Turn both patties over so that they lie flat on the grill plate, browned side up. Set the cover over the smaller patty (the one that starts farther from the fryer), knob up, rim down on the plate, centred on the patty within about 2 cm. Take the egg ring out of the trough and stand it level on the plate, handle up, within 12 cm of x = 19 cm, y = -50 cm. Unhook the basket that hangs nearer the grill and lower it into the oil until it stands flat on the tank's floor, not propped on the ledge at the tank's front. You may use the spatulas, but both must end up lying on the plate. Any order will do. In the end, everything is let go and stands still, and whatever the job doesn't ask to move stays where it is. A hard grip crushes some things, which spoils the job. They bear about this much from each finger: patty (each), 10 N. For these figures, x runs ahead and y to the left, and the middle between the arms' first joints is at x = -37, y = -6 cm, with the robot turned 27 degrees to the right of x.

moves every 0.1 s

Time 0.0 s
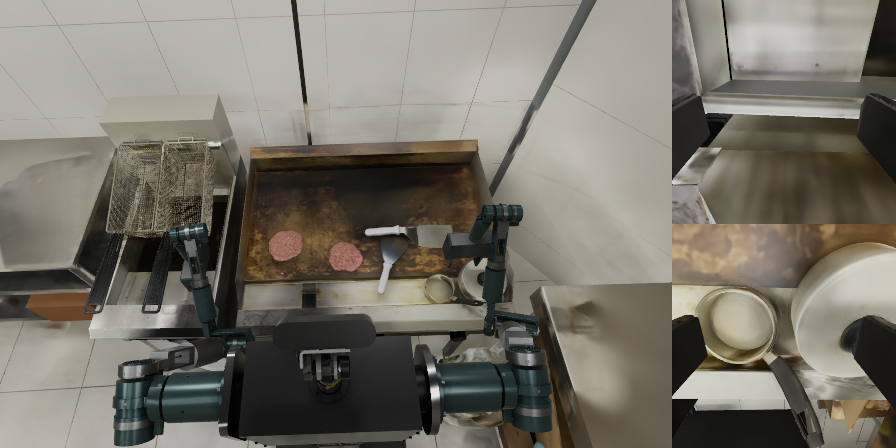C558 R595789391501600500600499504080e607779336 L384803387501600498499502600080e407784327

R487502500506502499474
R474506501511504499474
R458510500516505499490
R447512500521506498500
R446513498522506496500e650386528
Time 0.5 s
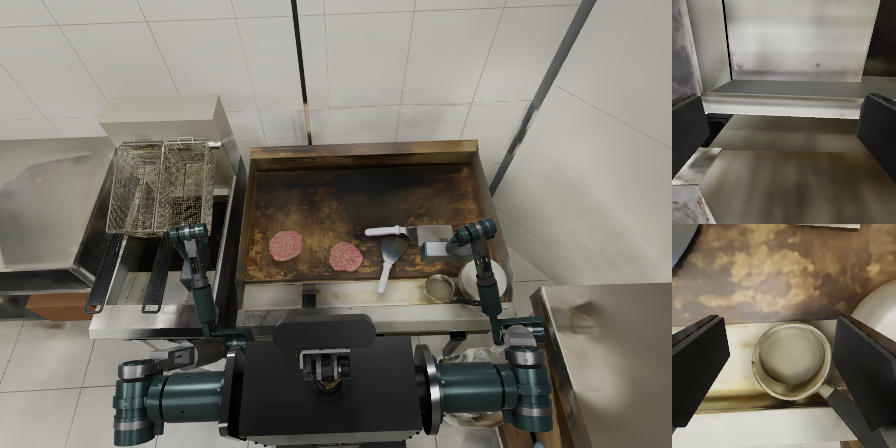C558 R575789395503596529600498497055e613778333 L384803387501600498499502600080e407784327

R447520490523510495500e612367550
R446530481523513496500e544405550
R445532481526514497500e488454543
R442526488528511496500e447497533
R438516493524505496500
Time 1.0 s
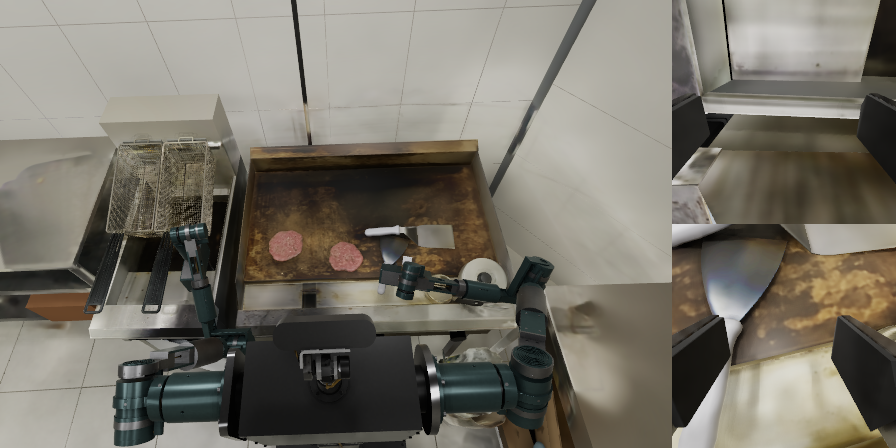C558 R547797393517573566597499477055e620755351 L384803387501600498499502600080e407784327

R449511496517504497500
R461510496513503498500
R480506498506502499500
R493504497
hold
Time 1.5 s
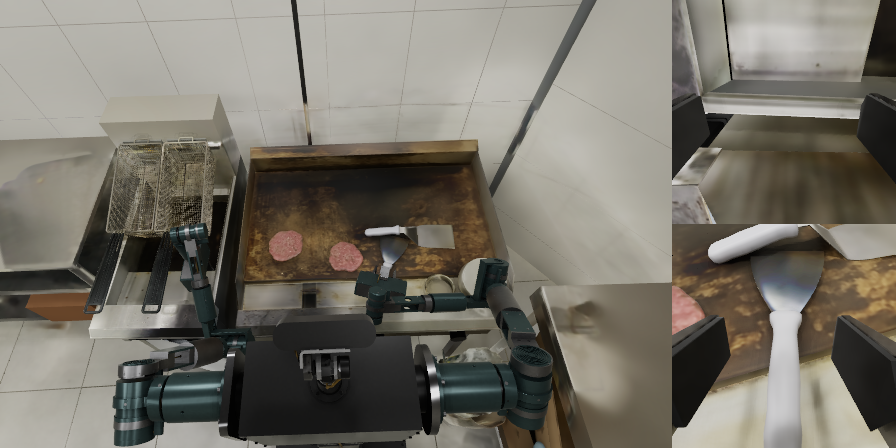C558 R533800392521561576596501473055e602762352 L384803387501600498499502600080e407784327

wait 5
R500507501
R500515501
R501523502500502500500
R501529502
R501525501
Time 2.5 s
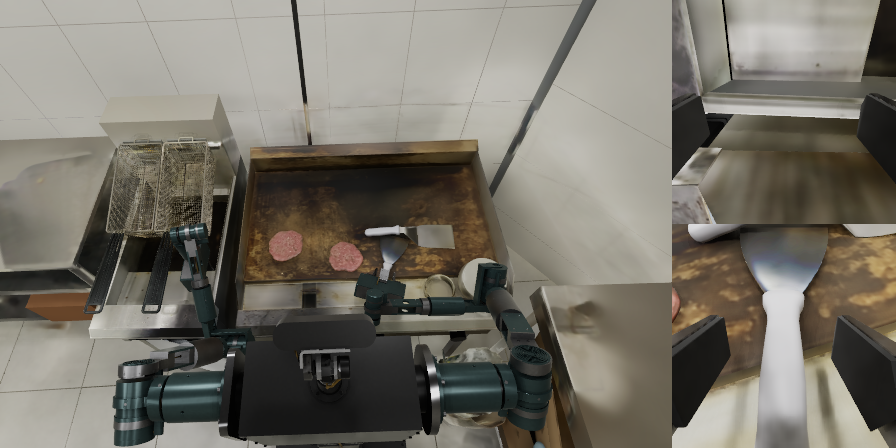C558 R534810394522561576596501471055e602765350 L384803387501600498499502600080e407784327

R501520500
R500510499500501500460
R500503499500501500460
R499500500500500500466
R500500500500500500471
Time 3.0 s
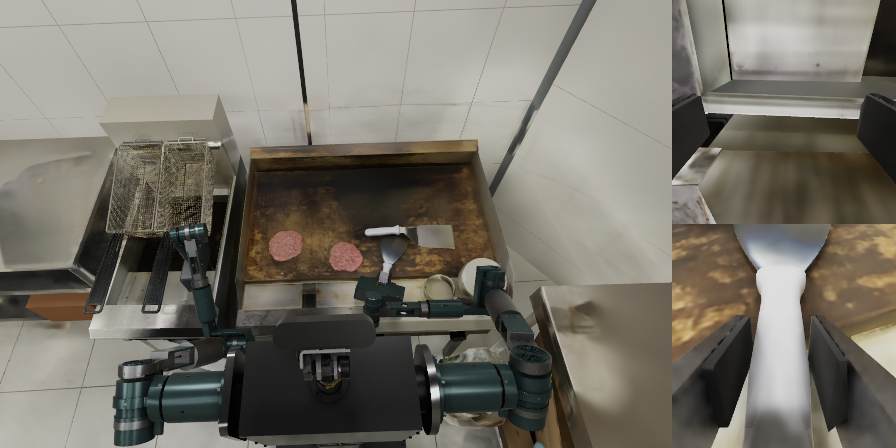C558 R534813394523561576596500471030e602766349 L384803387501600498499502600080e407784327

R500500500500500501471
R500500500500500500471
hold
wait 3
R498498494
R496497487499500501490
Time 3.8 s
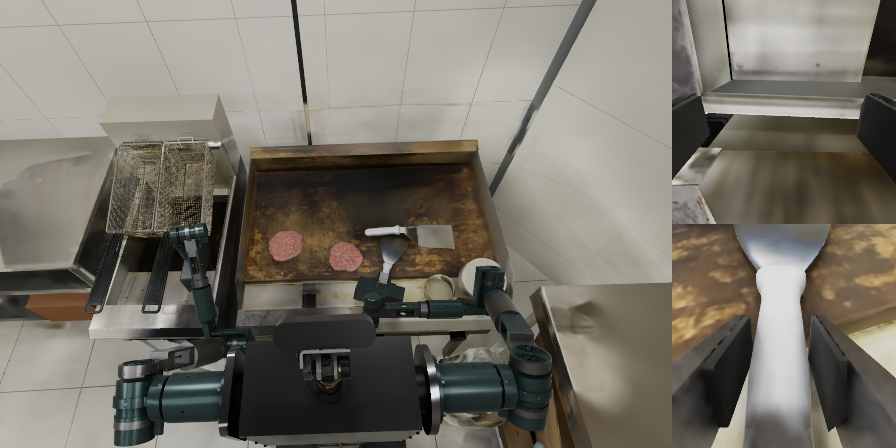C558 R534813392523562575596501470030e602766349 L384803387501600498499502600080e407784327

R495485481498499501490
R496474478498498501490
R493469490498488501490
R492468501498480501490
R494476516499474500490
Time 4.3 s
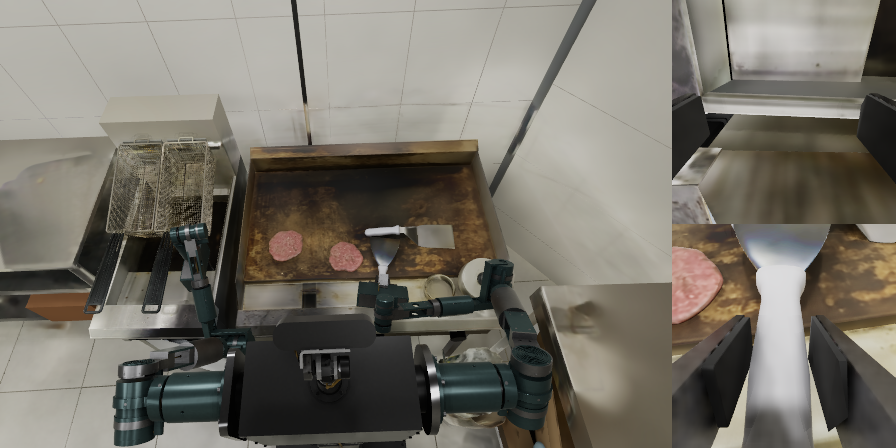C558 R529800386504566575600501493030e608759352 L384803387501600498499502600080e407784327

R493487525499470499490e556457509
R495492529499469499490e559452504
R496494530500469499490
R498497530500470499490
R498500530499470498490
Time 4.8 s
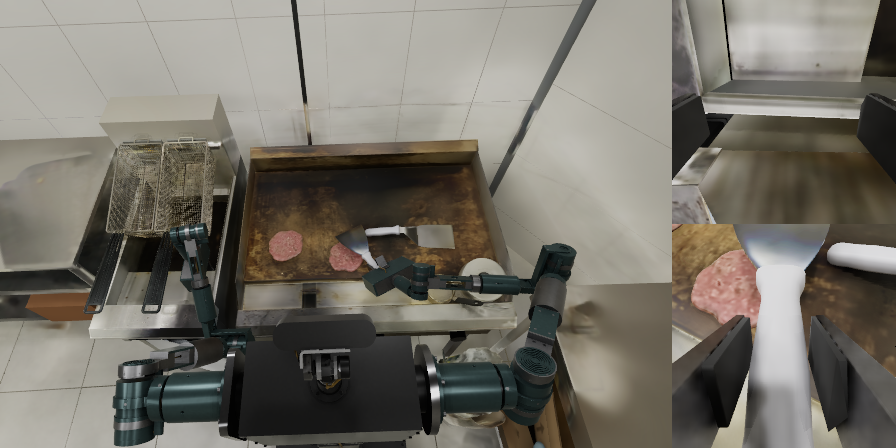C558 R524798397465568565588501547030e634739352 L384803387501600498499502600080e407784327

R497502531500470498490
R497503531500470498490
R497505526499472498490
R500502521500484498490
R499502516500487498490
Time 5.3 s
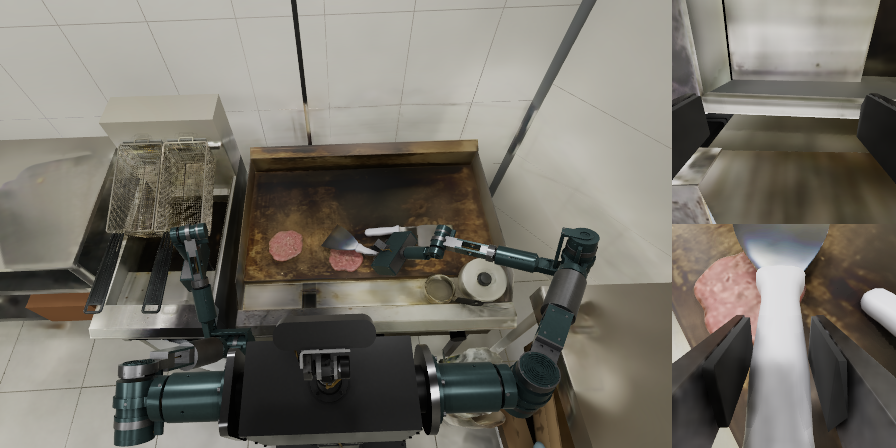C558 R522801410441571539555500583029e641720353 L384803387501600498499502600080e407784327

R496501513500486500490e496507502
R497503519500484499490e493524500
R496503514499485500490
R492503517499480500490
R492504518499477499490
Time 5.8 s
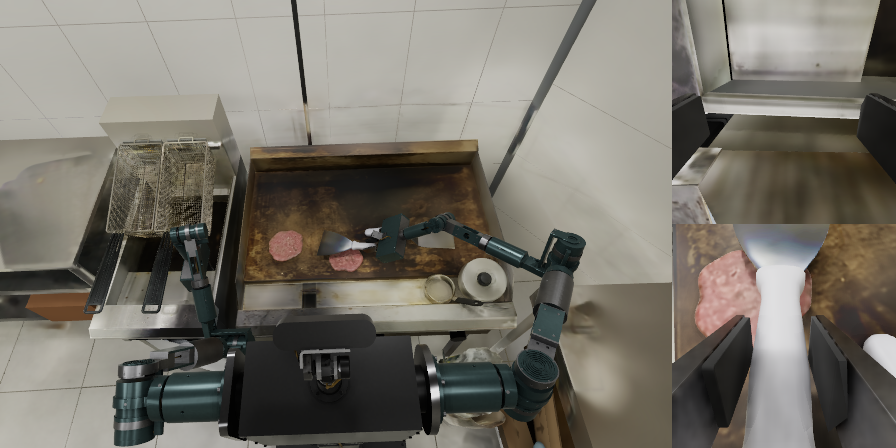C558 R519802418433573514520500598030e634730356 L384803387501600498499502600080e407784327

R492501518499482501490
R495500509500491501490
R497499503
hold
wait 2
R498504500500500498490
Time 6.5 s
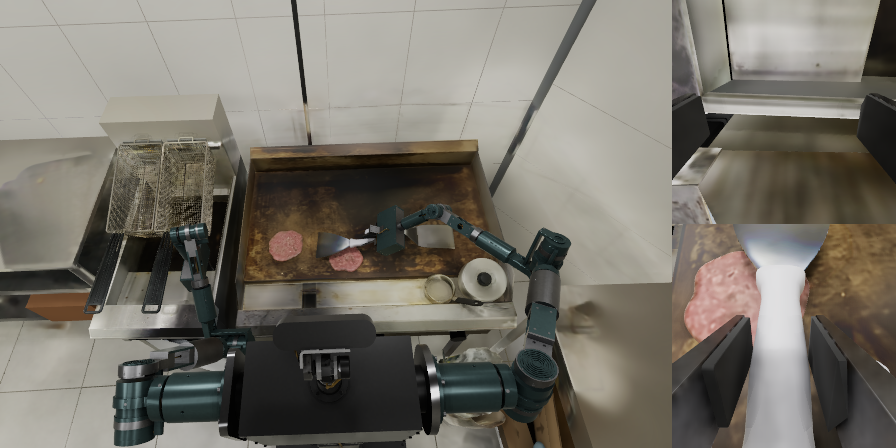C558 R518803421431573505508500600030e627734359 L384803387501600498499502600080e407784327

R496509500500500497490
R493514499499500495490
R492518498499500494490
R476510500499500497490
R462503503
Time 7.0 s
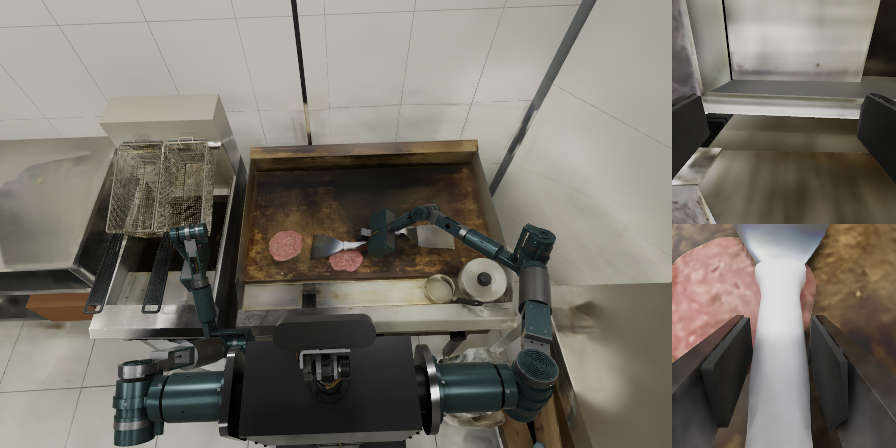C558 R510809422436577505509500600030e618734362 L384803387501600498499502600080e407784327

R456500503
R456500503
R456500503e460509507
R455500503500499499490e459510505
R454499503
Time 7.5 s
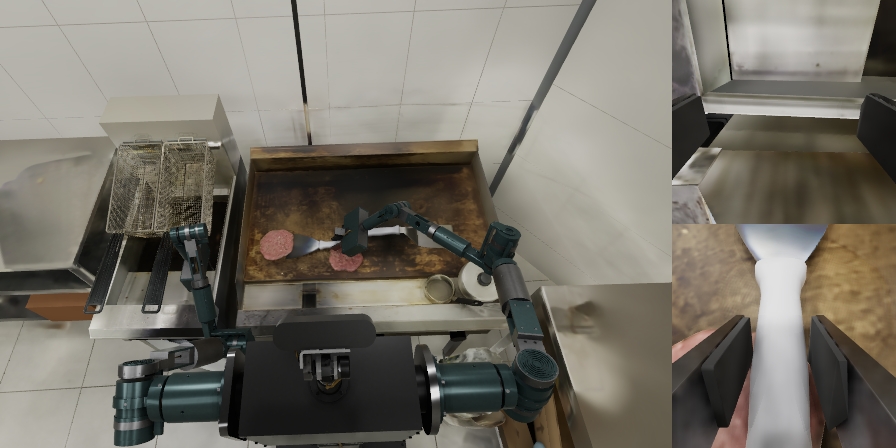C558 R490809423437578505508500600030e600737366 L384803387501600498499502600080e407784327

R454499503
R456500503
R455500502
R455499502
R455499502
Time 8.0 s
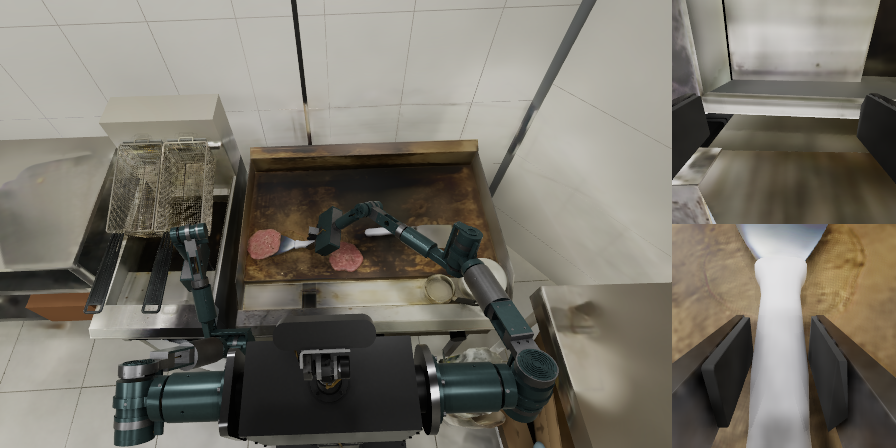C558 R466810425438578504508500600030e576737366 L384803387501600498499502600080e407784327

R473499501
R490498498
R505501499501500508490
R512503499502500516490
R525505498501502511490e547534493
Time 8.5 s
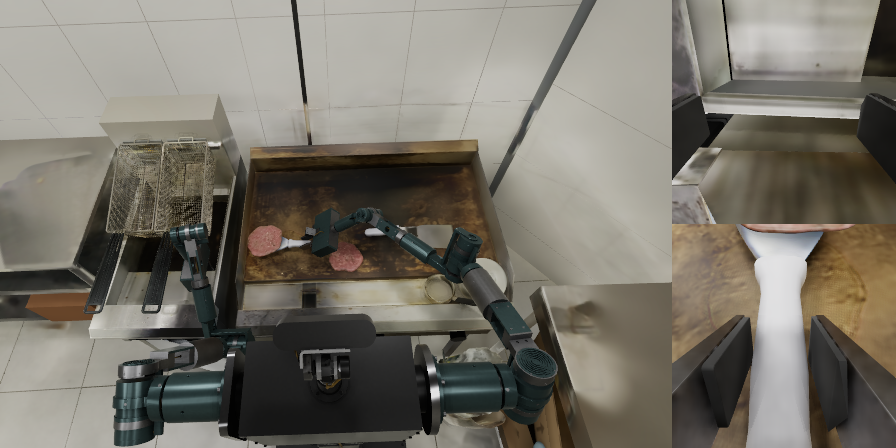C558 R464810425428569506507500600030e578742364 L384803387501600498499502600080e407784327

R530503496500504505490e544523493
R531499493499512503490
R531500487499519500490
R530500484500521498490
R527499484500521498490
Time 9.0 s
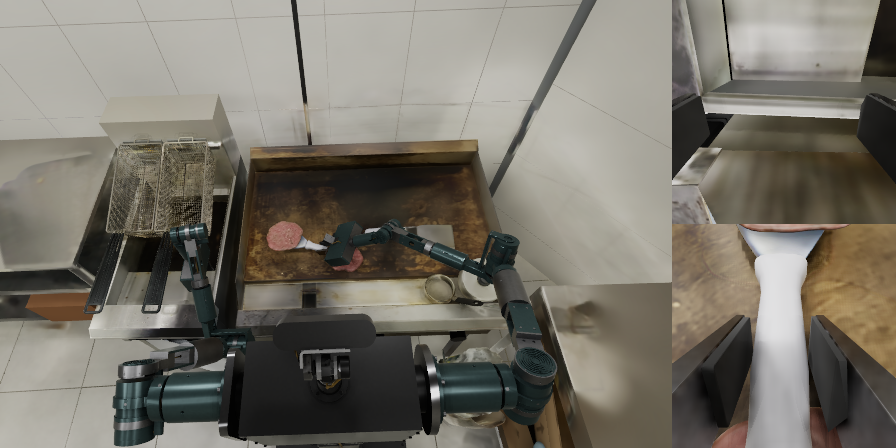C558 R479810419431568526537502593030e603743363 L384803387501600498499502600080e407784327

R524497485500519498490
R515498490500511499490e514492500
R515496490500513499490e512503495
R522497487499520499490
R523496484499521499490
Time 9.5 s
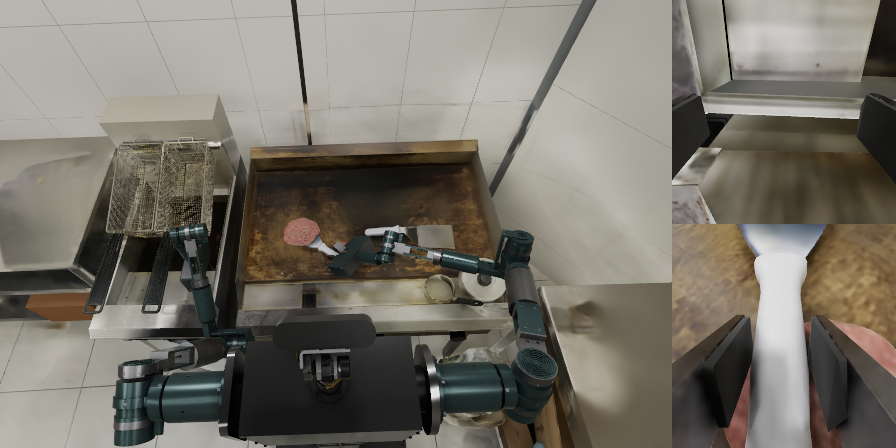C558 R490809413445570546565501576030e611740363 L384803387501600498499502600080e407784327

R523497484499522499490
R523497484499521499490
R522497483499521499490
R522497483499521499490e492522492
R511489489490512495490e487504502
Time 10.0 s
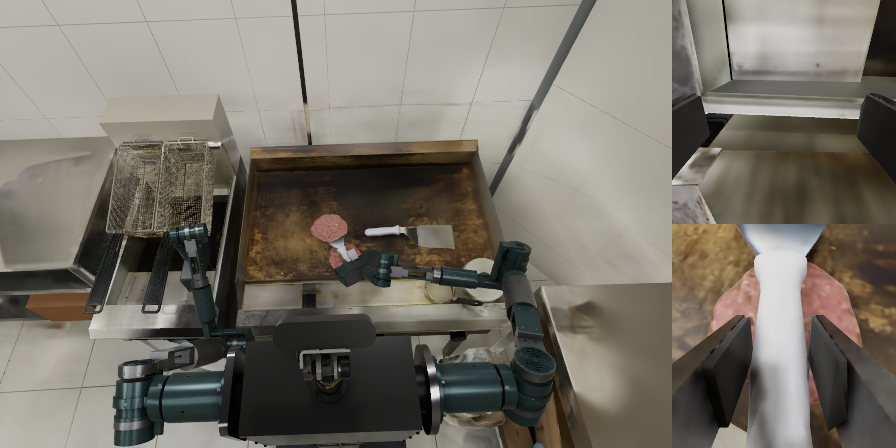C558 R503808406470575559589500545030e610747360 L384803387501600498499502600080e407784327

R500481496481503492490
R496471507481500491490
R495471508481499492490
R499481497489500496490
R505492486
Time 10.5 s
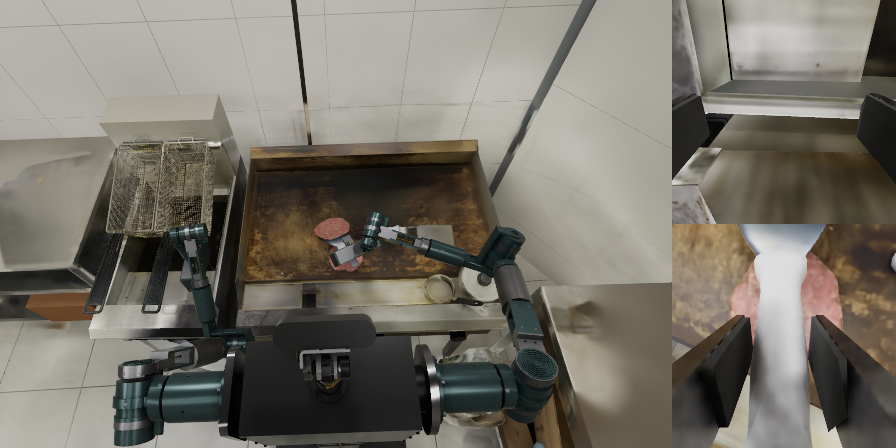C558 R503797405481591537590501544030e600738366 L384803387501600498499502600080e407784327

R505499488
R502500498e502505498
Re500505498
hold
hold
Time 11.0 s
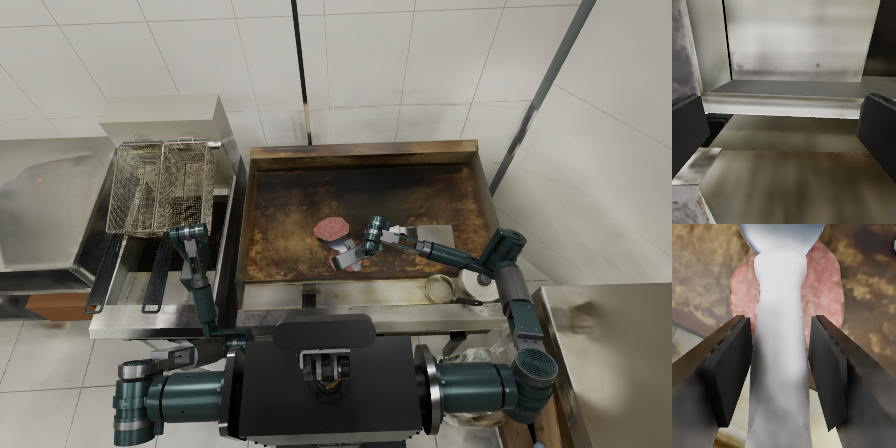C558 R504797402482591536590500544030e601739365 L384803387501600498499502600080e407784327

hold
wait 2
R505496488
R511492477
R500456502
R486422531
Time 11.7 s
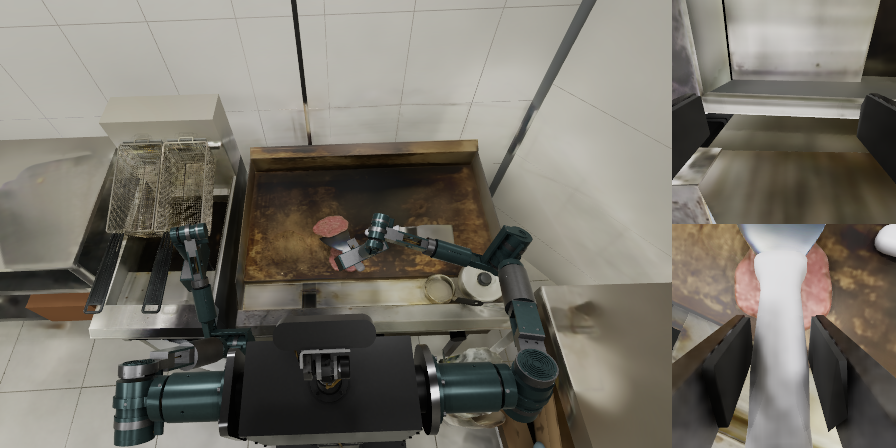C558 R506785401483592535590500544030e600735366 L384803387501600498499502600080e407784327

R468429564e453471514
R459454583e437479508
R462489573
R467511563
R503520518501494501490
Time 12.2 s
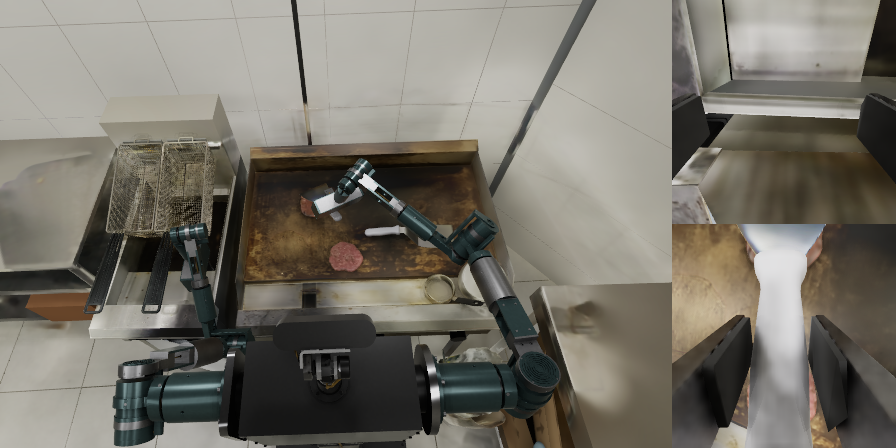C558 R489772435480591537589501546030e578726369 L384803387501600498499502600080e407784327

R536518478502487503490
R553520470503486503490e578539489
R553519470503487503490e573536482
R552520469502486503490
R553520470503486503490
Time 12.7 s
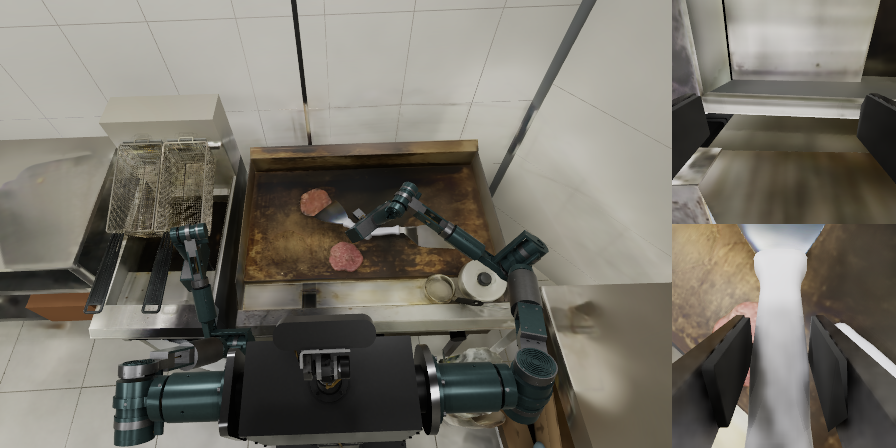C558 R513782420465587534573502569030e613740361 L384803387501600498499502600080e407784327

R553519470503487503490
R553519469502487502490
R553518469503487502490e560510455
R553519469503486503490e557506449
R552519469502486503490
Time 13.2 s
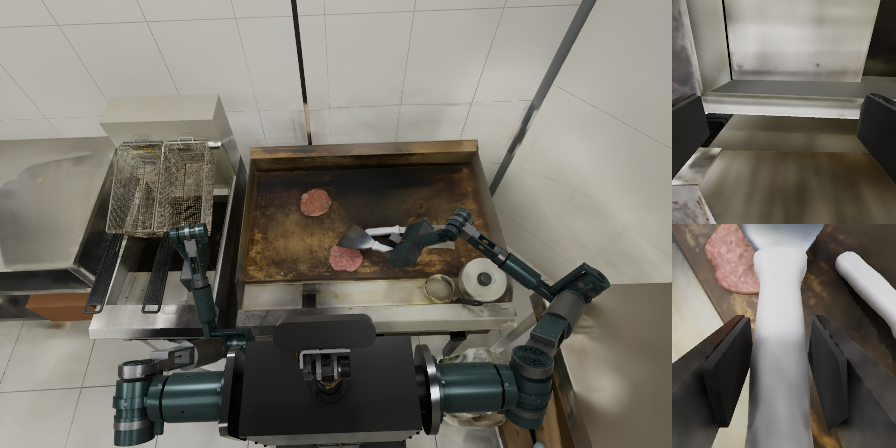C558 R539791404451583527551502586030e646744340 L384803387501600498499502600080e407784327

R554519469502487502490
R553520467502488502490
R553520466502489502490
R543518467501493501490
R534517468500497500490
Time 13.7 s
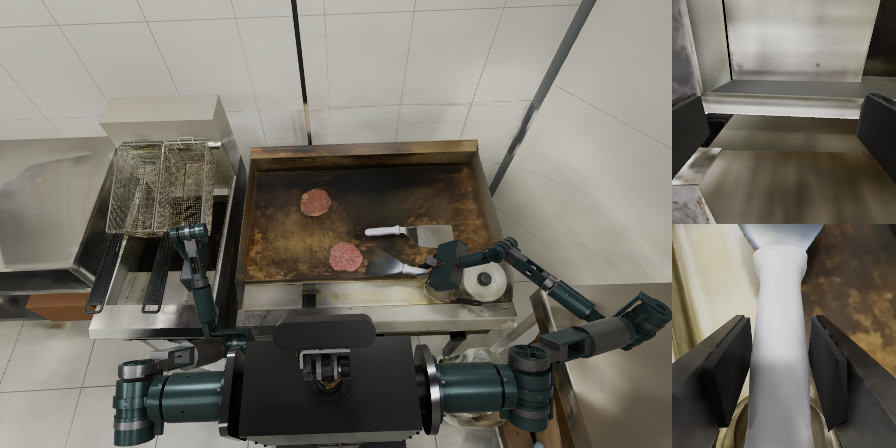C558 R563799387443580520533500595030e666734315 L384803387501600498499502600080e407784327

R522513473
R517510478
R508505488
R503502496
hold
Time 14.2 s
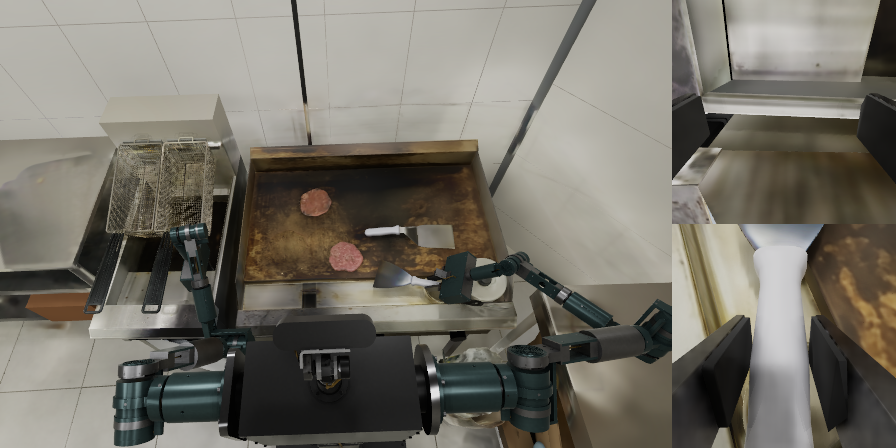C558 R569803380443580519532501595029e670729308 L384803387501600498499502600080e407784327

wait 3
R503500510500498500490
R506500519500496500490
R509499531500493500490
R511499538500491500490
R511498542501492501490
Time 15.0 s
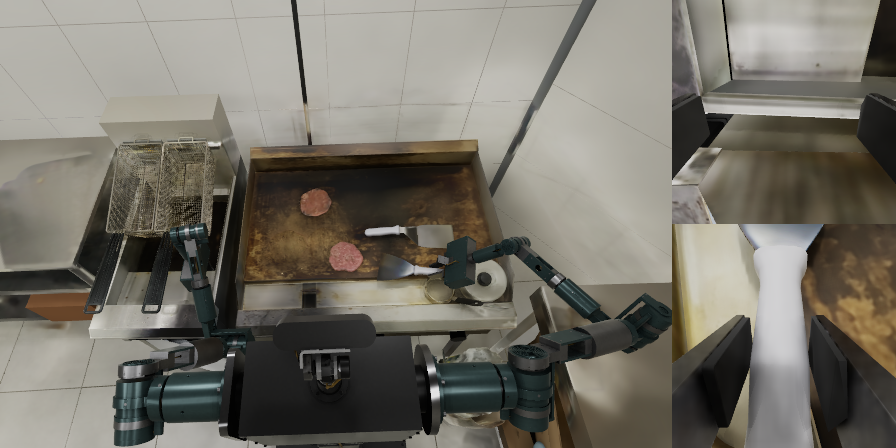C558 R574803393441580512520501598029e666735315 L384803387501600498499502600080e407784327

R510498541501492501490
R502505525500495500490
R494511509
R491515501
R491515501
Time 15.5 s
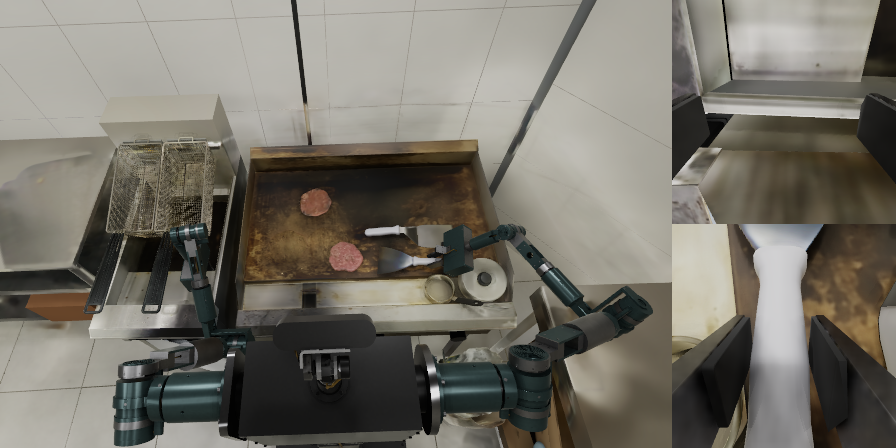C558 R573807402441580508515500599029e659743324 L384803387501600498499502600080e407784327

R467510505
R444504509
R432500511
R433500511e461526529
R452490507500500499490e469515524
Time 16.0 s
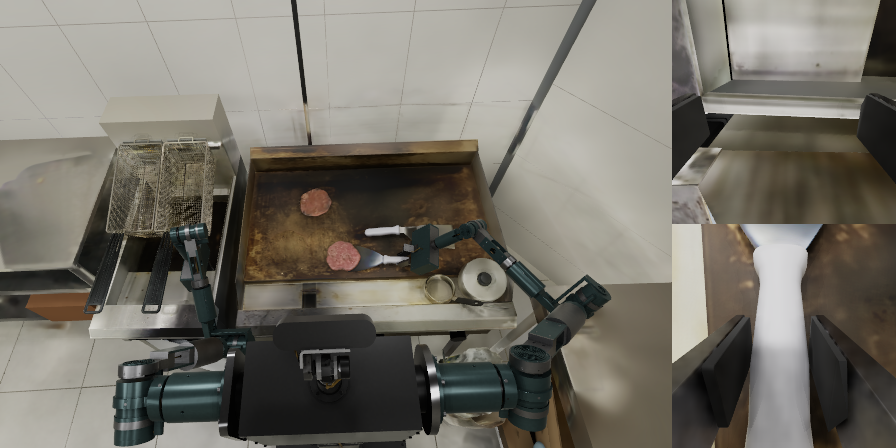C558 R546810406442581508515501599030e644751337 L384803387501600498499502600080e407784327

R469480504500500497490
R469447507500500496490
R458416508500500496490
R434430514
R414456517e425496545
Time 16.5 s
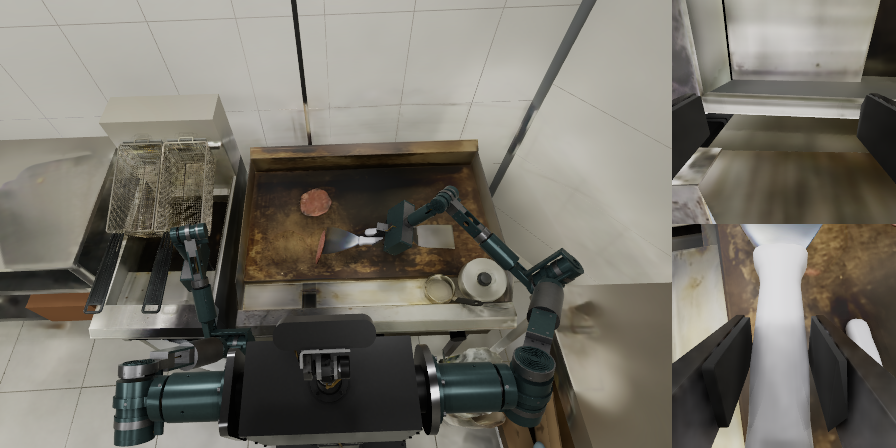C558 R522783411447585509516500599029e628745354 L384803387501600498499502600080e407784327

R416487512e424507531
R425507509
R483519500500499502490
R533522490500499504490
R557527491500501504490
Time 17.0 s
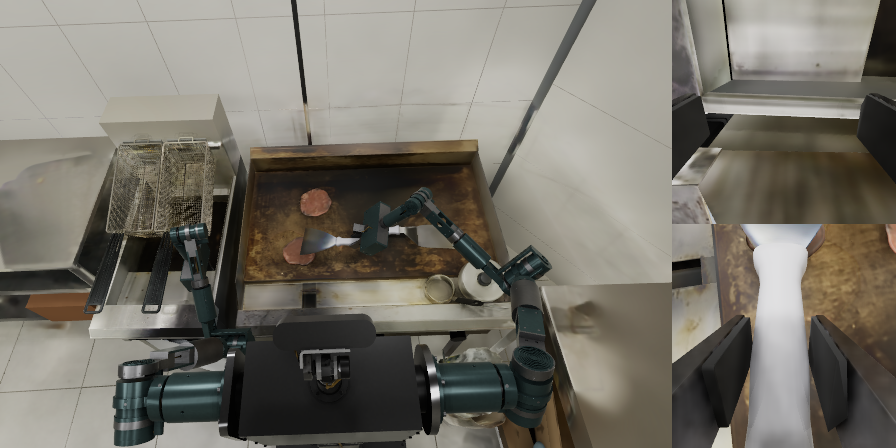C558 R510788412443582509515500599029e616751356 L384803387501600498499502600080e407784327

R556527490500500504490
R557527490500501503490e544518463
R556527490500501503490e540516460
R555526490501500504490
R556527490501501504490
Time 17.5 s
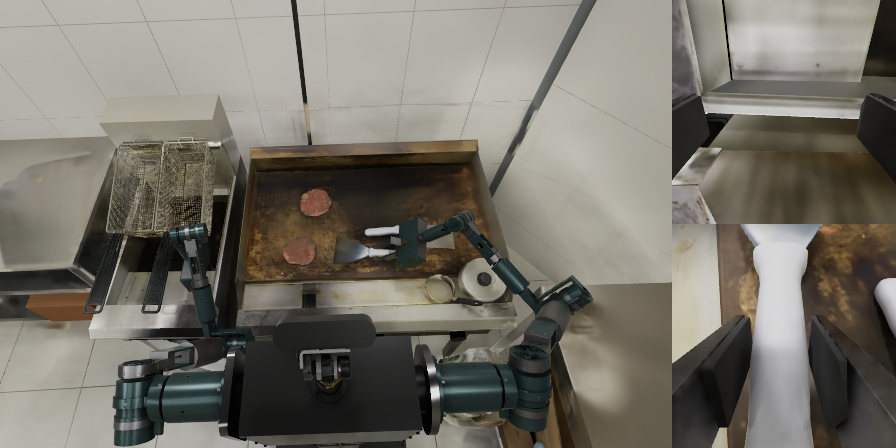C558 R538801407437577510514499599029e638758338 L384803387501600498499502600080e407784327

R547523491
R537518492499500501490
R518508496
R506503499
hold
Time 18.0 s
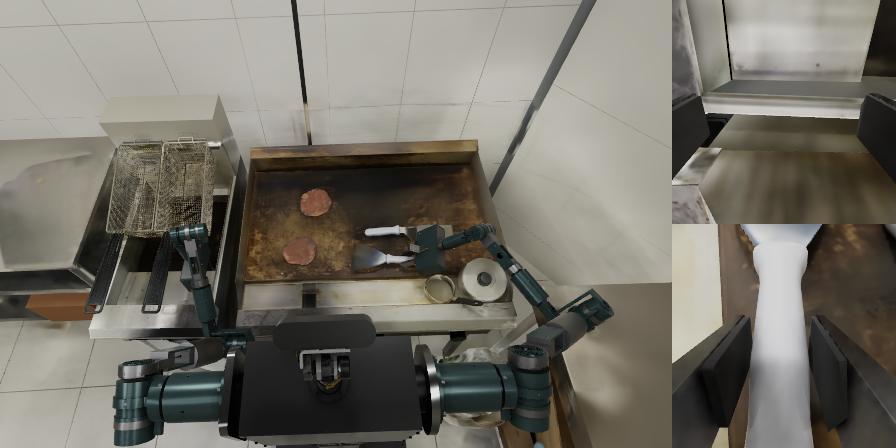C558 R551807405436576509514500599029e647758329 L384803387501600498499502600080e407784327

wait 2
R500509500501500502490
R500517500501500504490
R500519499
R500516500
R500508500
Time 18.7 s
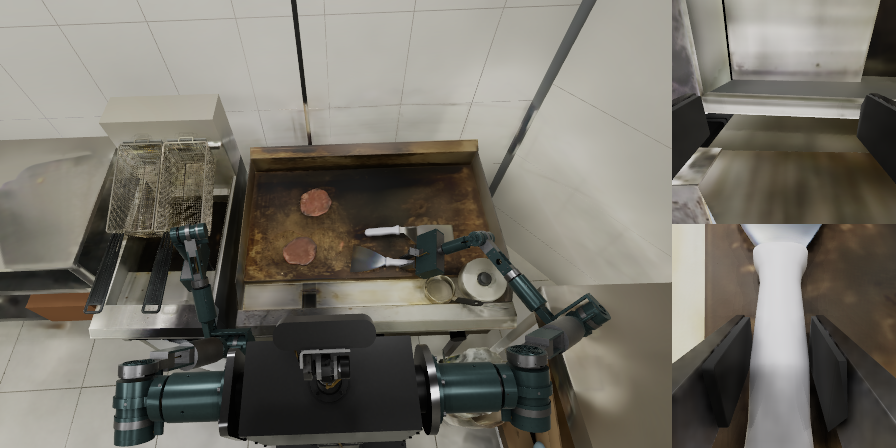C558 R551814405433574510515500599029e646760326 L384803387501600498499502600080e407784327

hold
R500500500500500500521
R500500500500500500521
R500500500500500500514
hold
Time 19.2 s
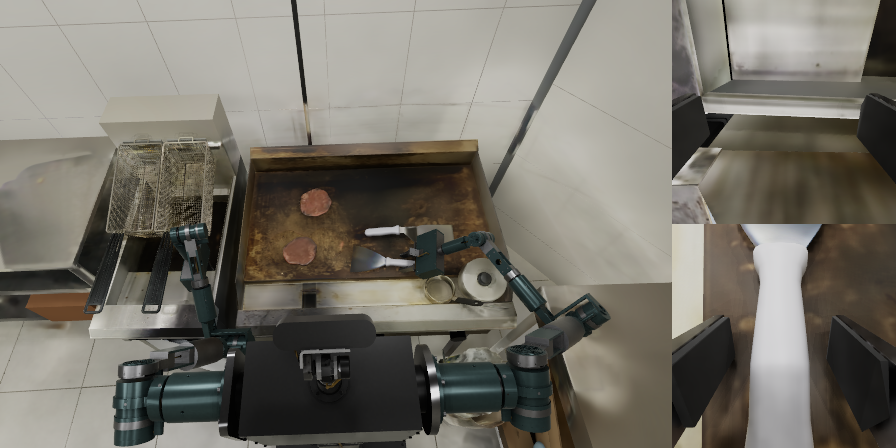C558 R551814405433574510515500599050e646760327 L384803387501600498499502600080e407784327

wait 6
R500489500499500496500
R500477500498500491500
R505464497497502485500
R511456493496503480500
R526467481493507478500
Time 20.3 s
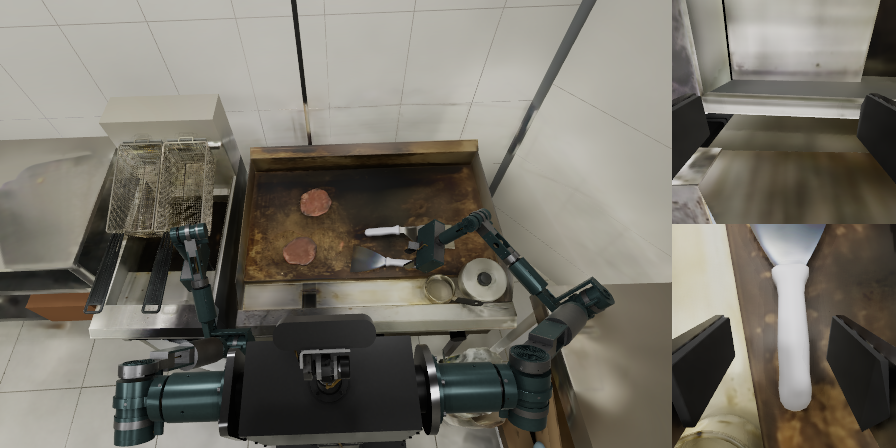C558 R554801403451587507518502598050e646751335 L384803387501600498499502600080e407784327

R539482469491512477500
R544489463490513477500e507484503
R544489464490513477500e503488504
R543491464490513478500
R544491464490513478500
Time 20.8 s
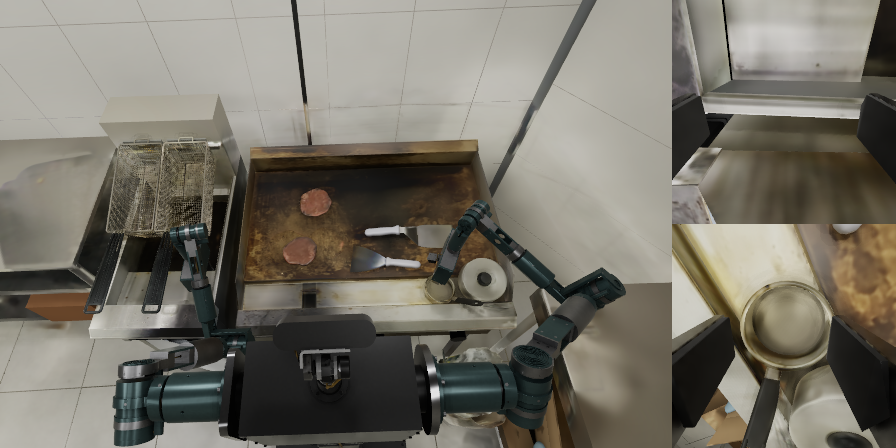C558 R576794384492600495543507590050e649742339 L384803387501600498499502600080e407784327

R545491463490514477500
R543490463490514477500
R534492470492511482500
R526494478494508487500
R513497489497504493500
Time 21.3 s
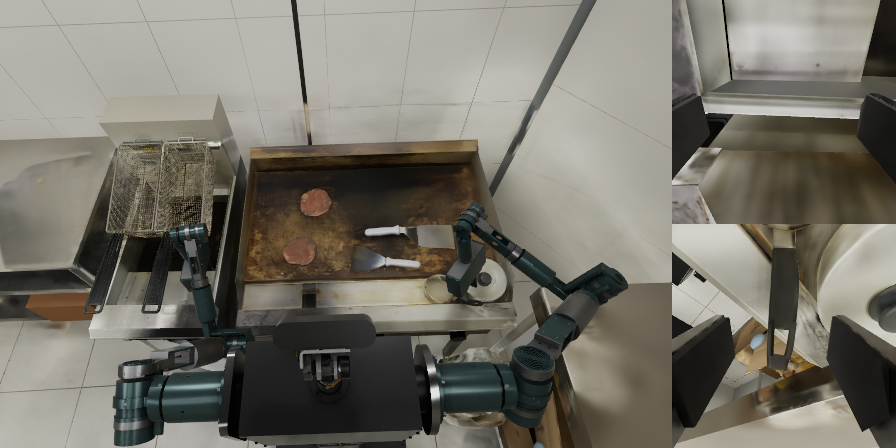C558 R598790366526594477564500577050e649738340 L384803387501600498499502600080e407784327

R503500498
hold
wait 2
R502507497500501500500
R505515494500502500500
R508525490499503500500
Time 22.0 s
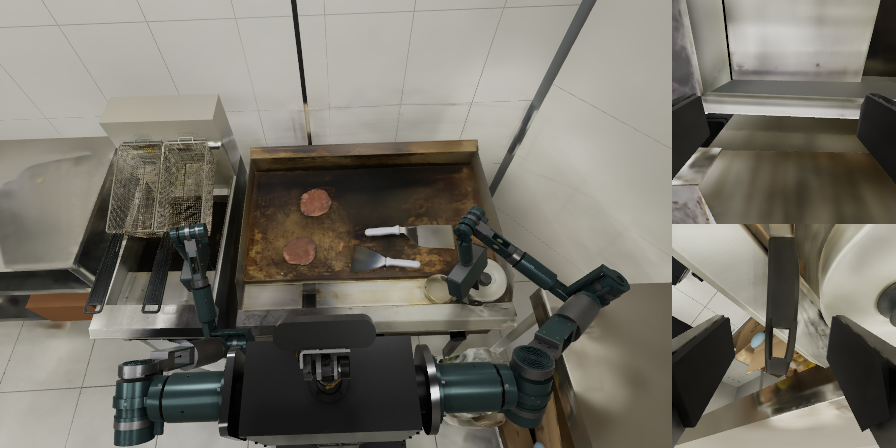C558 R599794365527594477566500575050e651739338 L384803387501600498499502600080e407784327

R510531487499504500500
R509526489
R507520492
R504510496500500500460
R502503498500500500460
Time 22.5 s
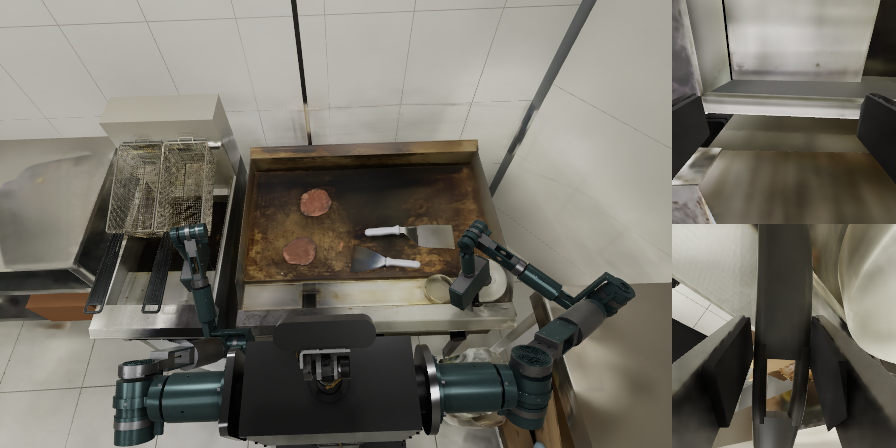C558 R603804361526593475568500573027e654741333 L384803387501600498499502600080e407784327

R500500500500500500471
R500500500500500500475
R500500500500500500475
R500500500500500500475
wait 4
R500493500
R500487500
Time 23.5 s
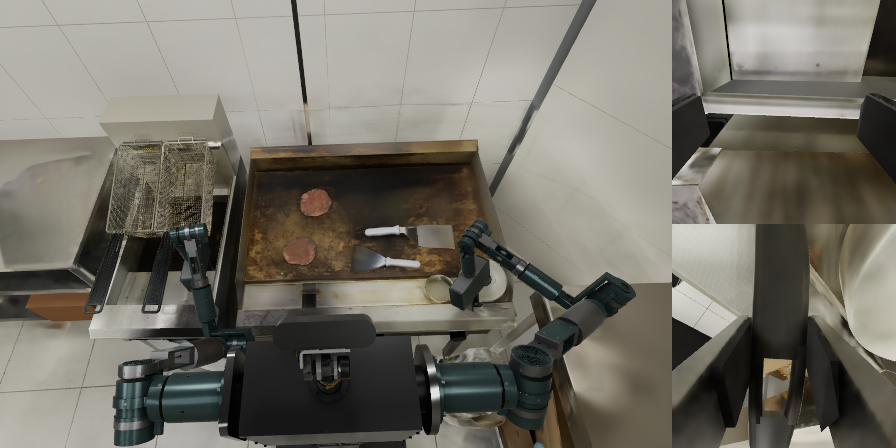C558 R603803361526593475568501573025e654741333 L384803387501600498499502600080e407784327

R499477502
R499469503
R497463508
R495459510
R487468525501499501490
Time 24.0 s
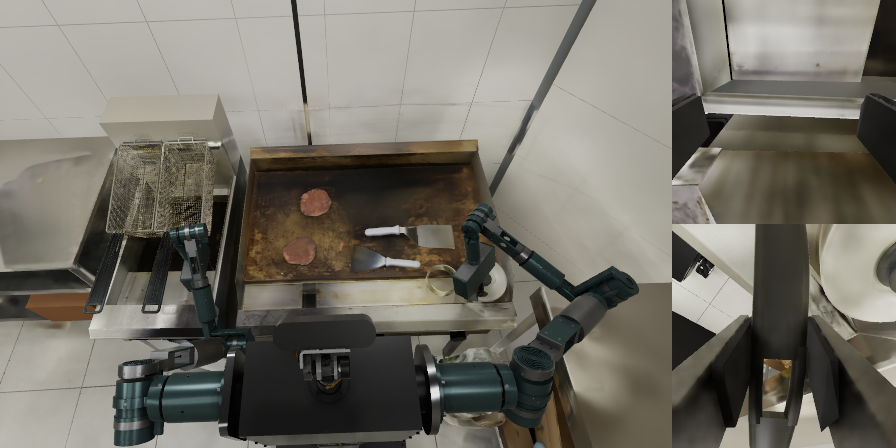C558 R601785364526593475568500573025e651736339 L384803387501600498499502600080e407784327

R481478539502498500490
R475489546502496500490
R473497550501495501490
R472499551501496501490
R472498550502496501490
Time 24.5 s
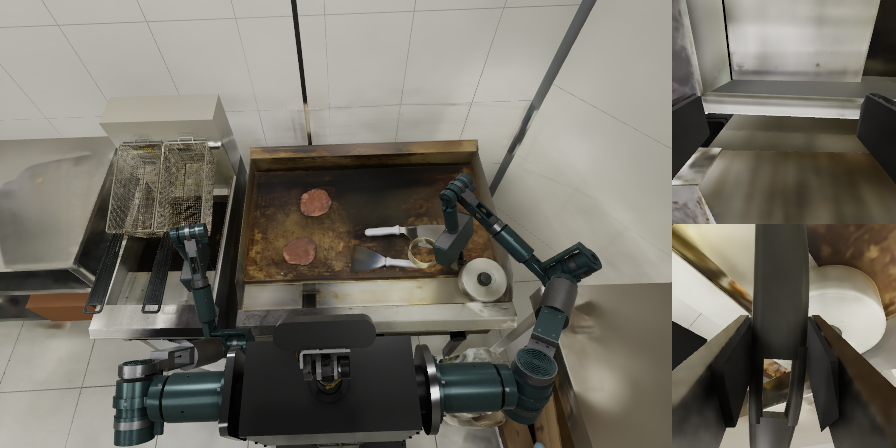C558 R589781389527594479563499578025e633734355 L384803387501600498499502600080e407784327

R472498550502496500490
R472499550501496500490e455494525
R472499550501495501490e453492523
R471499550501496501490
R472498550501496500490
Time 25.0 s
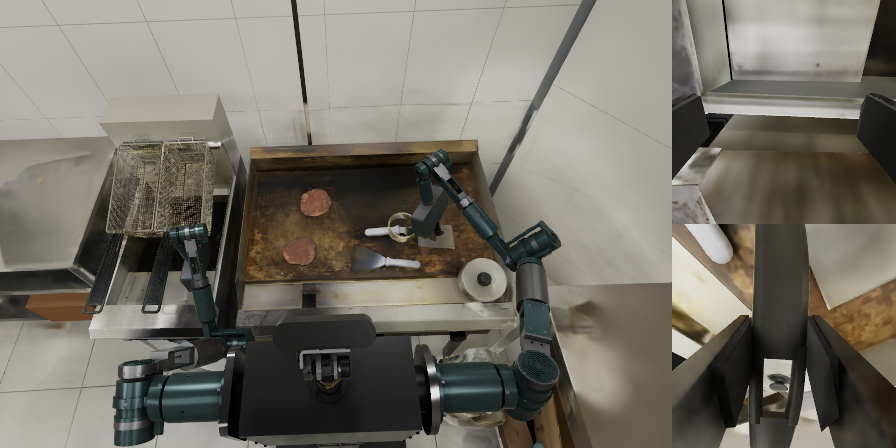C558 R575781417528595484557497582025e609728366 L384803387501600498499502600080e407784327

R471497549502495500490
R472501547502496500490
R473506546501497500490
R481518531
R486526516
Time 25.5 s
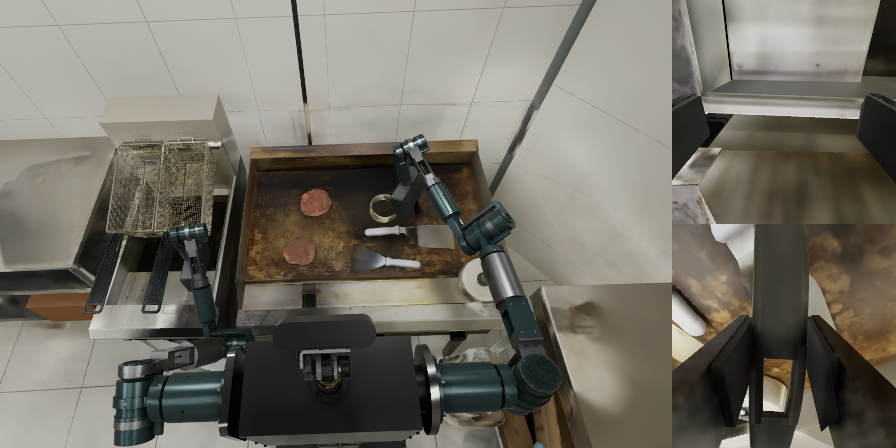C558 R563785438529595488552495585025e581716371 L384803387501600498499502600080e407784327

R490531510
R490529506e476503497
R492522503
R496516501497500501490
R496509500497500502490
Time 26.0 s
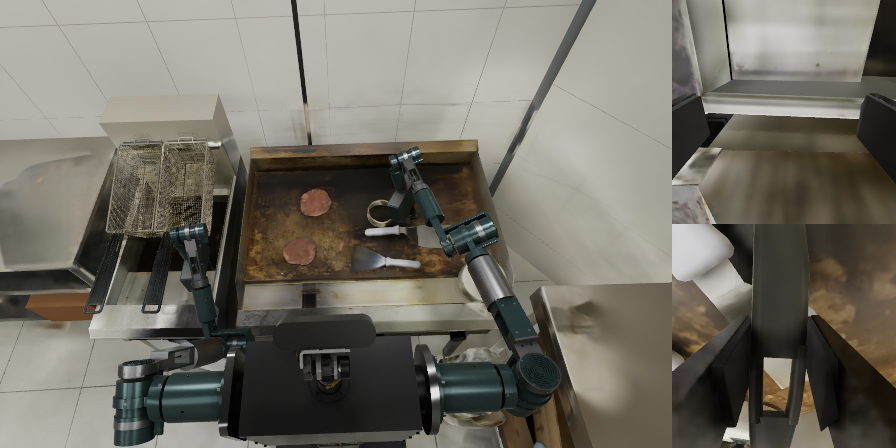C558 R561798441530595490551493586025e568716369 L384803387501600498499502600080e407784327

R496504500498501501490
R496501500498501500522
R497501500498501501522
R496501500498501501514
R497501500
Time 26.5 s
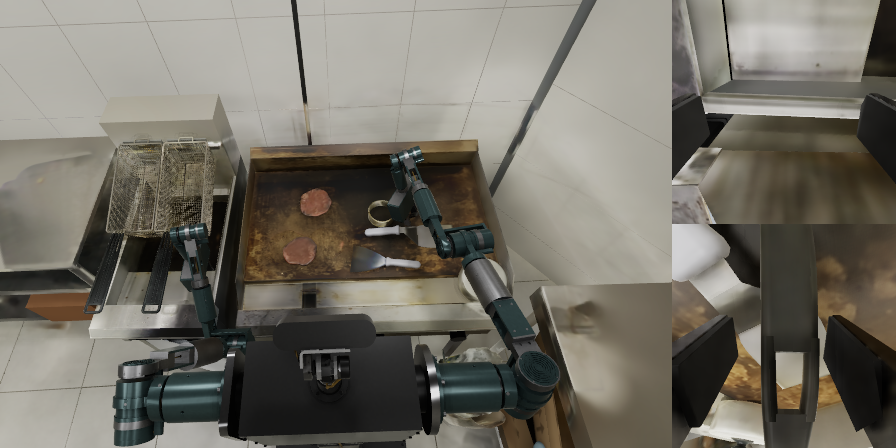C558 R562798442529595489552494585046e566719369 L384803387501600498499502600080e407784327

R497501500
R498502499
hold
hold
hold
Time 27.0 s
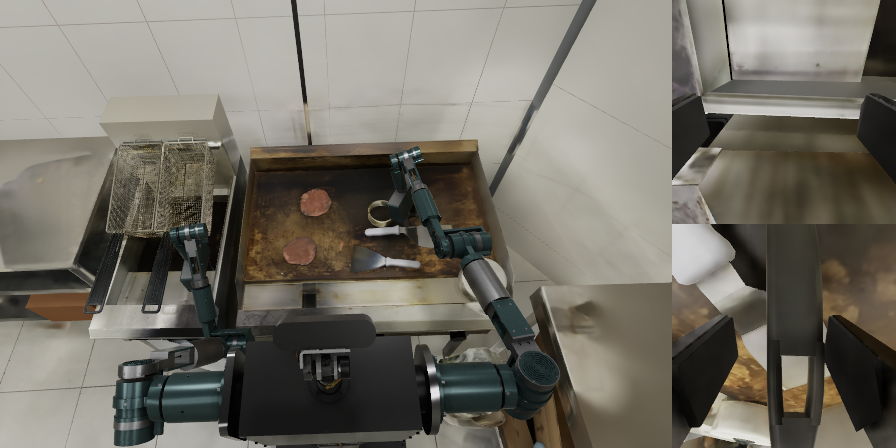C558 R561798441529595488552495585046e565719369 L384803387501600498499502600080e407784327

hold
hold
hold
R505491497502500502514
R511481495503500505514
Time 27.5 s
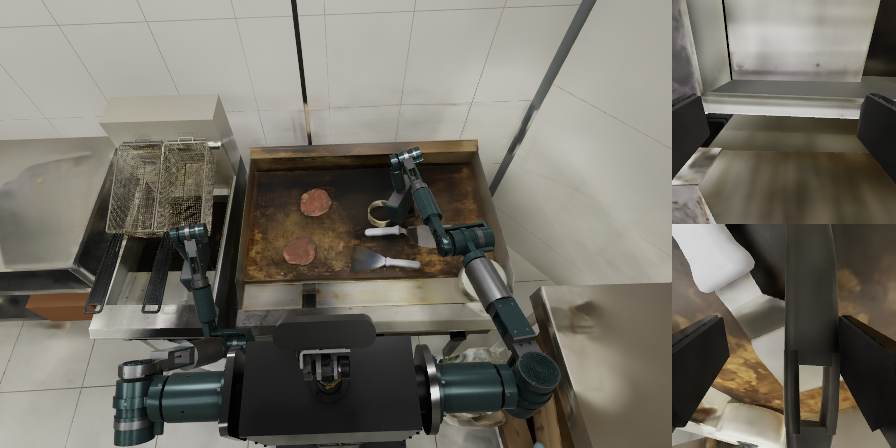C558 R560798441526596488551497586058e569713370 L384803387501600498499502600080e407784327

R524465494507499506500e543598485
R526453484508500510500e554649480
R518462474508495517500e560730469
R523469472513491522500e550778457
R530466474519487526500e530807438
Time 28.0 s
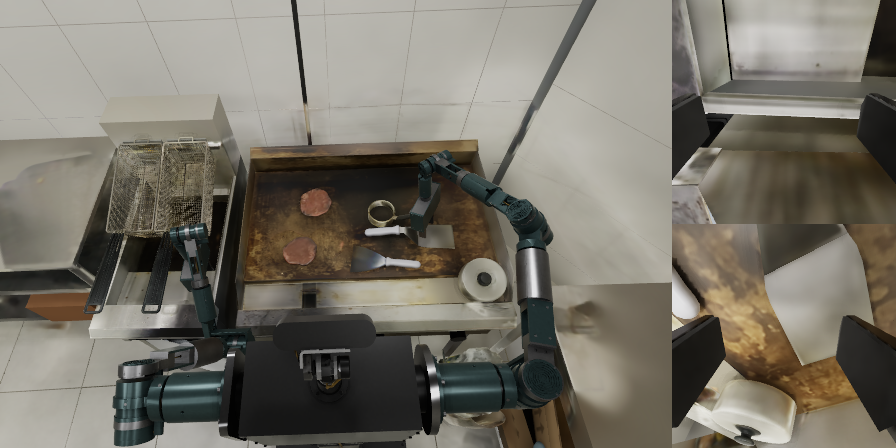C558 R574793426513599491547502588060e607686367 L384803387501600498499502600080e407784327

R539464477525486529500e497822422
R545473471522489526500e443830419
R542496457511490519500e382839436
R536506455508489516500e349850452
R538506457509490516500e330859461
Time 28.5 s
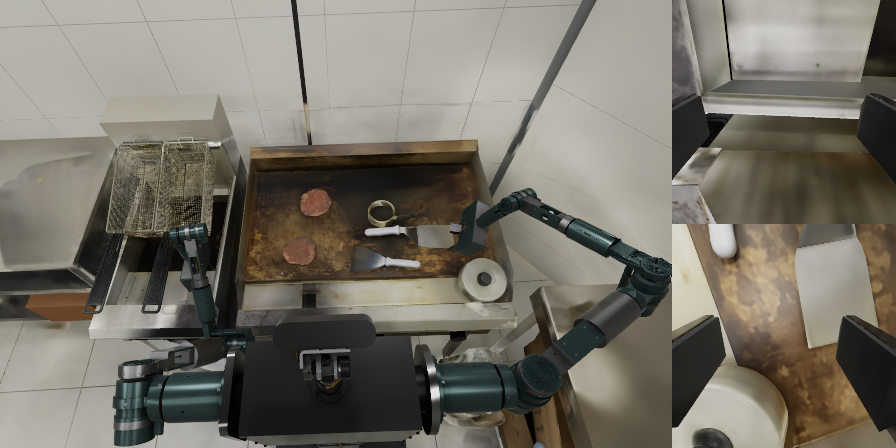C558 R592786408469594517525491596060e663691332 L384803387501600498499502600080e407784327

R538505457509490516500e315866473
R539506457508490516500e302872488
R538507456508490516500e293877503
R539508456508491516500e288882517
R532507464507493513500e285886535
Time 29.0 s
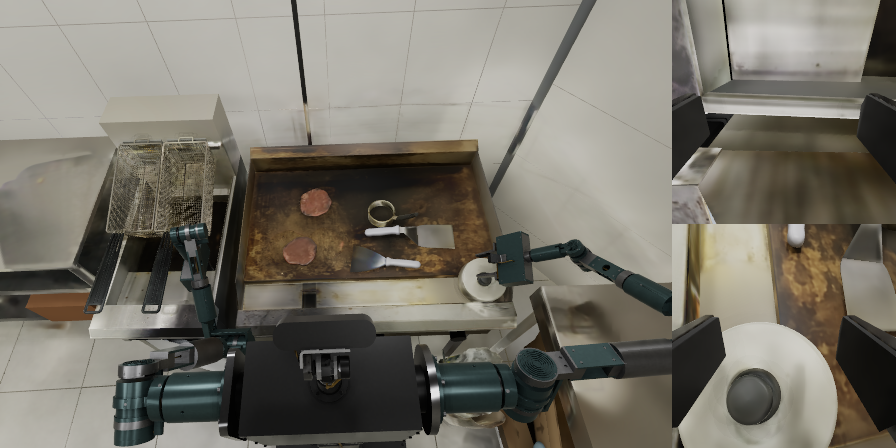C558 R610789387438576521509480598060e675690301 L384803387501600498499502600080e407784327

R526506472505494509500e285892548
R513502486502497504500e284896559
R504499498e284898565
R499497502e284898568
Re284899569
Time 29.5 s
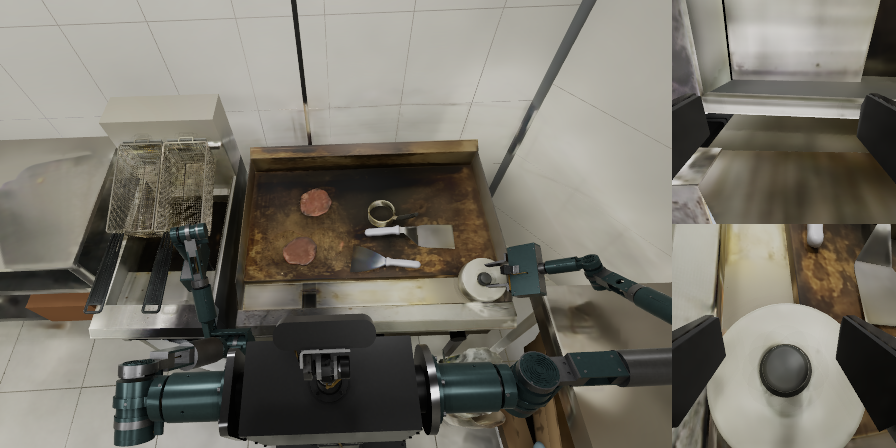C558 R615790381433572520506478597060e675688297 L384803387501600498499502600080e407784327

R500499502e284898568
Re284899569
R501498502e285898568
R501501499e284898568
R500498502e285898568
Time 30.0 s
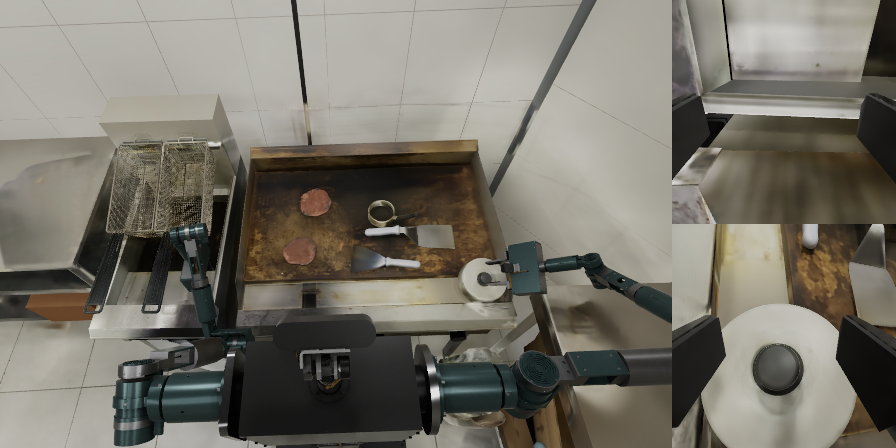C558 R615790381433572520506478597060e675688297 L384803387501600498499502600080e407784327

R500502498e284899568
R500499501e285898568
R500502499e284899568
R500498502e285898568
R500501498e284898568
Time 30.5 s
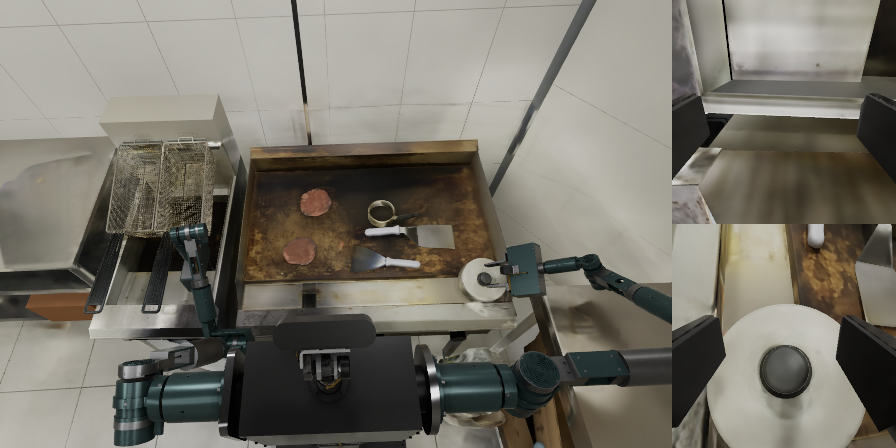C558 R614790381433572520506479598060e675688297 L384803387501600498499502600080e407784327

R500498501e285898568
R500502499e284899569
Re285899568
R500502498e284899568
R500498501e285898567
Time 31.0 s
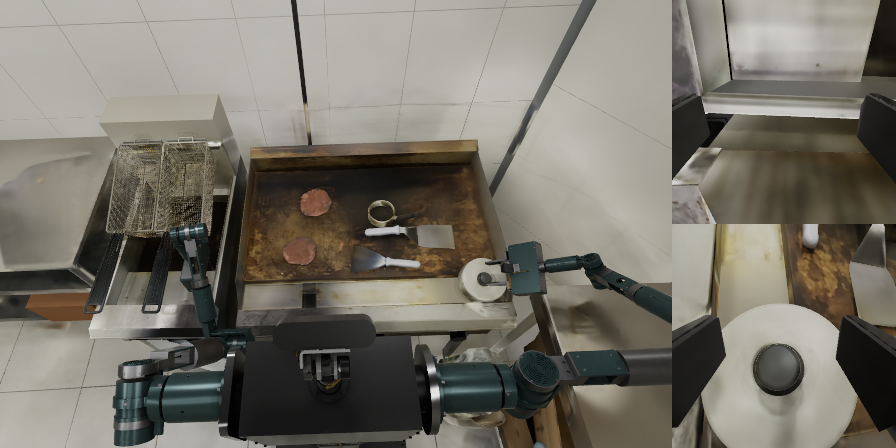C558 R615790381433572520506478597060e675688297 L384803387501600498499502600080e407784327

R500501498e284899568
R500498502e284898568
R501502499e284899569
R500499502e285898568
R500502498e284899568
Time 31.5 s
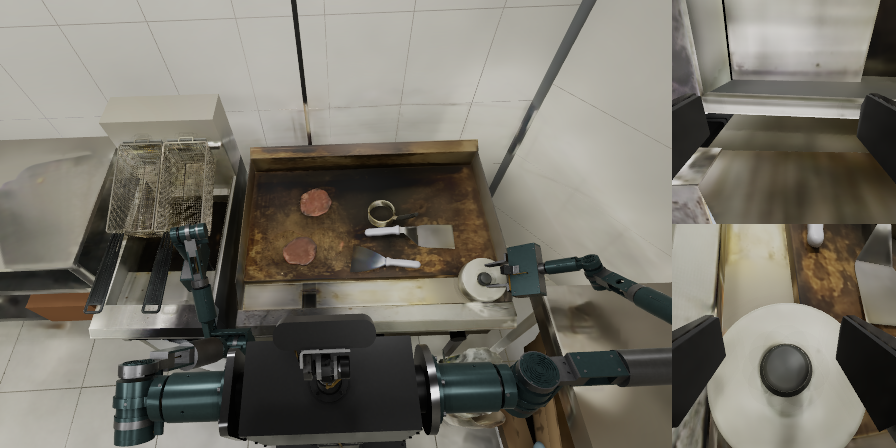C558 R615790381433572520507478597060e675688297 L384803387501600498499502600080e407784327

R500498501e285898568
R501502499e284899568
R500498502e285898568
R500501498e284898568
Re285898568
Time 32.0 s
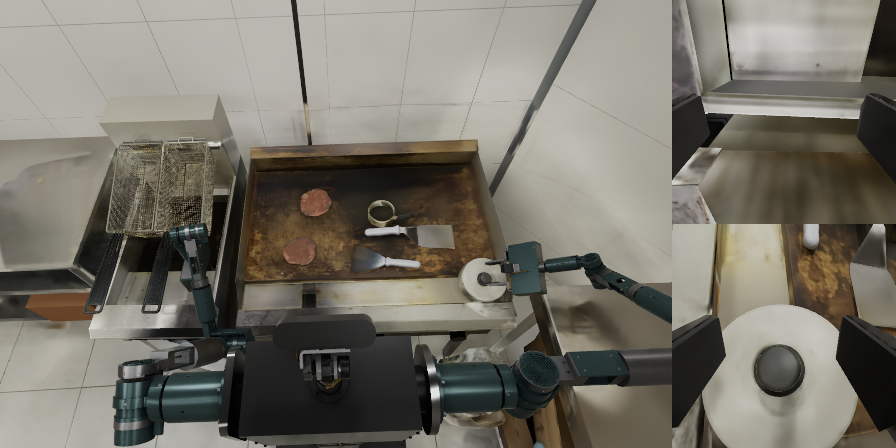C558 R615790381433572520506478597060e675688297 L384803387501600498499502600080e407784327

R501502499e284899569
Re285898568
R500502498e284899568
R500498502e285898568
Re284899569
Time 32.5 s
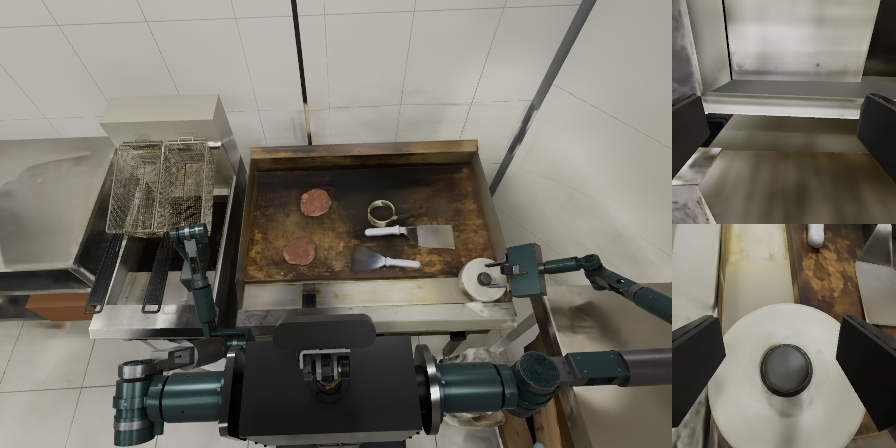C558 R615790381433572520506478597060e675688297 L384803387501600498499502600080e407784327

R500498502e285898568
R500502498e284899568
R500499501e285898568
R500502498e284899568
R500498502e285898568
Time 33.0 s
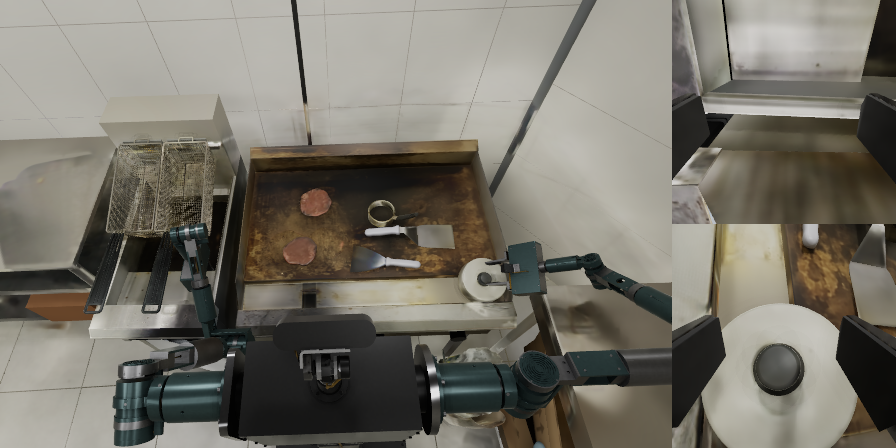C558 R615790382433572521507478597060e675688297 L384803387501600498499502600080e407784327

Re284899568
R500498501e285898568
R500502498e284899568
R500499502e284898568
R500502498e284899569
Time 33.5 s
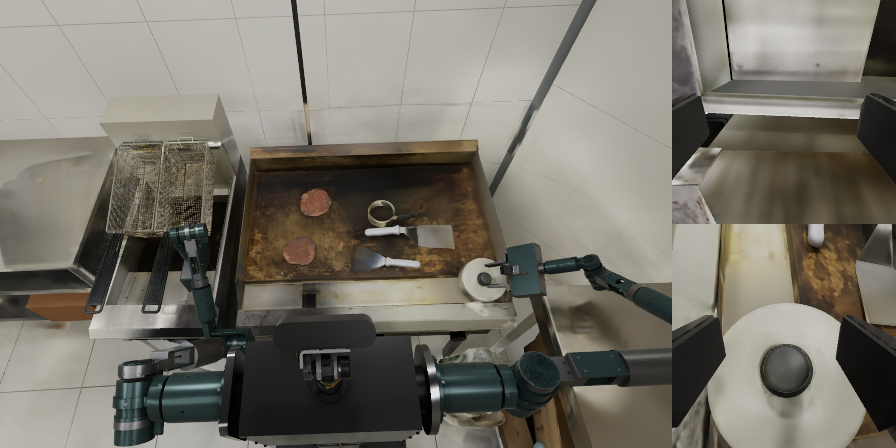C558 R615790381433572520507478597060e675688297 L384803387501600498499502600080e407784327

R500498501e285898568
Re284899568
R500498502e285898568
R500502498e284899569
R500498502e285898568
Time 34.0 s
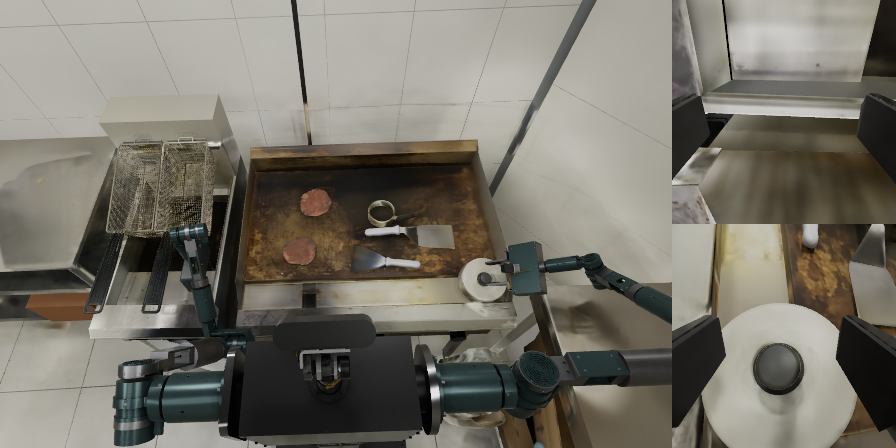C558 R615790381433572520506478597060e675688297 L384803387501600498499502600080e407784327

R500502499e284899569
R500499502e285898568
R501510499
R502515503
R501525502
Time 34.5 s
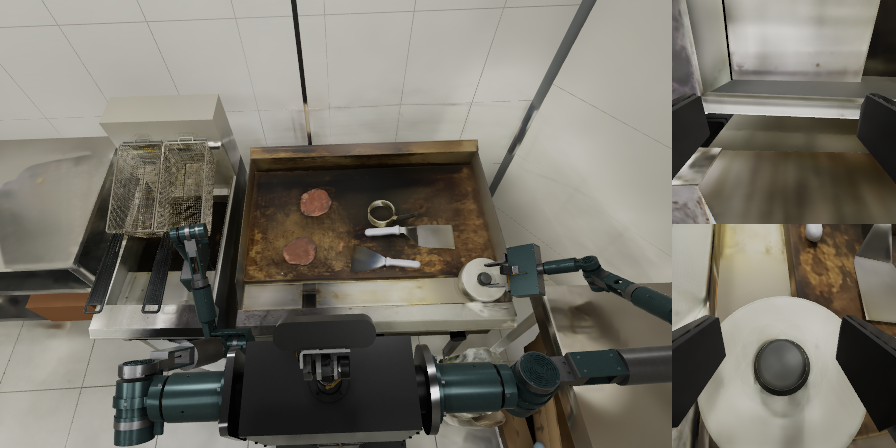C558 R615794382433571521507478597060e675689299 L384803387501600498499502600080e407784327

R502531502
R501526501
R500518501
R499509501500500500460
R499503500500500500460
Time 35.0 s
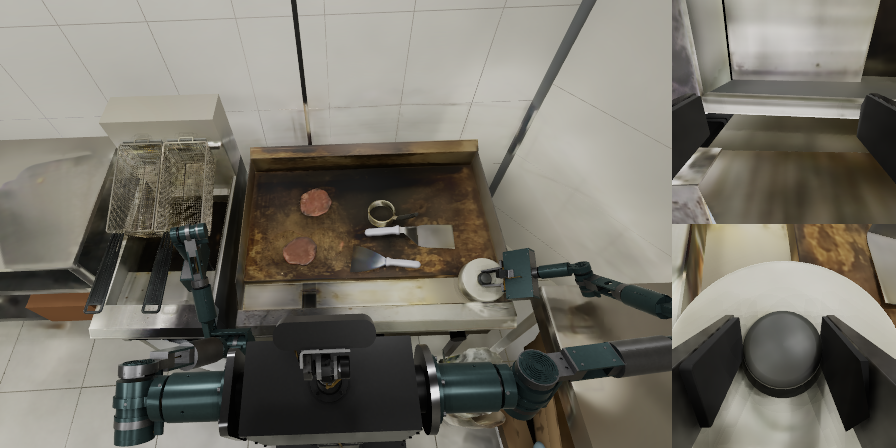C558 R616803384433571522507477597038e674692306 L384803387501600498499502600080e407784327

R499500500500500500460
R500501499500500500464
R501501499500500500464
R500501499499500500464
hold
hold
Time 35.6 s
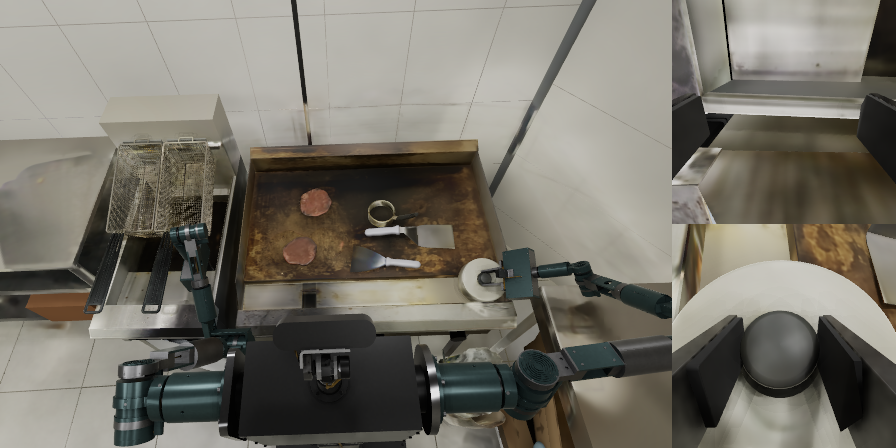C558 R616803384434572522507477597037e674692306 L384803387501600498499502600080e407784327

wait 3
R500494497
R500488496
R497479497497500500490
R493473498495500500490
R482474506488501501490
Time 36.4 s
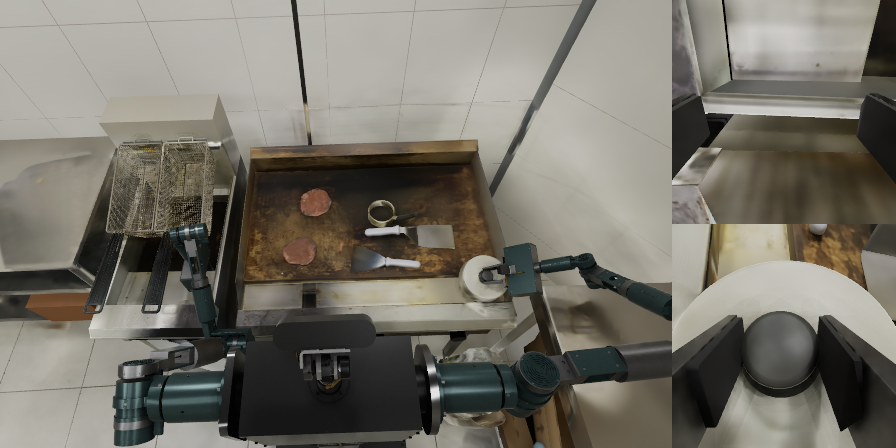C558 R614794383434573516506484598037e674690304 L384803387501600498499502600080e407784327

R472478513483501501490
R457485520489500500490
R447490523494501500490
R442496521e484496540
R441499520e482496540
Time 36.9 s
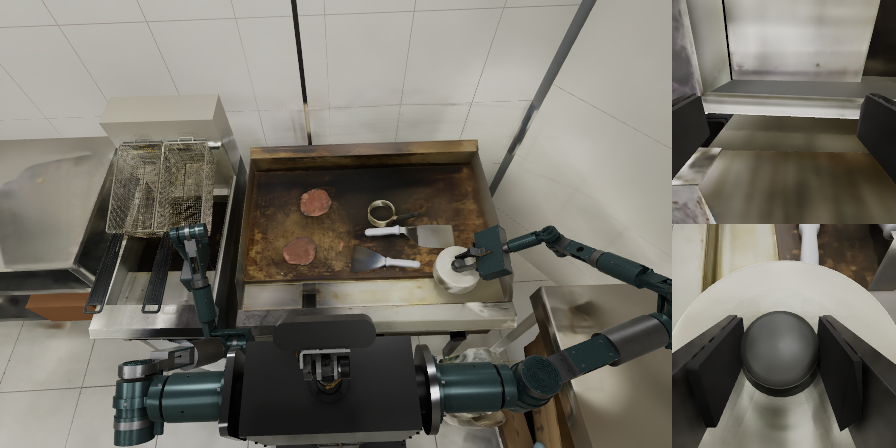C558 R589789392434574506509500600037e668690321 L384803387501600498499502600080e407784327

R441499519500500499490
R440499519
R440498520500500500490
R440499520500501500490
R440499519
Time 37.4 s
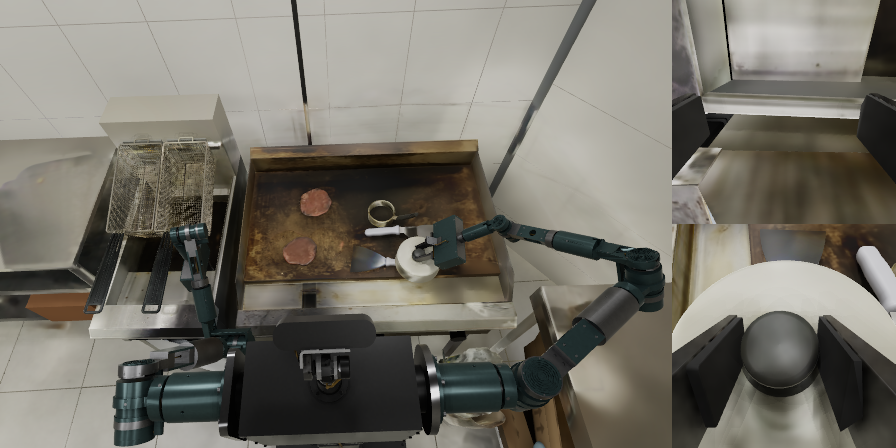C558 R558789402434575507511500599037e655689342 L384803387501600498499502600080e407784327

R440499517500501500490
R439500517500503500490
R439500515500504500490
R438500513501506500490
R438499512501507500490
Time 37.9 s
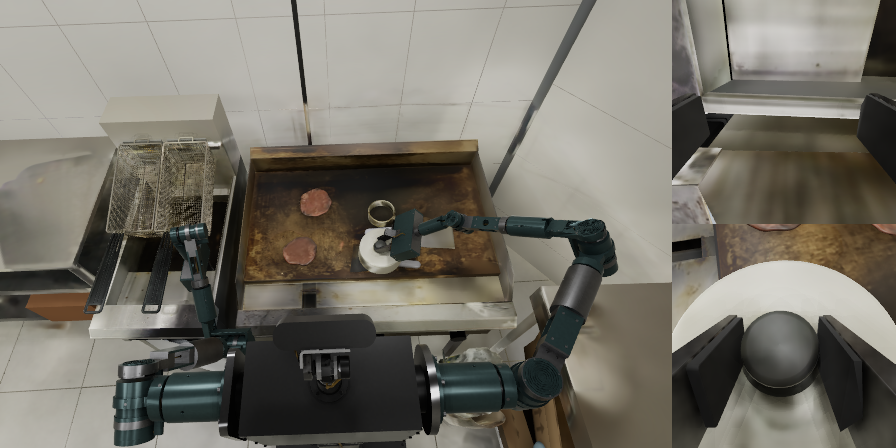C558 R526789411435574515521499598037e634688359 L384803387501600498499502600080e407784327

R438500511500506500490
R438500512500507500490
R449500509500506500490
R461500505500504500490
R480500503
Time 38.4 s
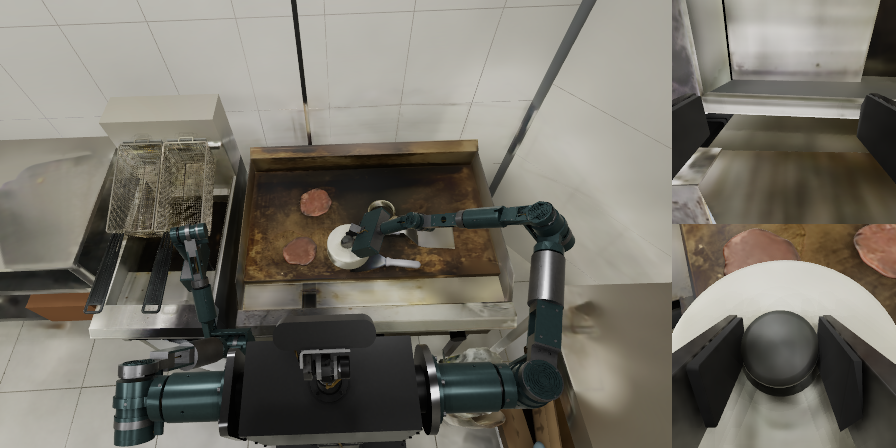C558 R501789415436574522532500595037e611685368 L384803387501600498499502600080e407784327

R494500500
hold
hold
hold
R488500502
R477502504
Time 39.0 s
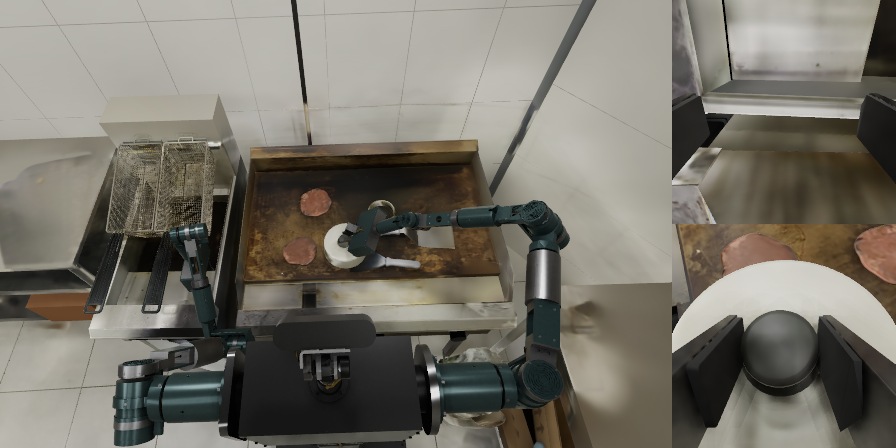C558 R497789417437574522532499595037e606685369 L384803387501600498499502600080e407784327

R463503506
R454504507
R449505506
R450505506500499500490
R450504506
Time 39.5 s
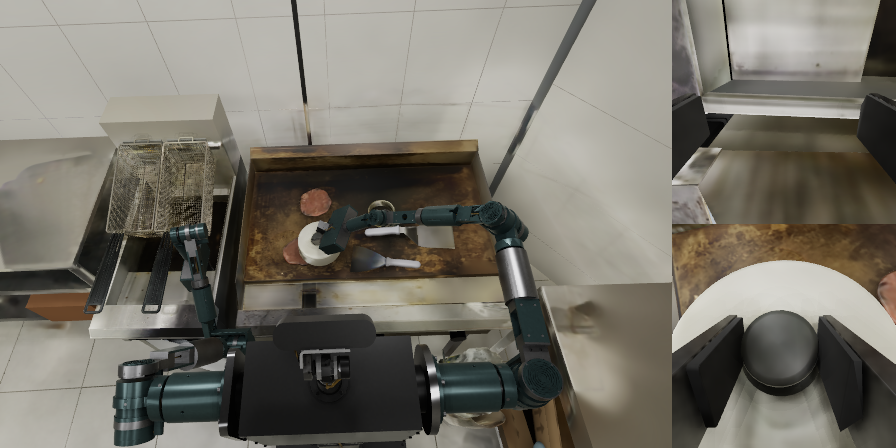C558 R473790420437574522532499595037e584689371 L384803387501600498499502600080e407784327

R450504506
R458509505
R467515503
R482517501
R493517500
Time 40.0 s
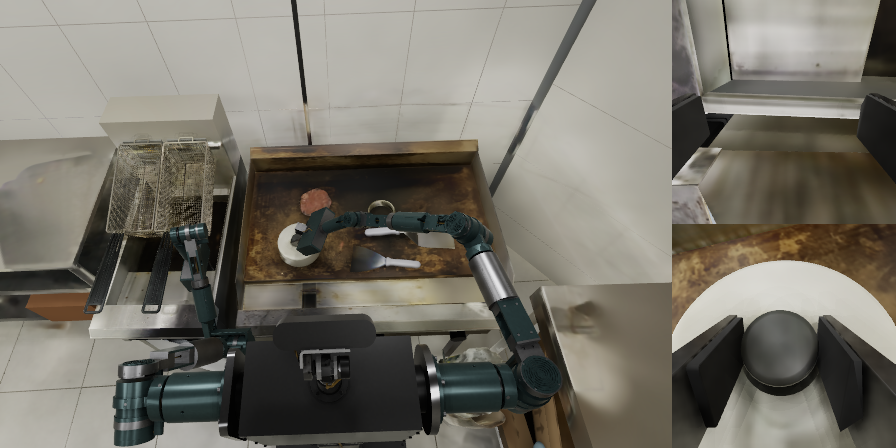C558 R457797422436574522532499595037e568697371 L384803387501600498499502600080e407784327

R498513500
R499508500
R500503500
hold
hold
hold
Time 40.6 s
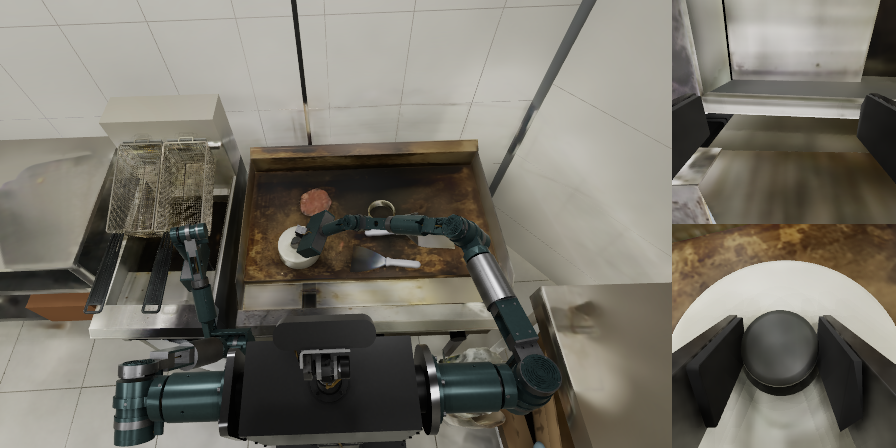C558 R457800422436574522532500595037e567700371 L384803387501600498499502600080e407784327

R500500500500499499526
R500500500500499499526
R500500501500500500519
hold
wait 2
R507482497
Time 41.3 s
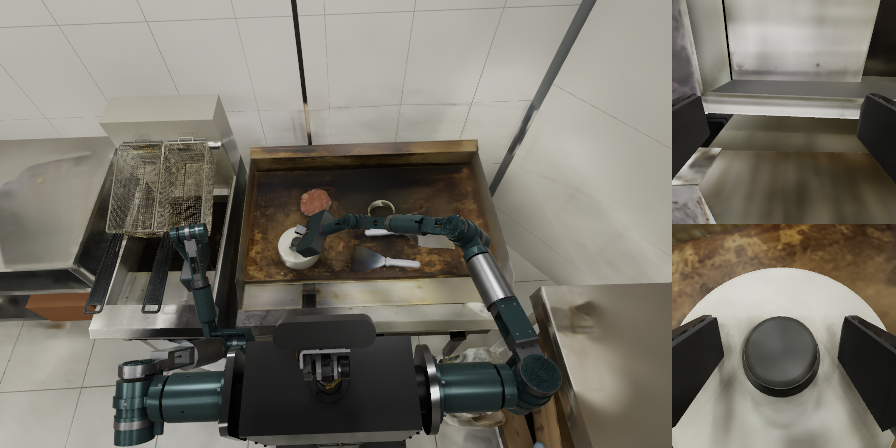C558 R457798421437574521531500595062e569698371 L384803387501600498499502600080e407784327

R515465494
R532462491
R546467486
R554470484
R555472484
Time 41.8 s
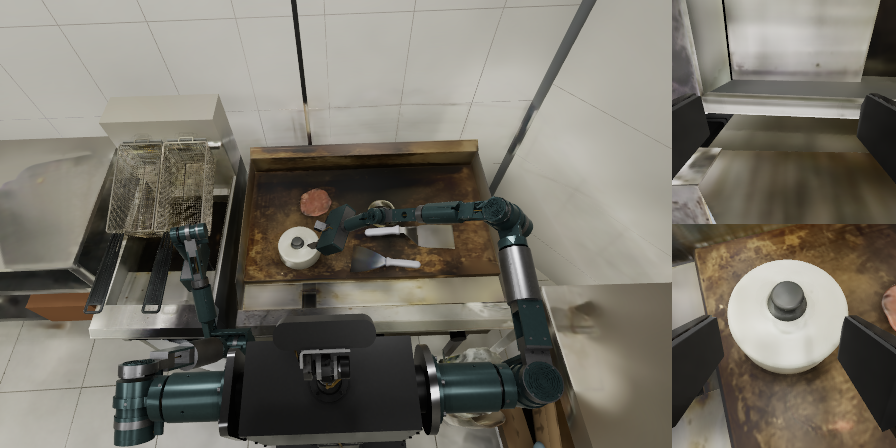C558 R477782414436574521531500595062e587680369 L384803387501600498499502600080e407784327

R545478488
R535482491
R518491495
R505497500
hold
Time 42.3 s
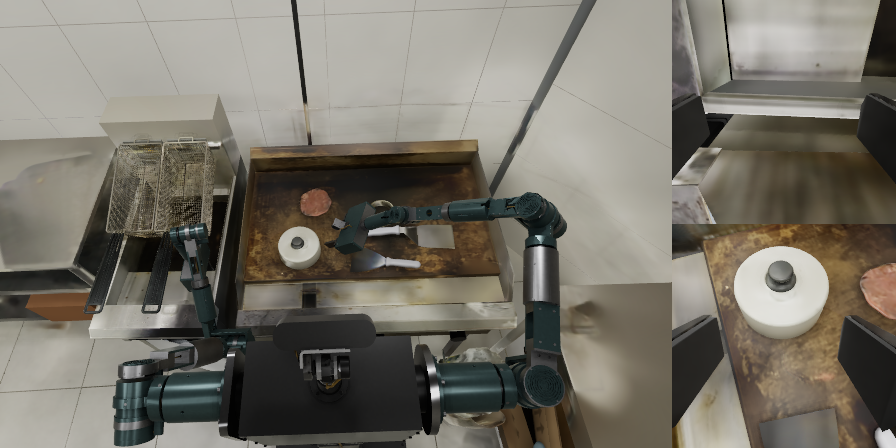C558 R489775412437574522532499595062e600673366 L384803387501600498499502600080e407783327

hold
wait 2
L506490503500500501464
L512480506501501501464
L520468511502502501484
L524460513501503502500e495484524
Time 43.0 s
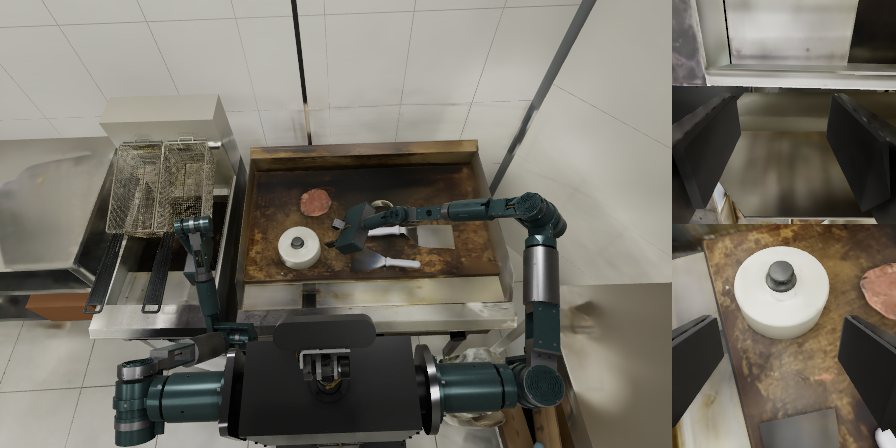C558 R489775412437574522532499595062e600673366 L390793390500600499500501600046e408779333

L523458520503512504500e485483527
L517460525504519506500
L512467529505526506500
L508473530505531506500
L505477529505532506500e470484519
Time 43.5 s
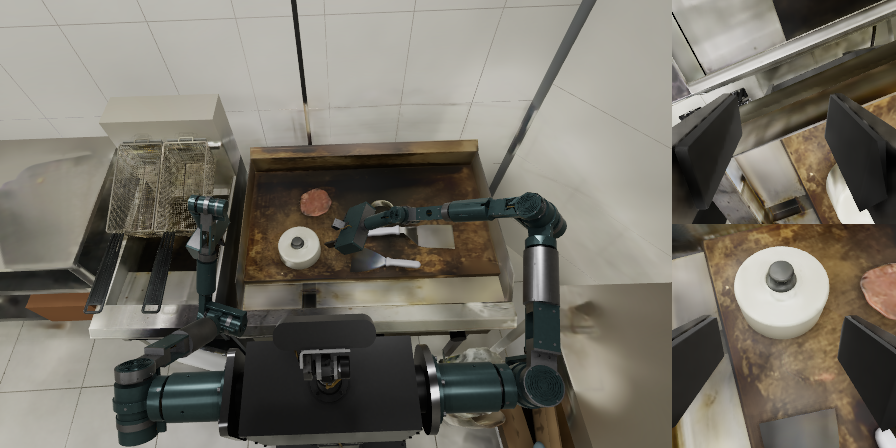C558 R489775412437574522532499595062e600673366 L398776403492599509544496590044e400770345

L504478529505532506500e468483518
L502478529505532507500
L504478529505532506500
L504479529505531506500
L503479529505531506500
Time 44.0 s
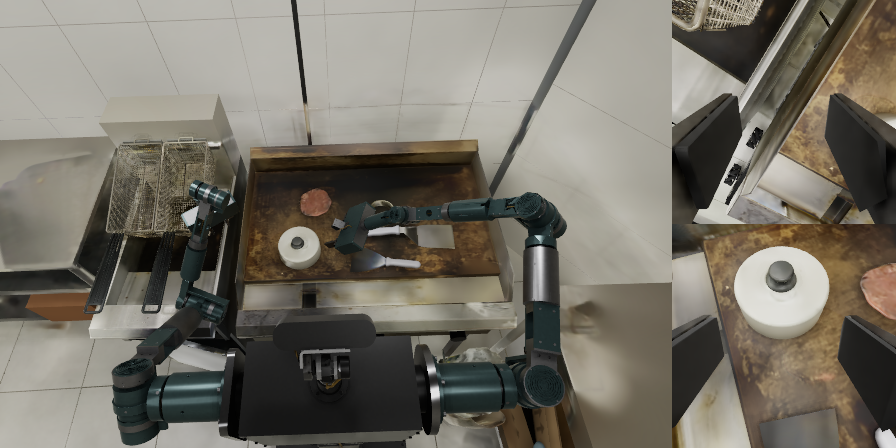C558 R489775412437574522532499595062e600673366 L400765419491597523588497547044e388761353

L503482523504525505500
L501486517504519504500
L500493509502510502500
L499498502
hold
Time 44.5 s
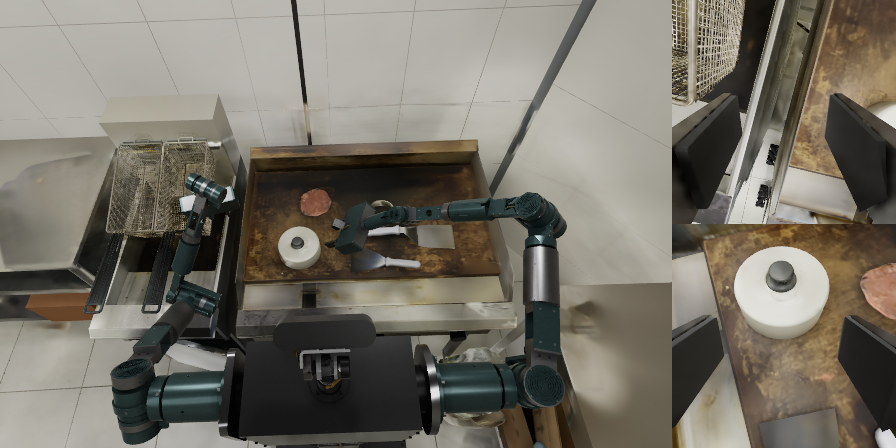C558 R489775412437574522532499595062e600673366 L401760426493595529597499526044e383757356

hold
L499499502e501500500
L497496508502502500500e505499501
L493493514504504500500e509500501
L490491519505505500500e513500501
L486491521505506501500e516499501
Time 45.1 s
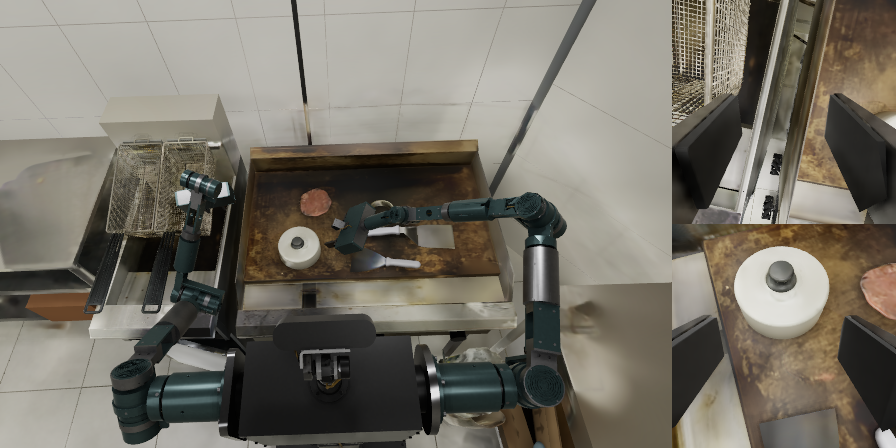C558 R489775412437574522532499595062e600673366 L397757432494593535598499519044e387756356

L483492522505506502500e519499501
L481494521504506503500e520498501
L480497518503507504500e520498500
L480501515503507504500e520499500
L482504511501507504500e519499499
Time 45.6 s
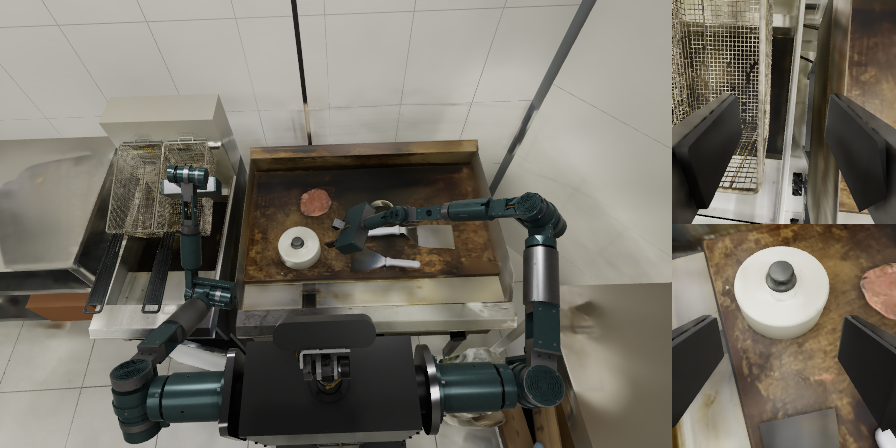C558 R489775412437574522532499595062e600673366 L385756442492590542600506507044e396756356

L486505507500506504500e516498500
L490504505500504503500e512499499
L494503503500502502500e507499500
L498501501e503499500
hold
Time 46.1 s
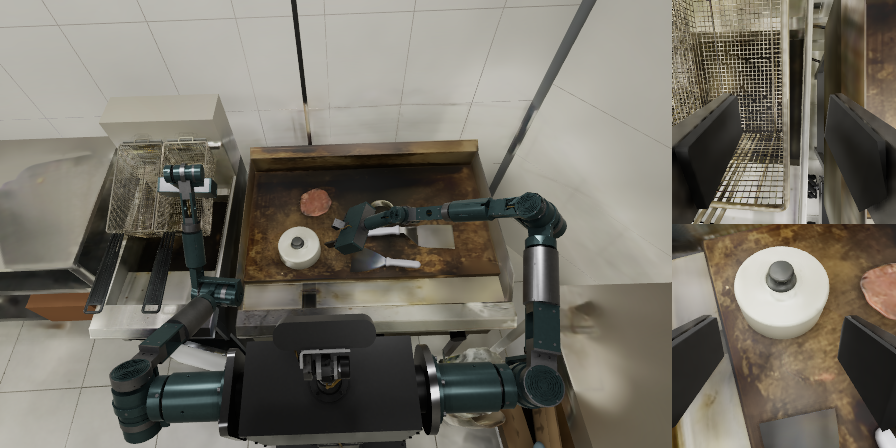C558 R489775412437574522532499595062e600673366 L381757443490590543599510502044e401755356

hold
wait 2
L500508504
L500516508
L499524511499500500477
L499527513499500500477e481510495
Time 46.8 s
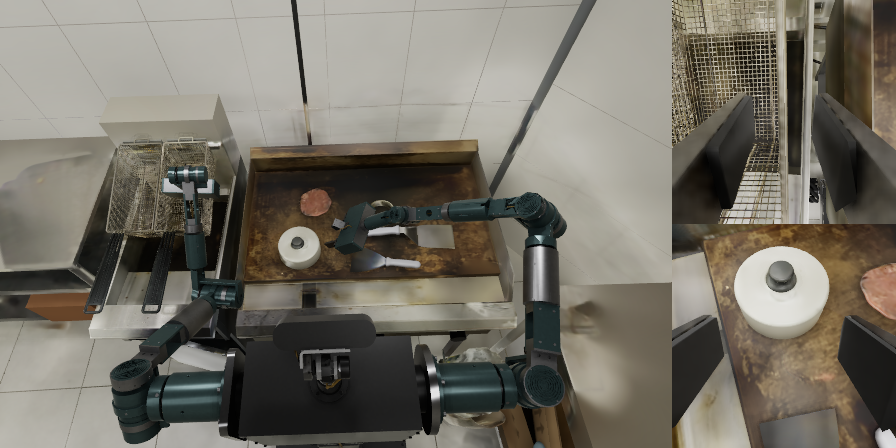C558 R489775412437574522532499595062e600673366 L381764448490590543599510502027e400757355

L498526512500500500492e478510495
L495524510
L498514505499500500476
L499504501499500500477
hold
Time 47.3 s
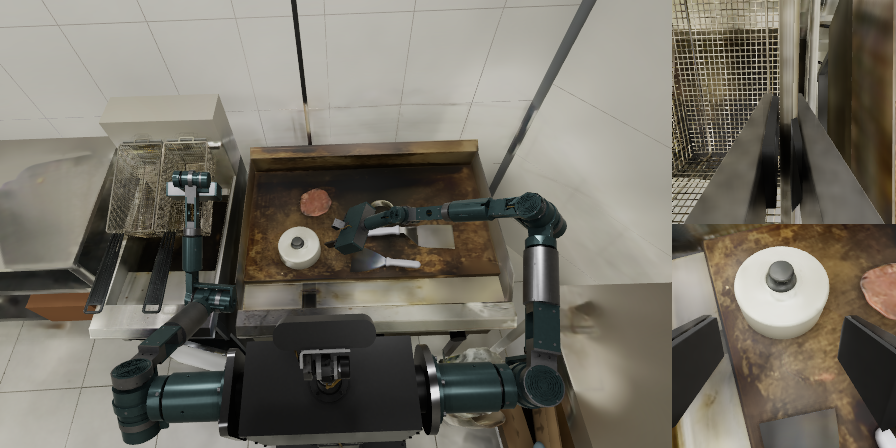C558 R489775412437574522532499595062e600673366 L380772451490590542600509503004e395760354

hold
hold
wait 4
L500497499499501500496
L500494498497500500496
L500486499496500500496
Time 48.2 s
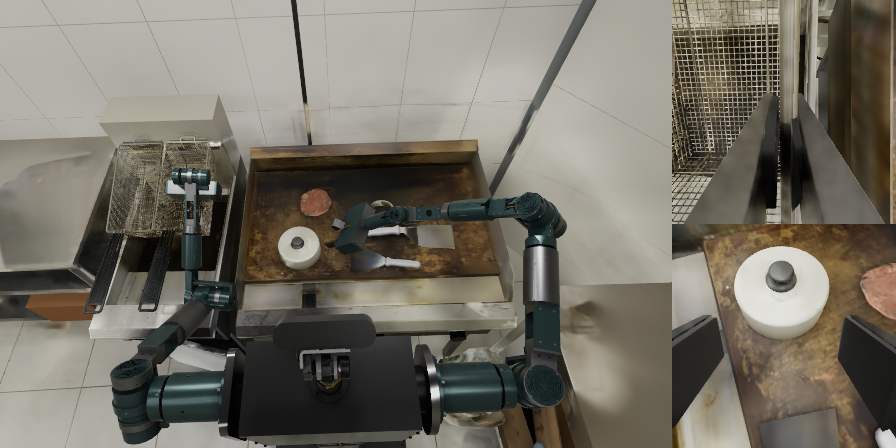C558 R489775412437574522532499595062e600673366 L381770451491591539600510501004e395757355

L500479499496499500496e489480512
L500477500497499500496e488481512
L498476500
L499479497499498499496
L499484495
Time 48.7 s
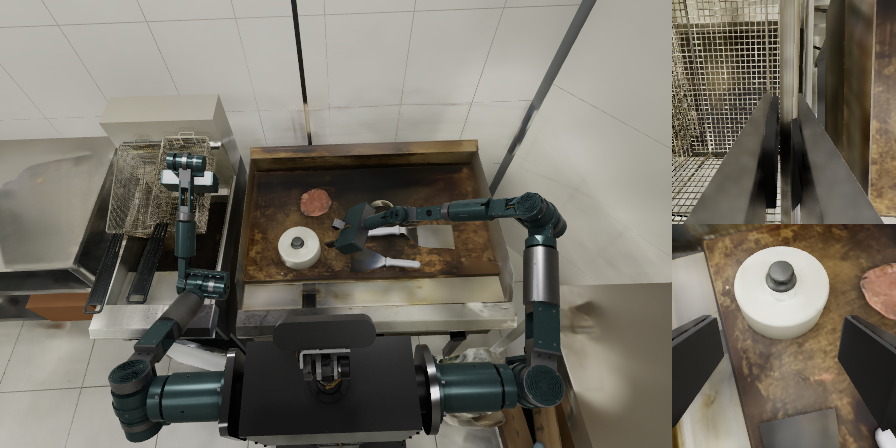C558 R489775412437574522532499595062e600673366 L381761449491594534600510500004e392750360

L500492487499499500496
L500499480e493510495
L500513483e492518491
L498523488499498499496
L500536494497498499496
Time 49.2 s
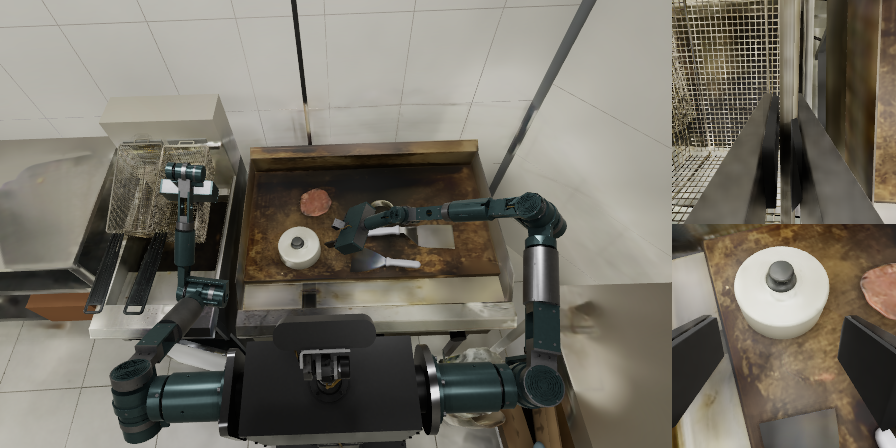C558 R489775412437574522532499595062e600673366 L381766441491594532600510499004e390756356

L500545500497498500496
L500549501496499499496
L499548501496499499496
L499548502496498498496
L499548503496498496496
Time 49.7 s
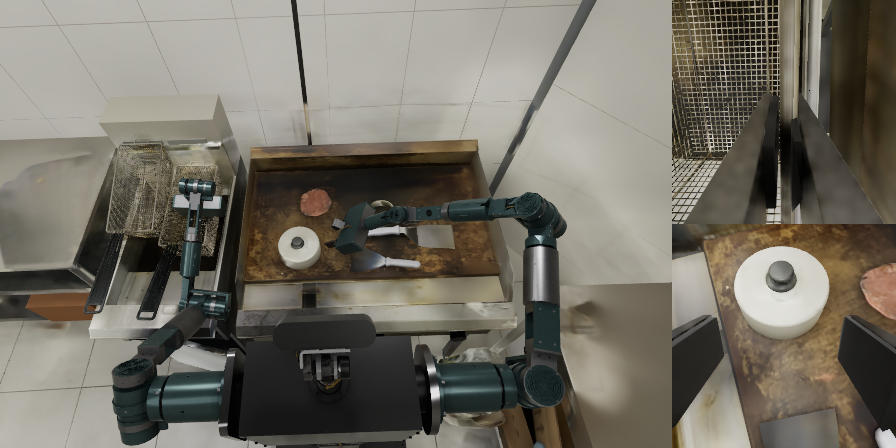C558 R489775412437574522532499595062e600673366 L381788442492596526600509498004e390764351

L497548504495498495496e490506494
L496547505495499495496e489503497
L491540502497498496496
L489533500498498497496
L483527499498498498496
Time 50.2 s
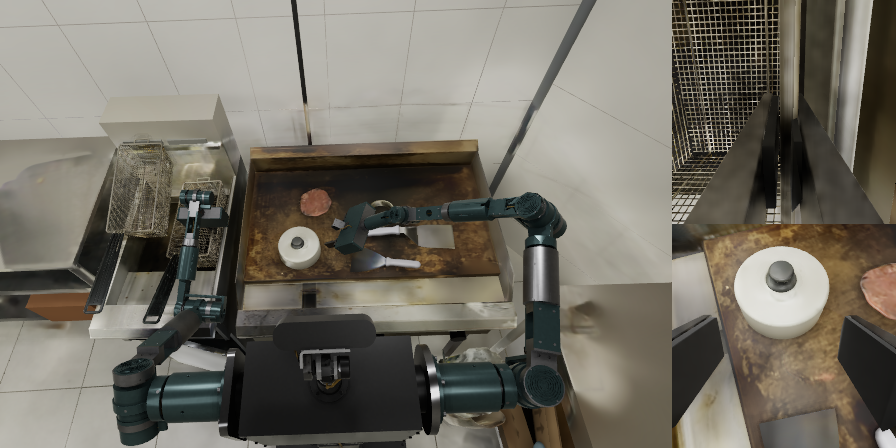C558 R489775412437574522532499595062e600673366 L378812444500598519600500498004e385766348

L477524498498499499496
L472519497498498501496
L469516496497498502496
L472518497498498502496
L475520497498498503496
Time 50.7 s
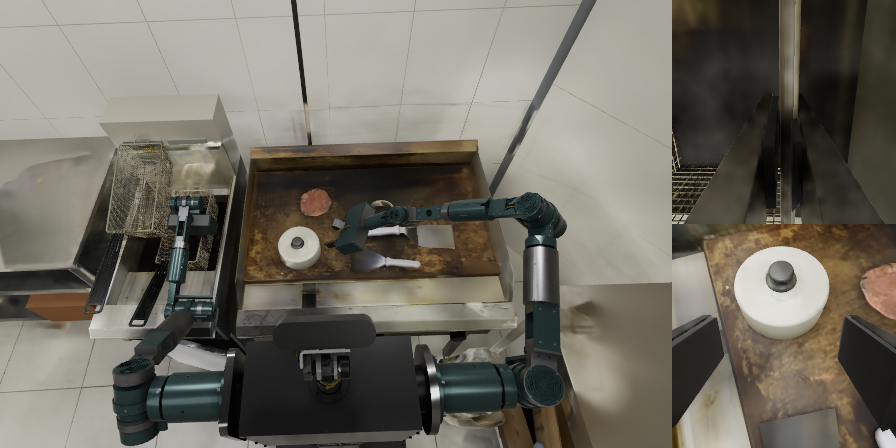C558 R489775412437574522532499595062e600673366 L364823442498599515600503497004e379766347

L485524497497498504496
L492527498498498504496
L497522498499499503496
L497517498498498503496
L498508500
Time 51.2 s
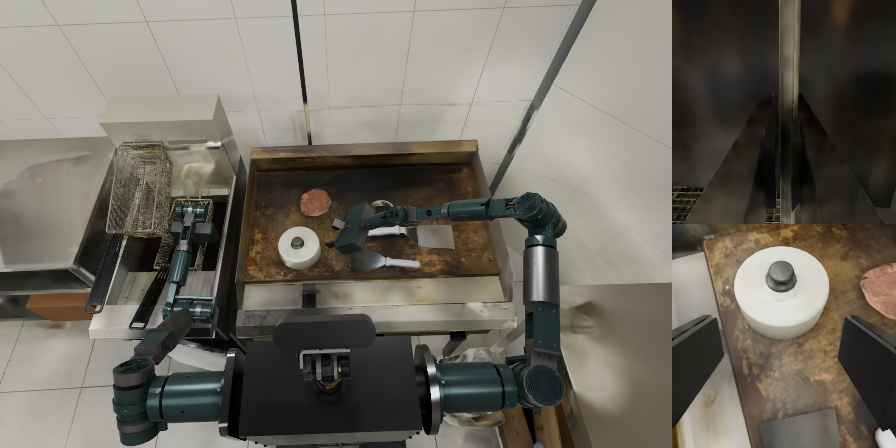C558 R489775412437574522532499595062e600673366 L360834440491599511600509497004e378766347

hold
hold
hold
hold
L500501500
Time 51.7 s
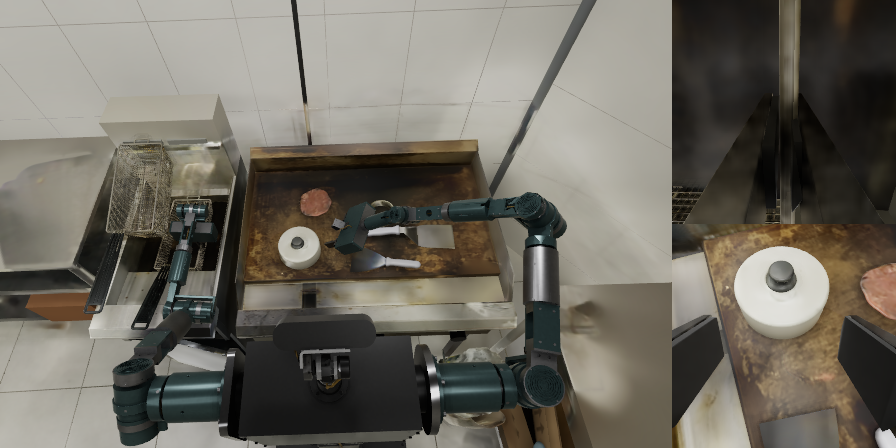C558 R489775412437574522532499595062e600673366 L360834441491599511600509499004e378766347

L500502500
L500502500
L500502500
L500503500
L500503500
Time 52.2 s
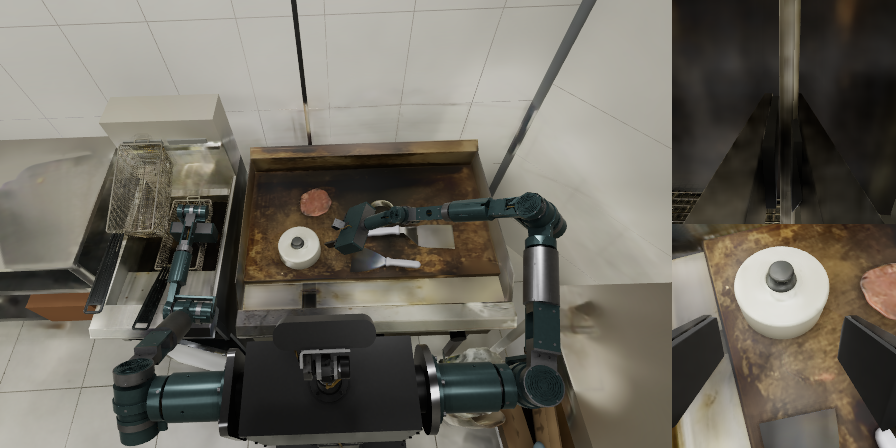C558 R489775412437574522532499595062e600673366 L360835441491599511600509499004e378766347

L500503499
L500502500
L500502500
L500503500
L500503500
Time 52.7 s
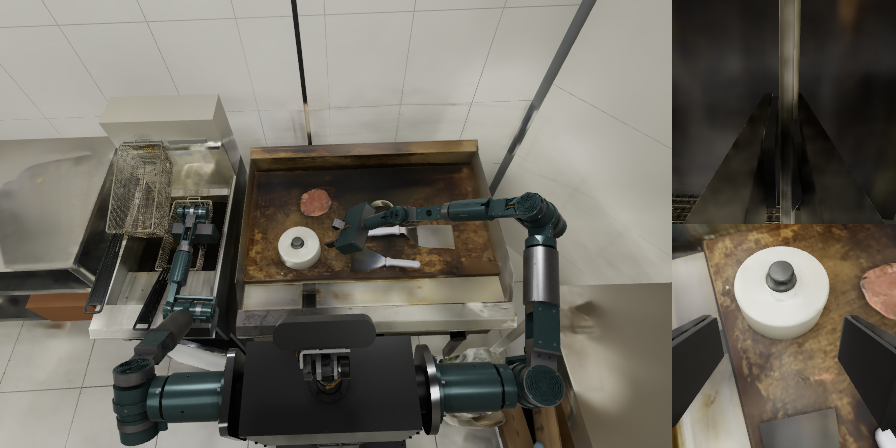C558 R489775412437574522532499595062e600673366 L360836441491599511600509499004e378766347

L500502499
L500502500
L500503500
L500503500
L500503500
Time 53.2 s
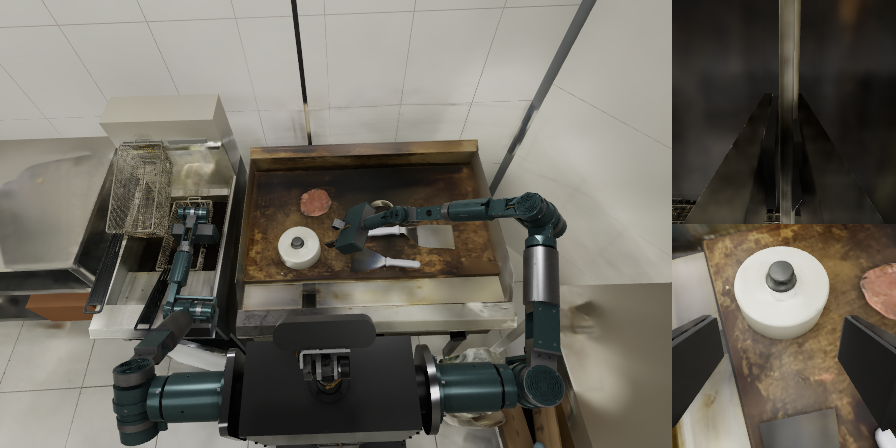C558 R489775412437574522532499595062e600673366 L360837441491599512600509499004e378766347

L500502499
L500503499
L500503499
L500503500
L500504500
L500500500
L500500500
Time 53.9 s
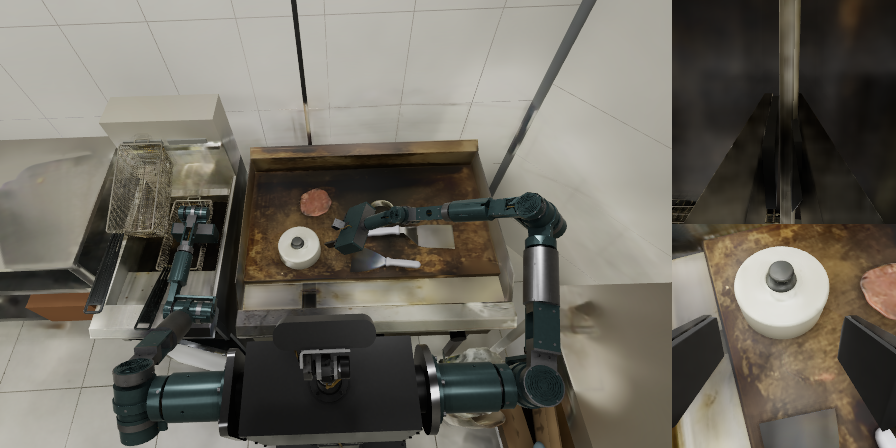C558 R489775412437574522532499595062e600673366 L360837442491599512600510499004e378766347

hold
hold
L500501499500500500518
L500501499500500500518
L500501499500500500508
hold
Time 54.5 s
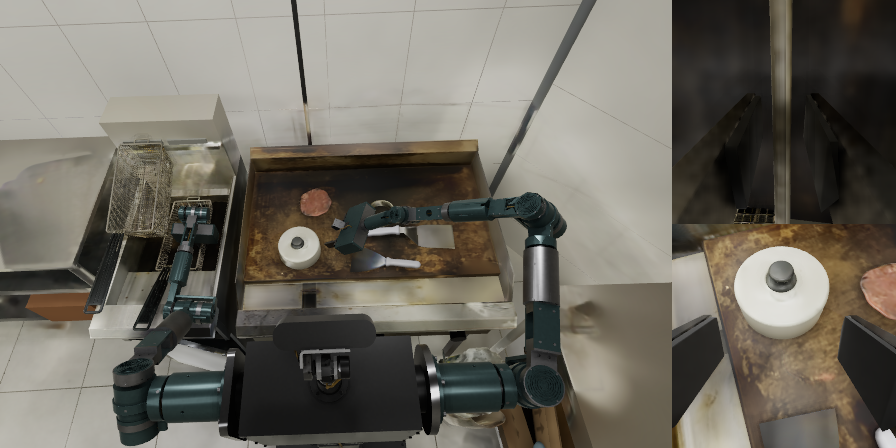C558 R489775412437574522532499595062e600673366 L359838441490599512599510499021e378766347

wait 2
L501485498
L503470496
L504462497
L504461496
L504457496
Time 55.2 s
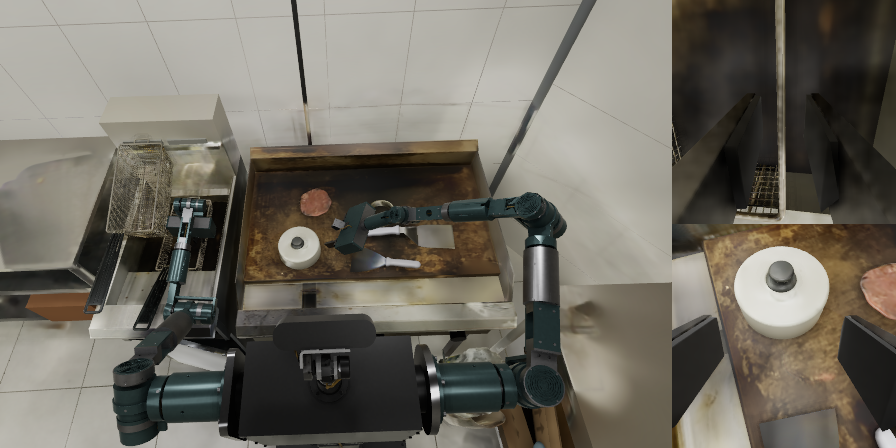C558 R489775412437574522532499595062e600673366 L361821439490599512599510498021e379766347

L504453496
L509452496
L513454496
L513463497
L511471498
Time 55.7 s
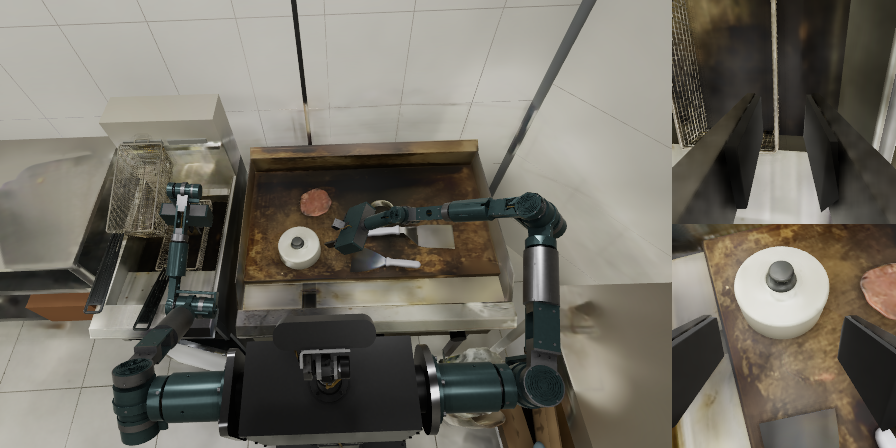C558 R489775412437574522532499595062e600673366 L366799437490599512599510498021e380763350

L506485498
L502496500
hold
hold
hold
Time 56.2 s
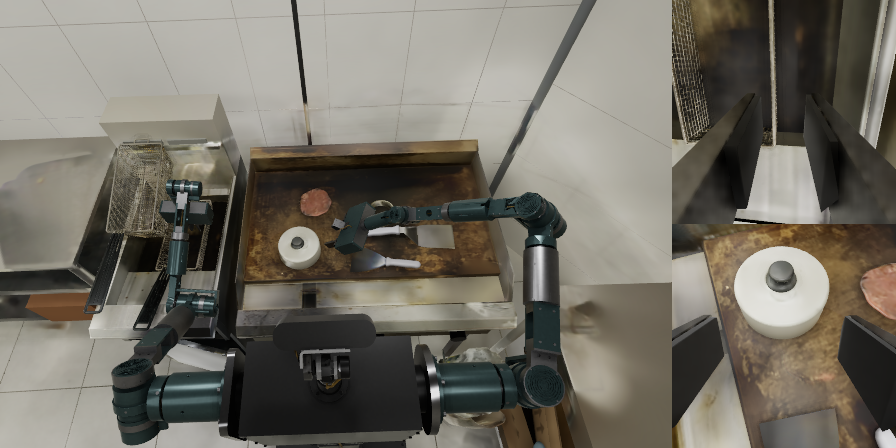C558 R489775412437574522532499595062e600673366 L367796437490599513599510498021e381762351

hold
hold
hold
hold
hold
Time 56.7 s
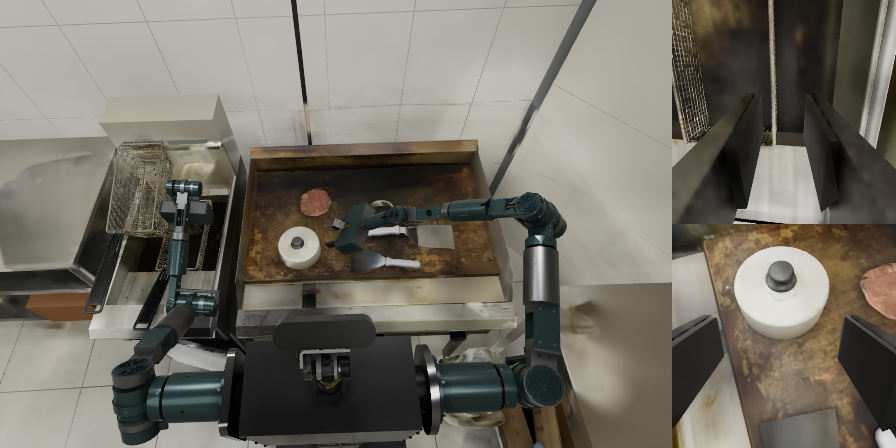C558 R489775412437574522532499595062e600673366 L367796437490599513599510498021e381762351

hold
hold
hold
hold
hold
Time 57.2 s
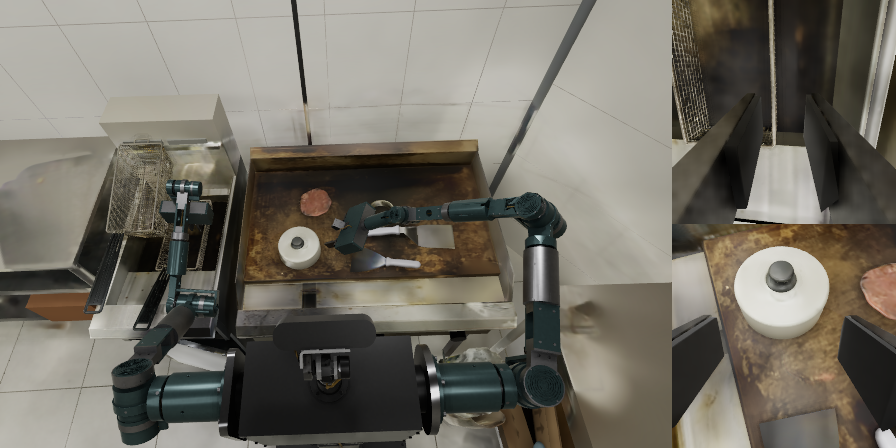C558 R489775412437574522532499595062e600673366 L367796437490599513599510498021e381762351

done
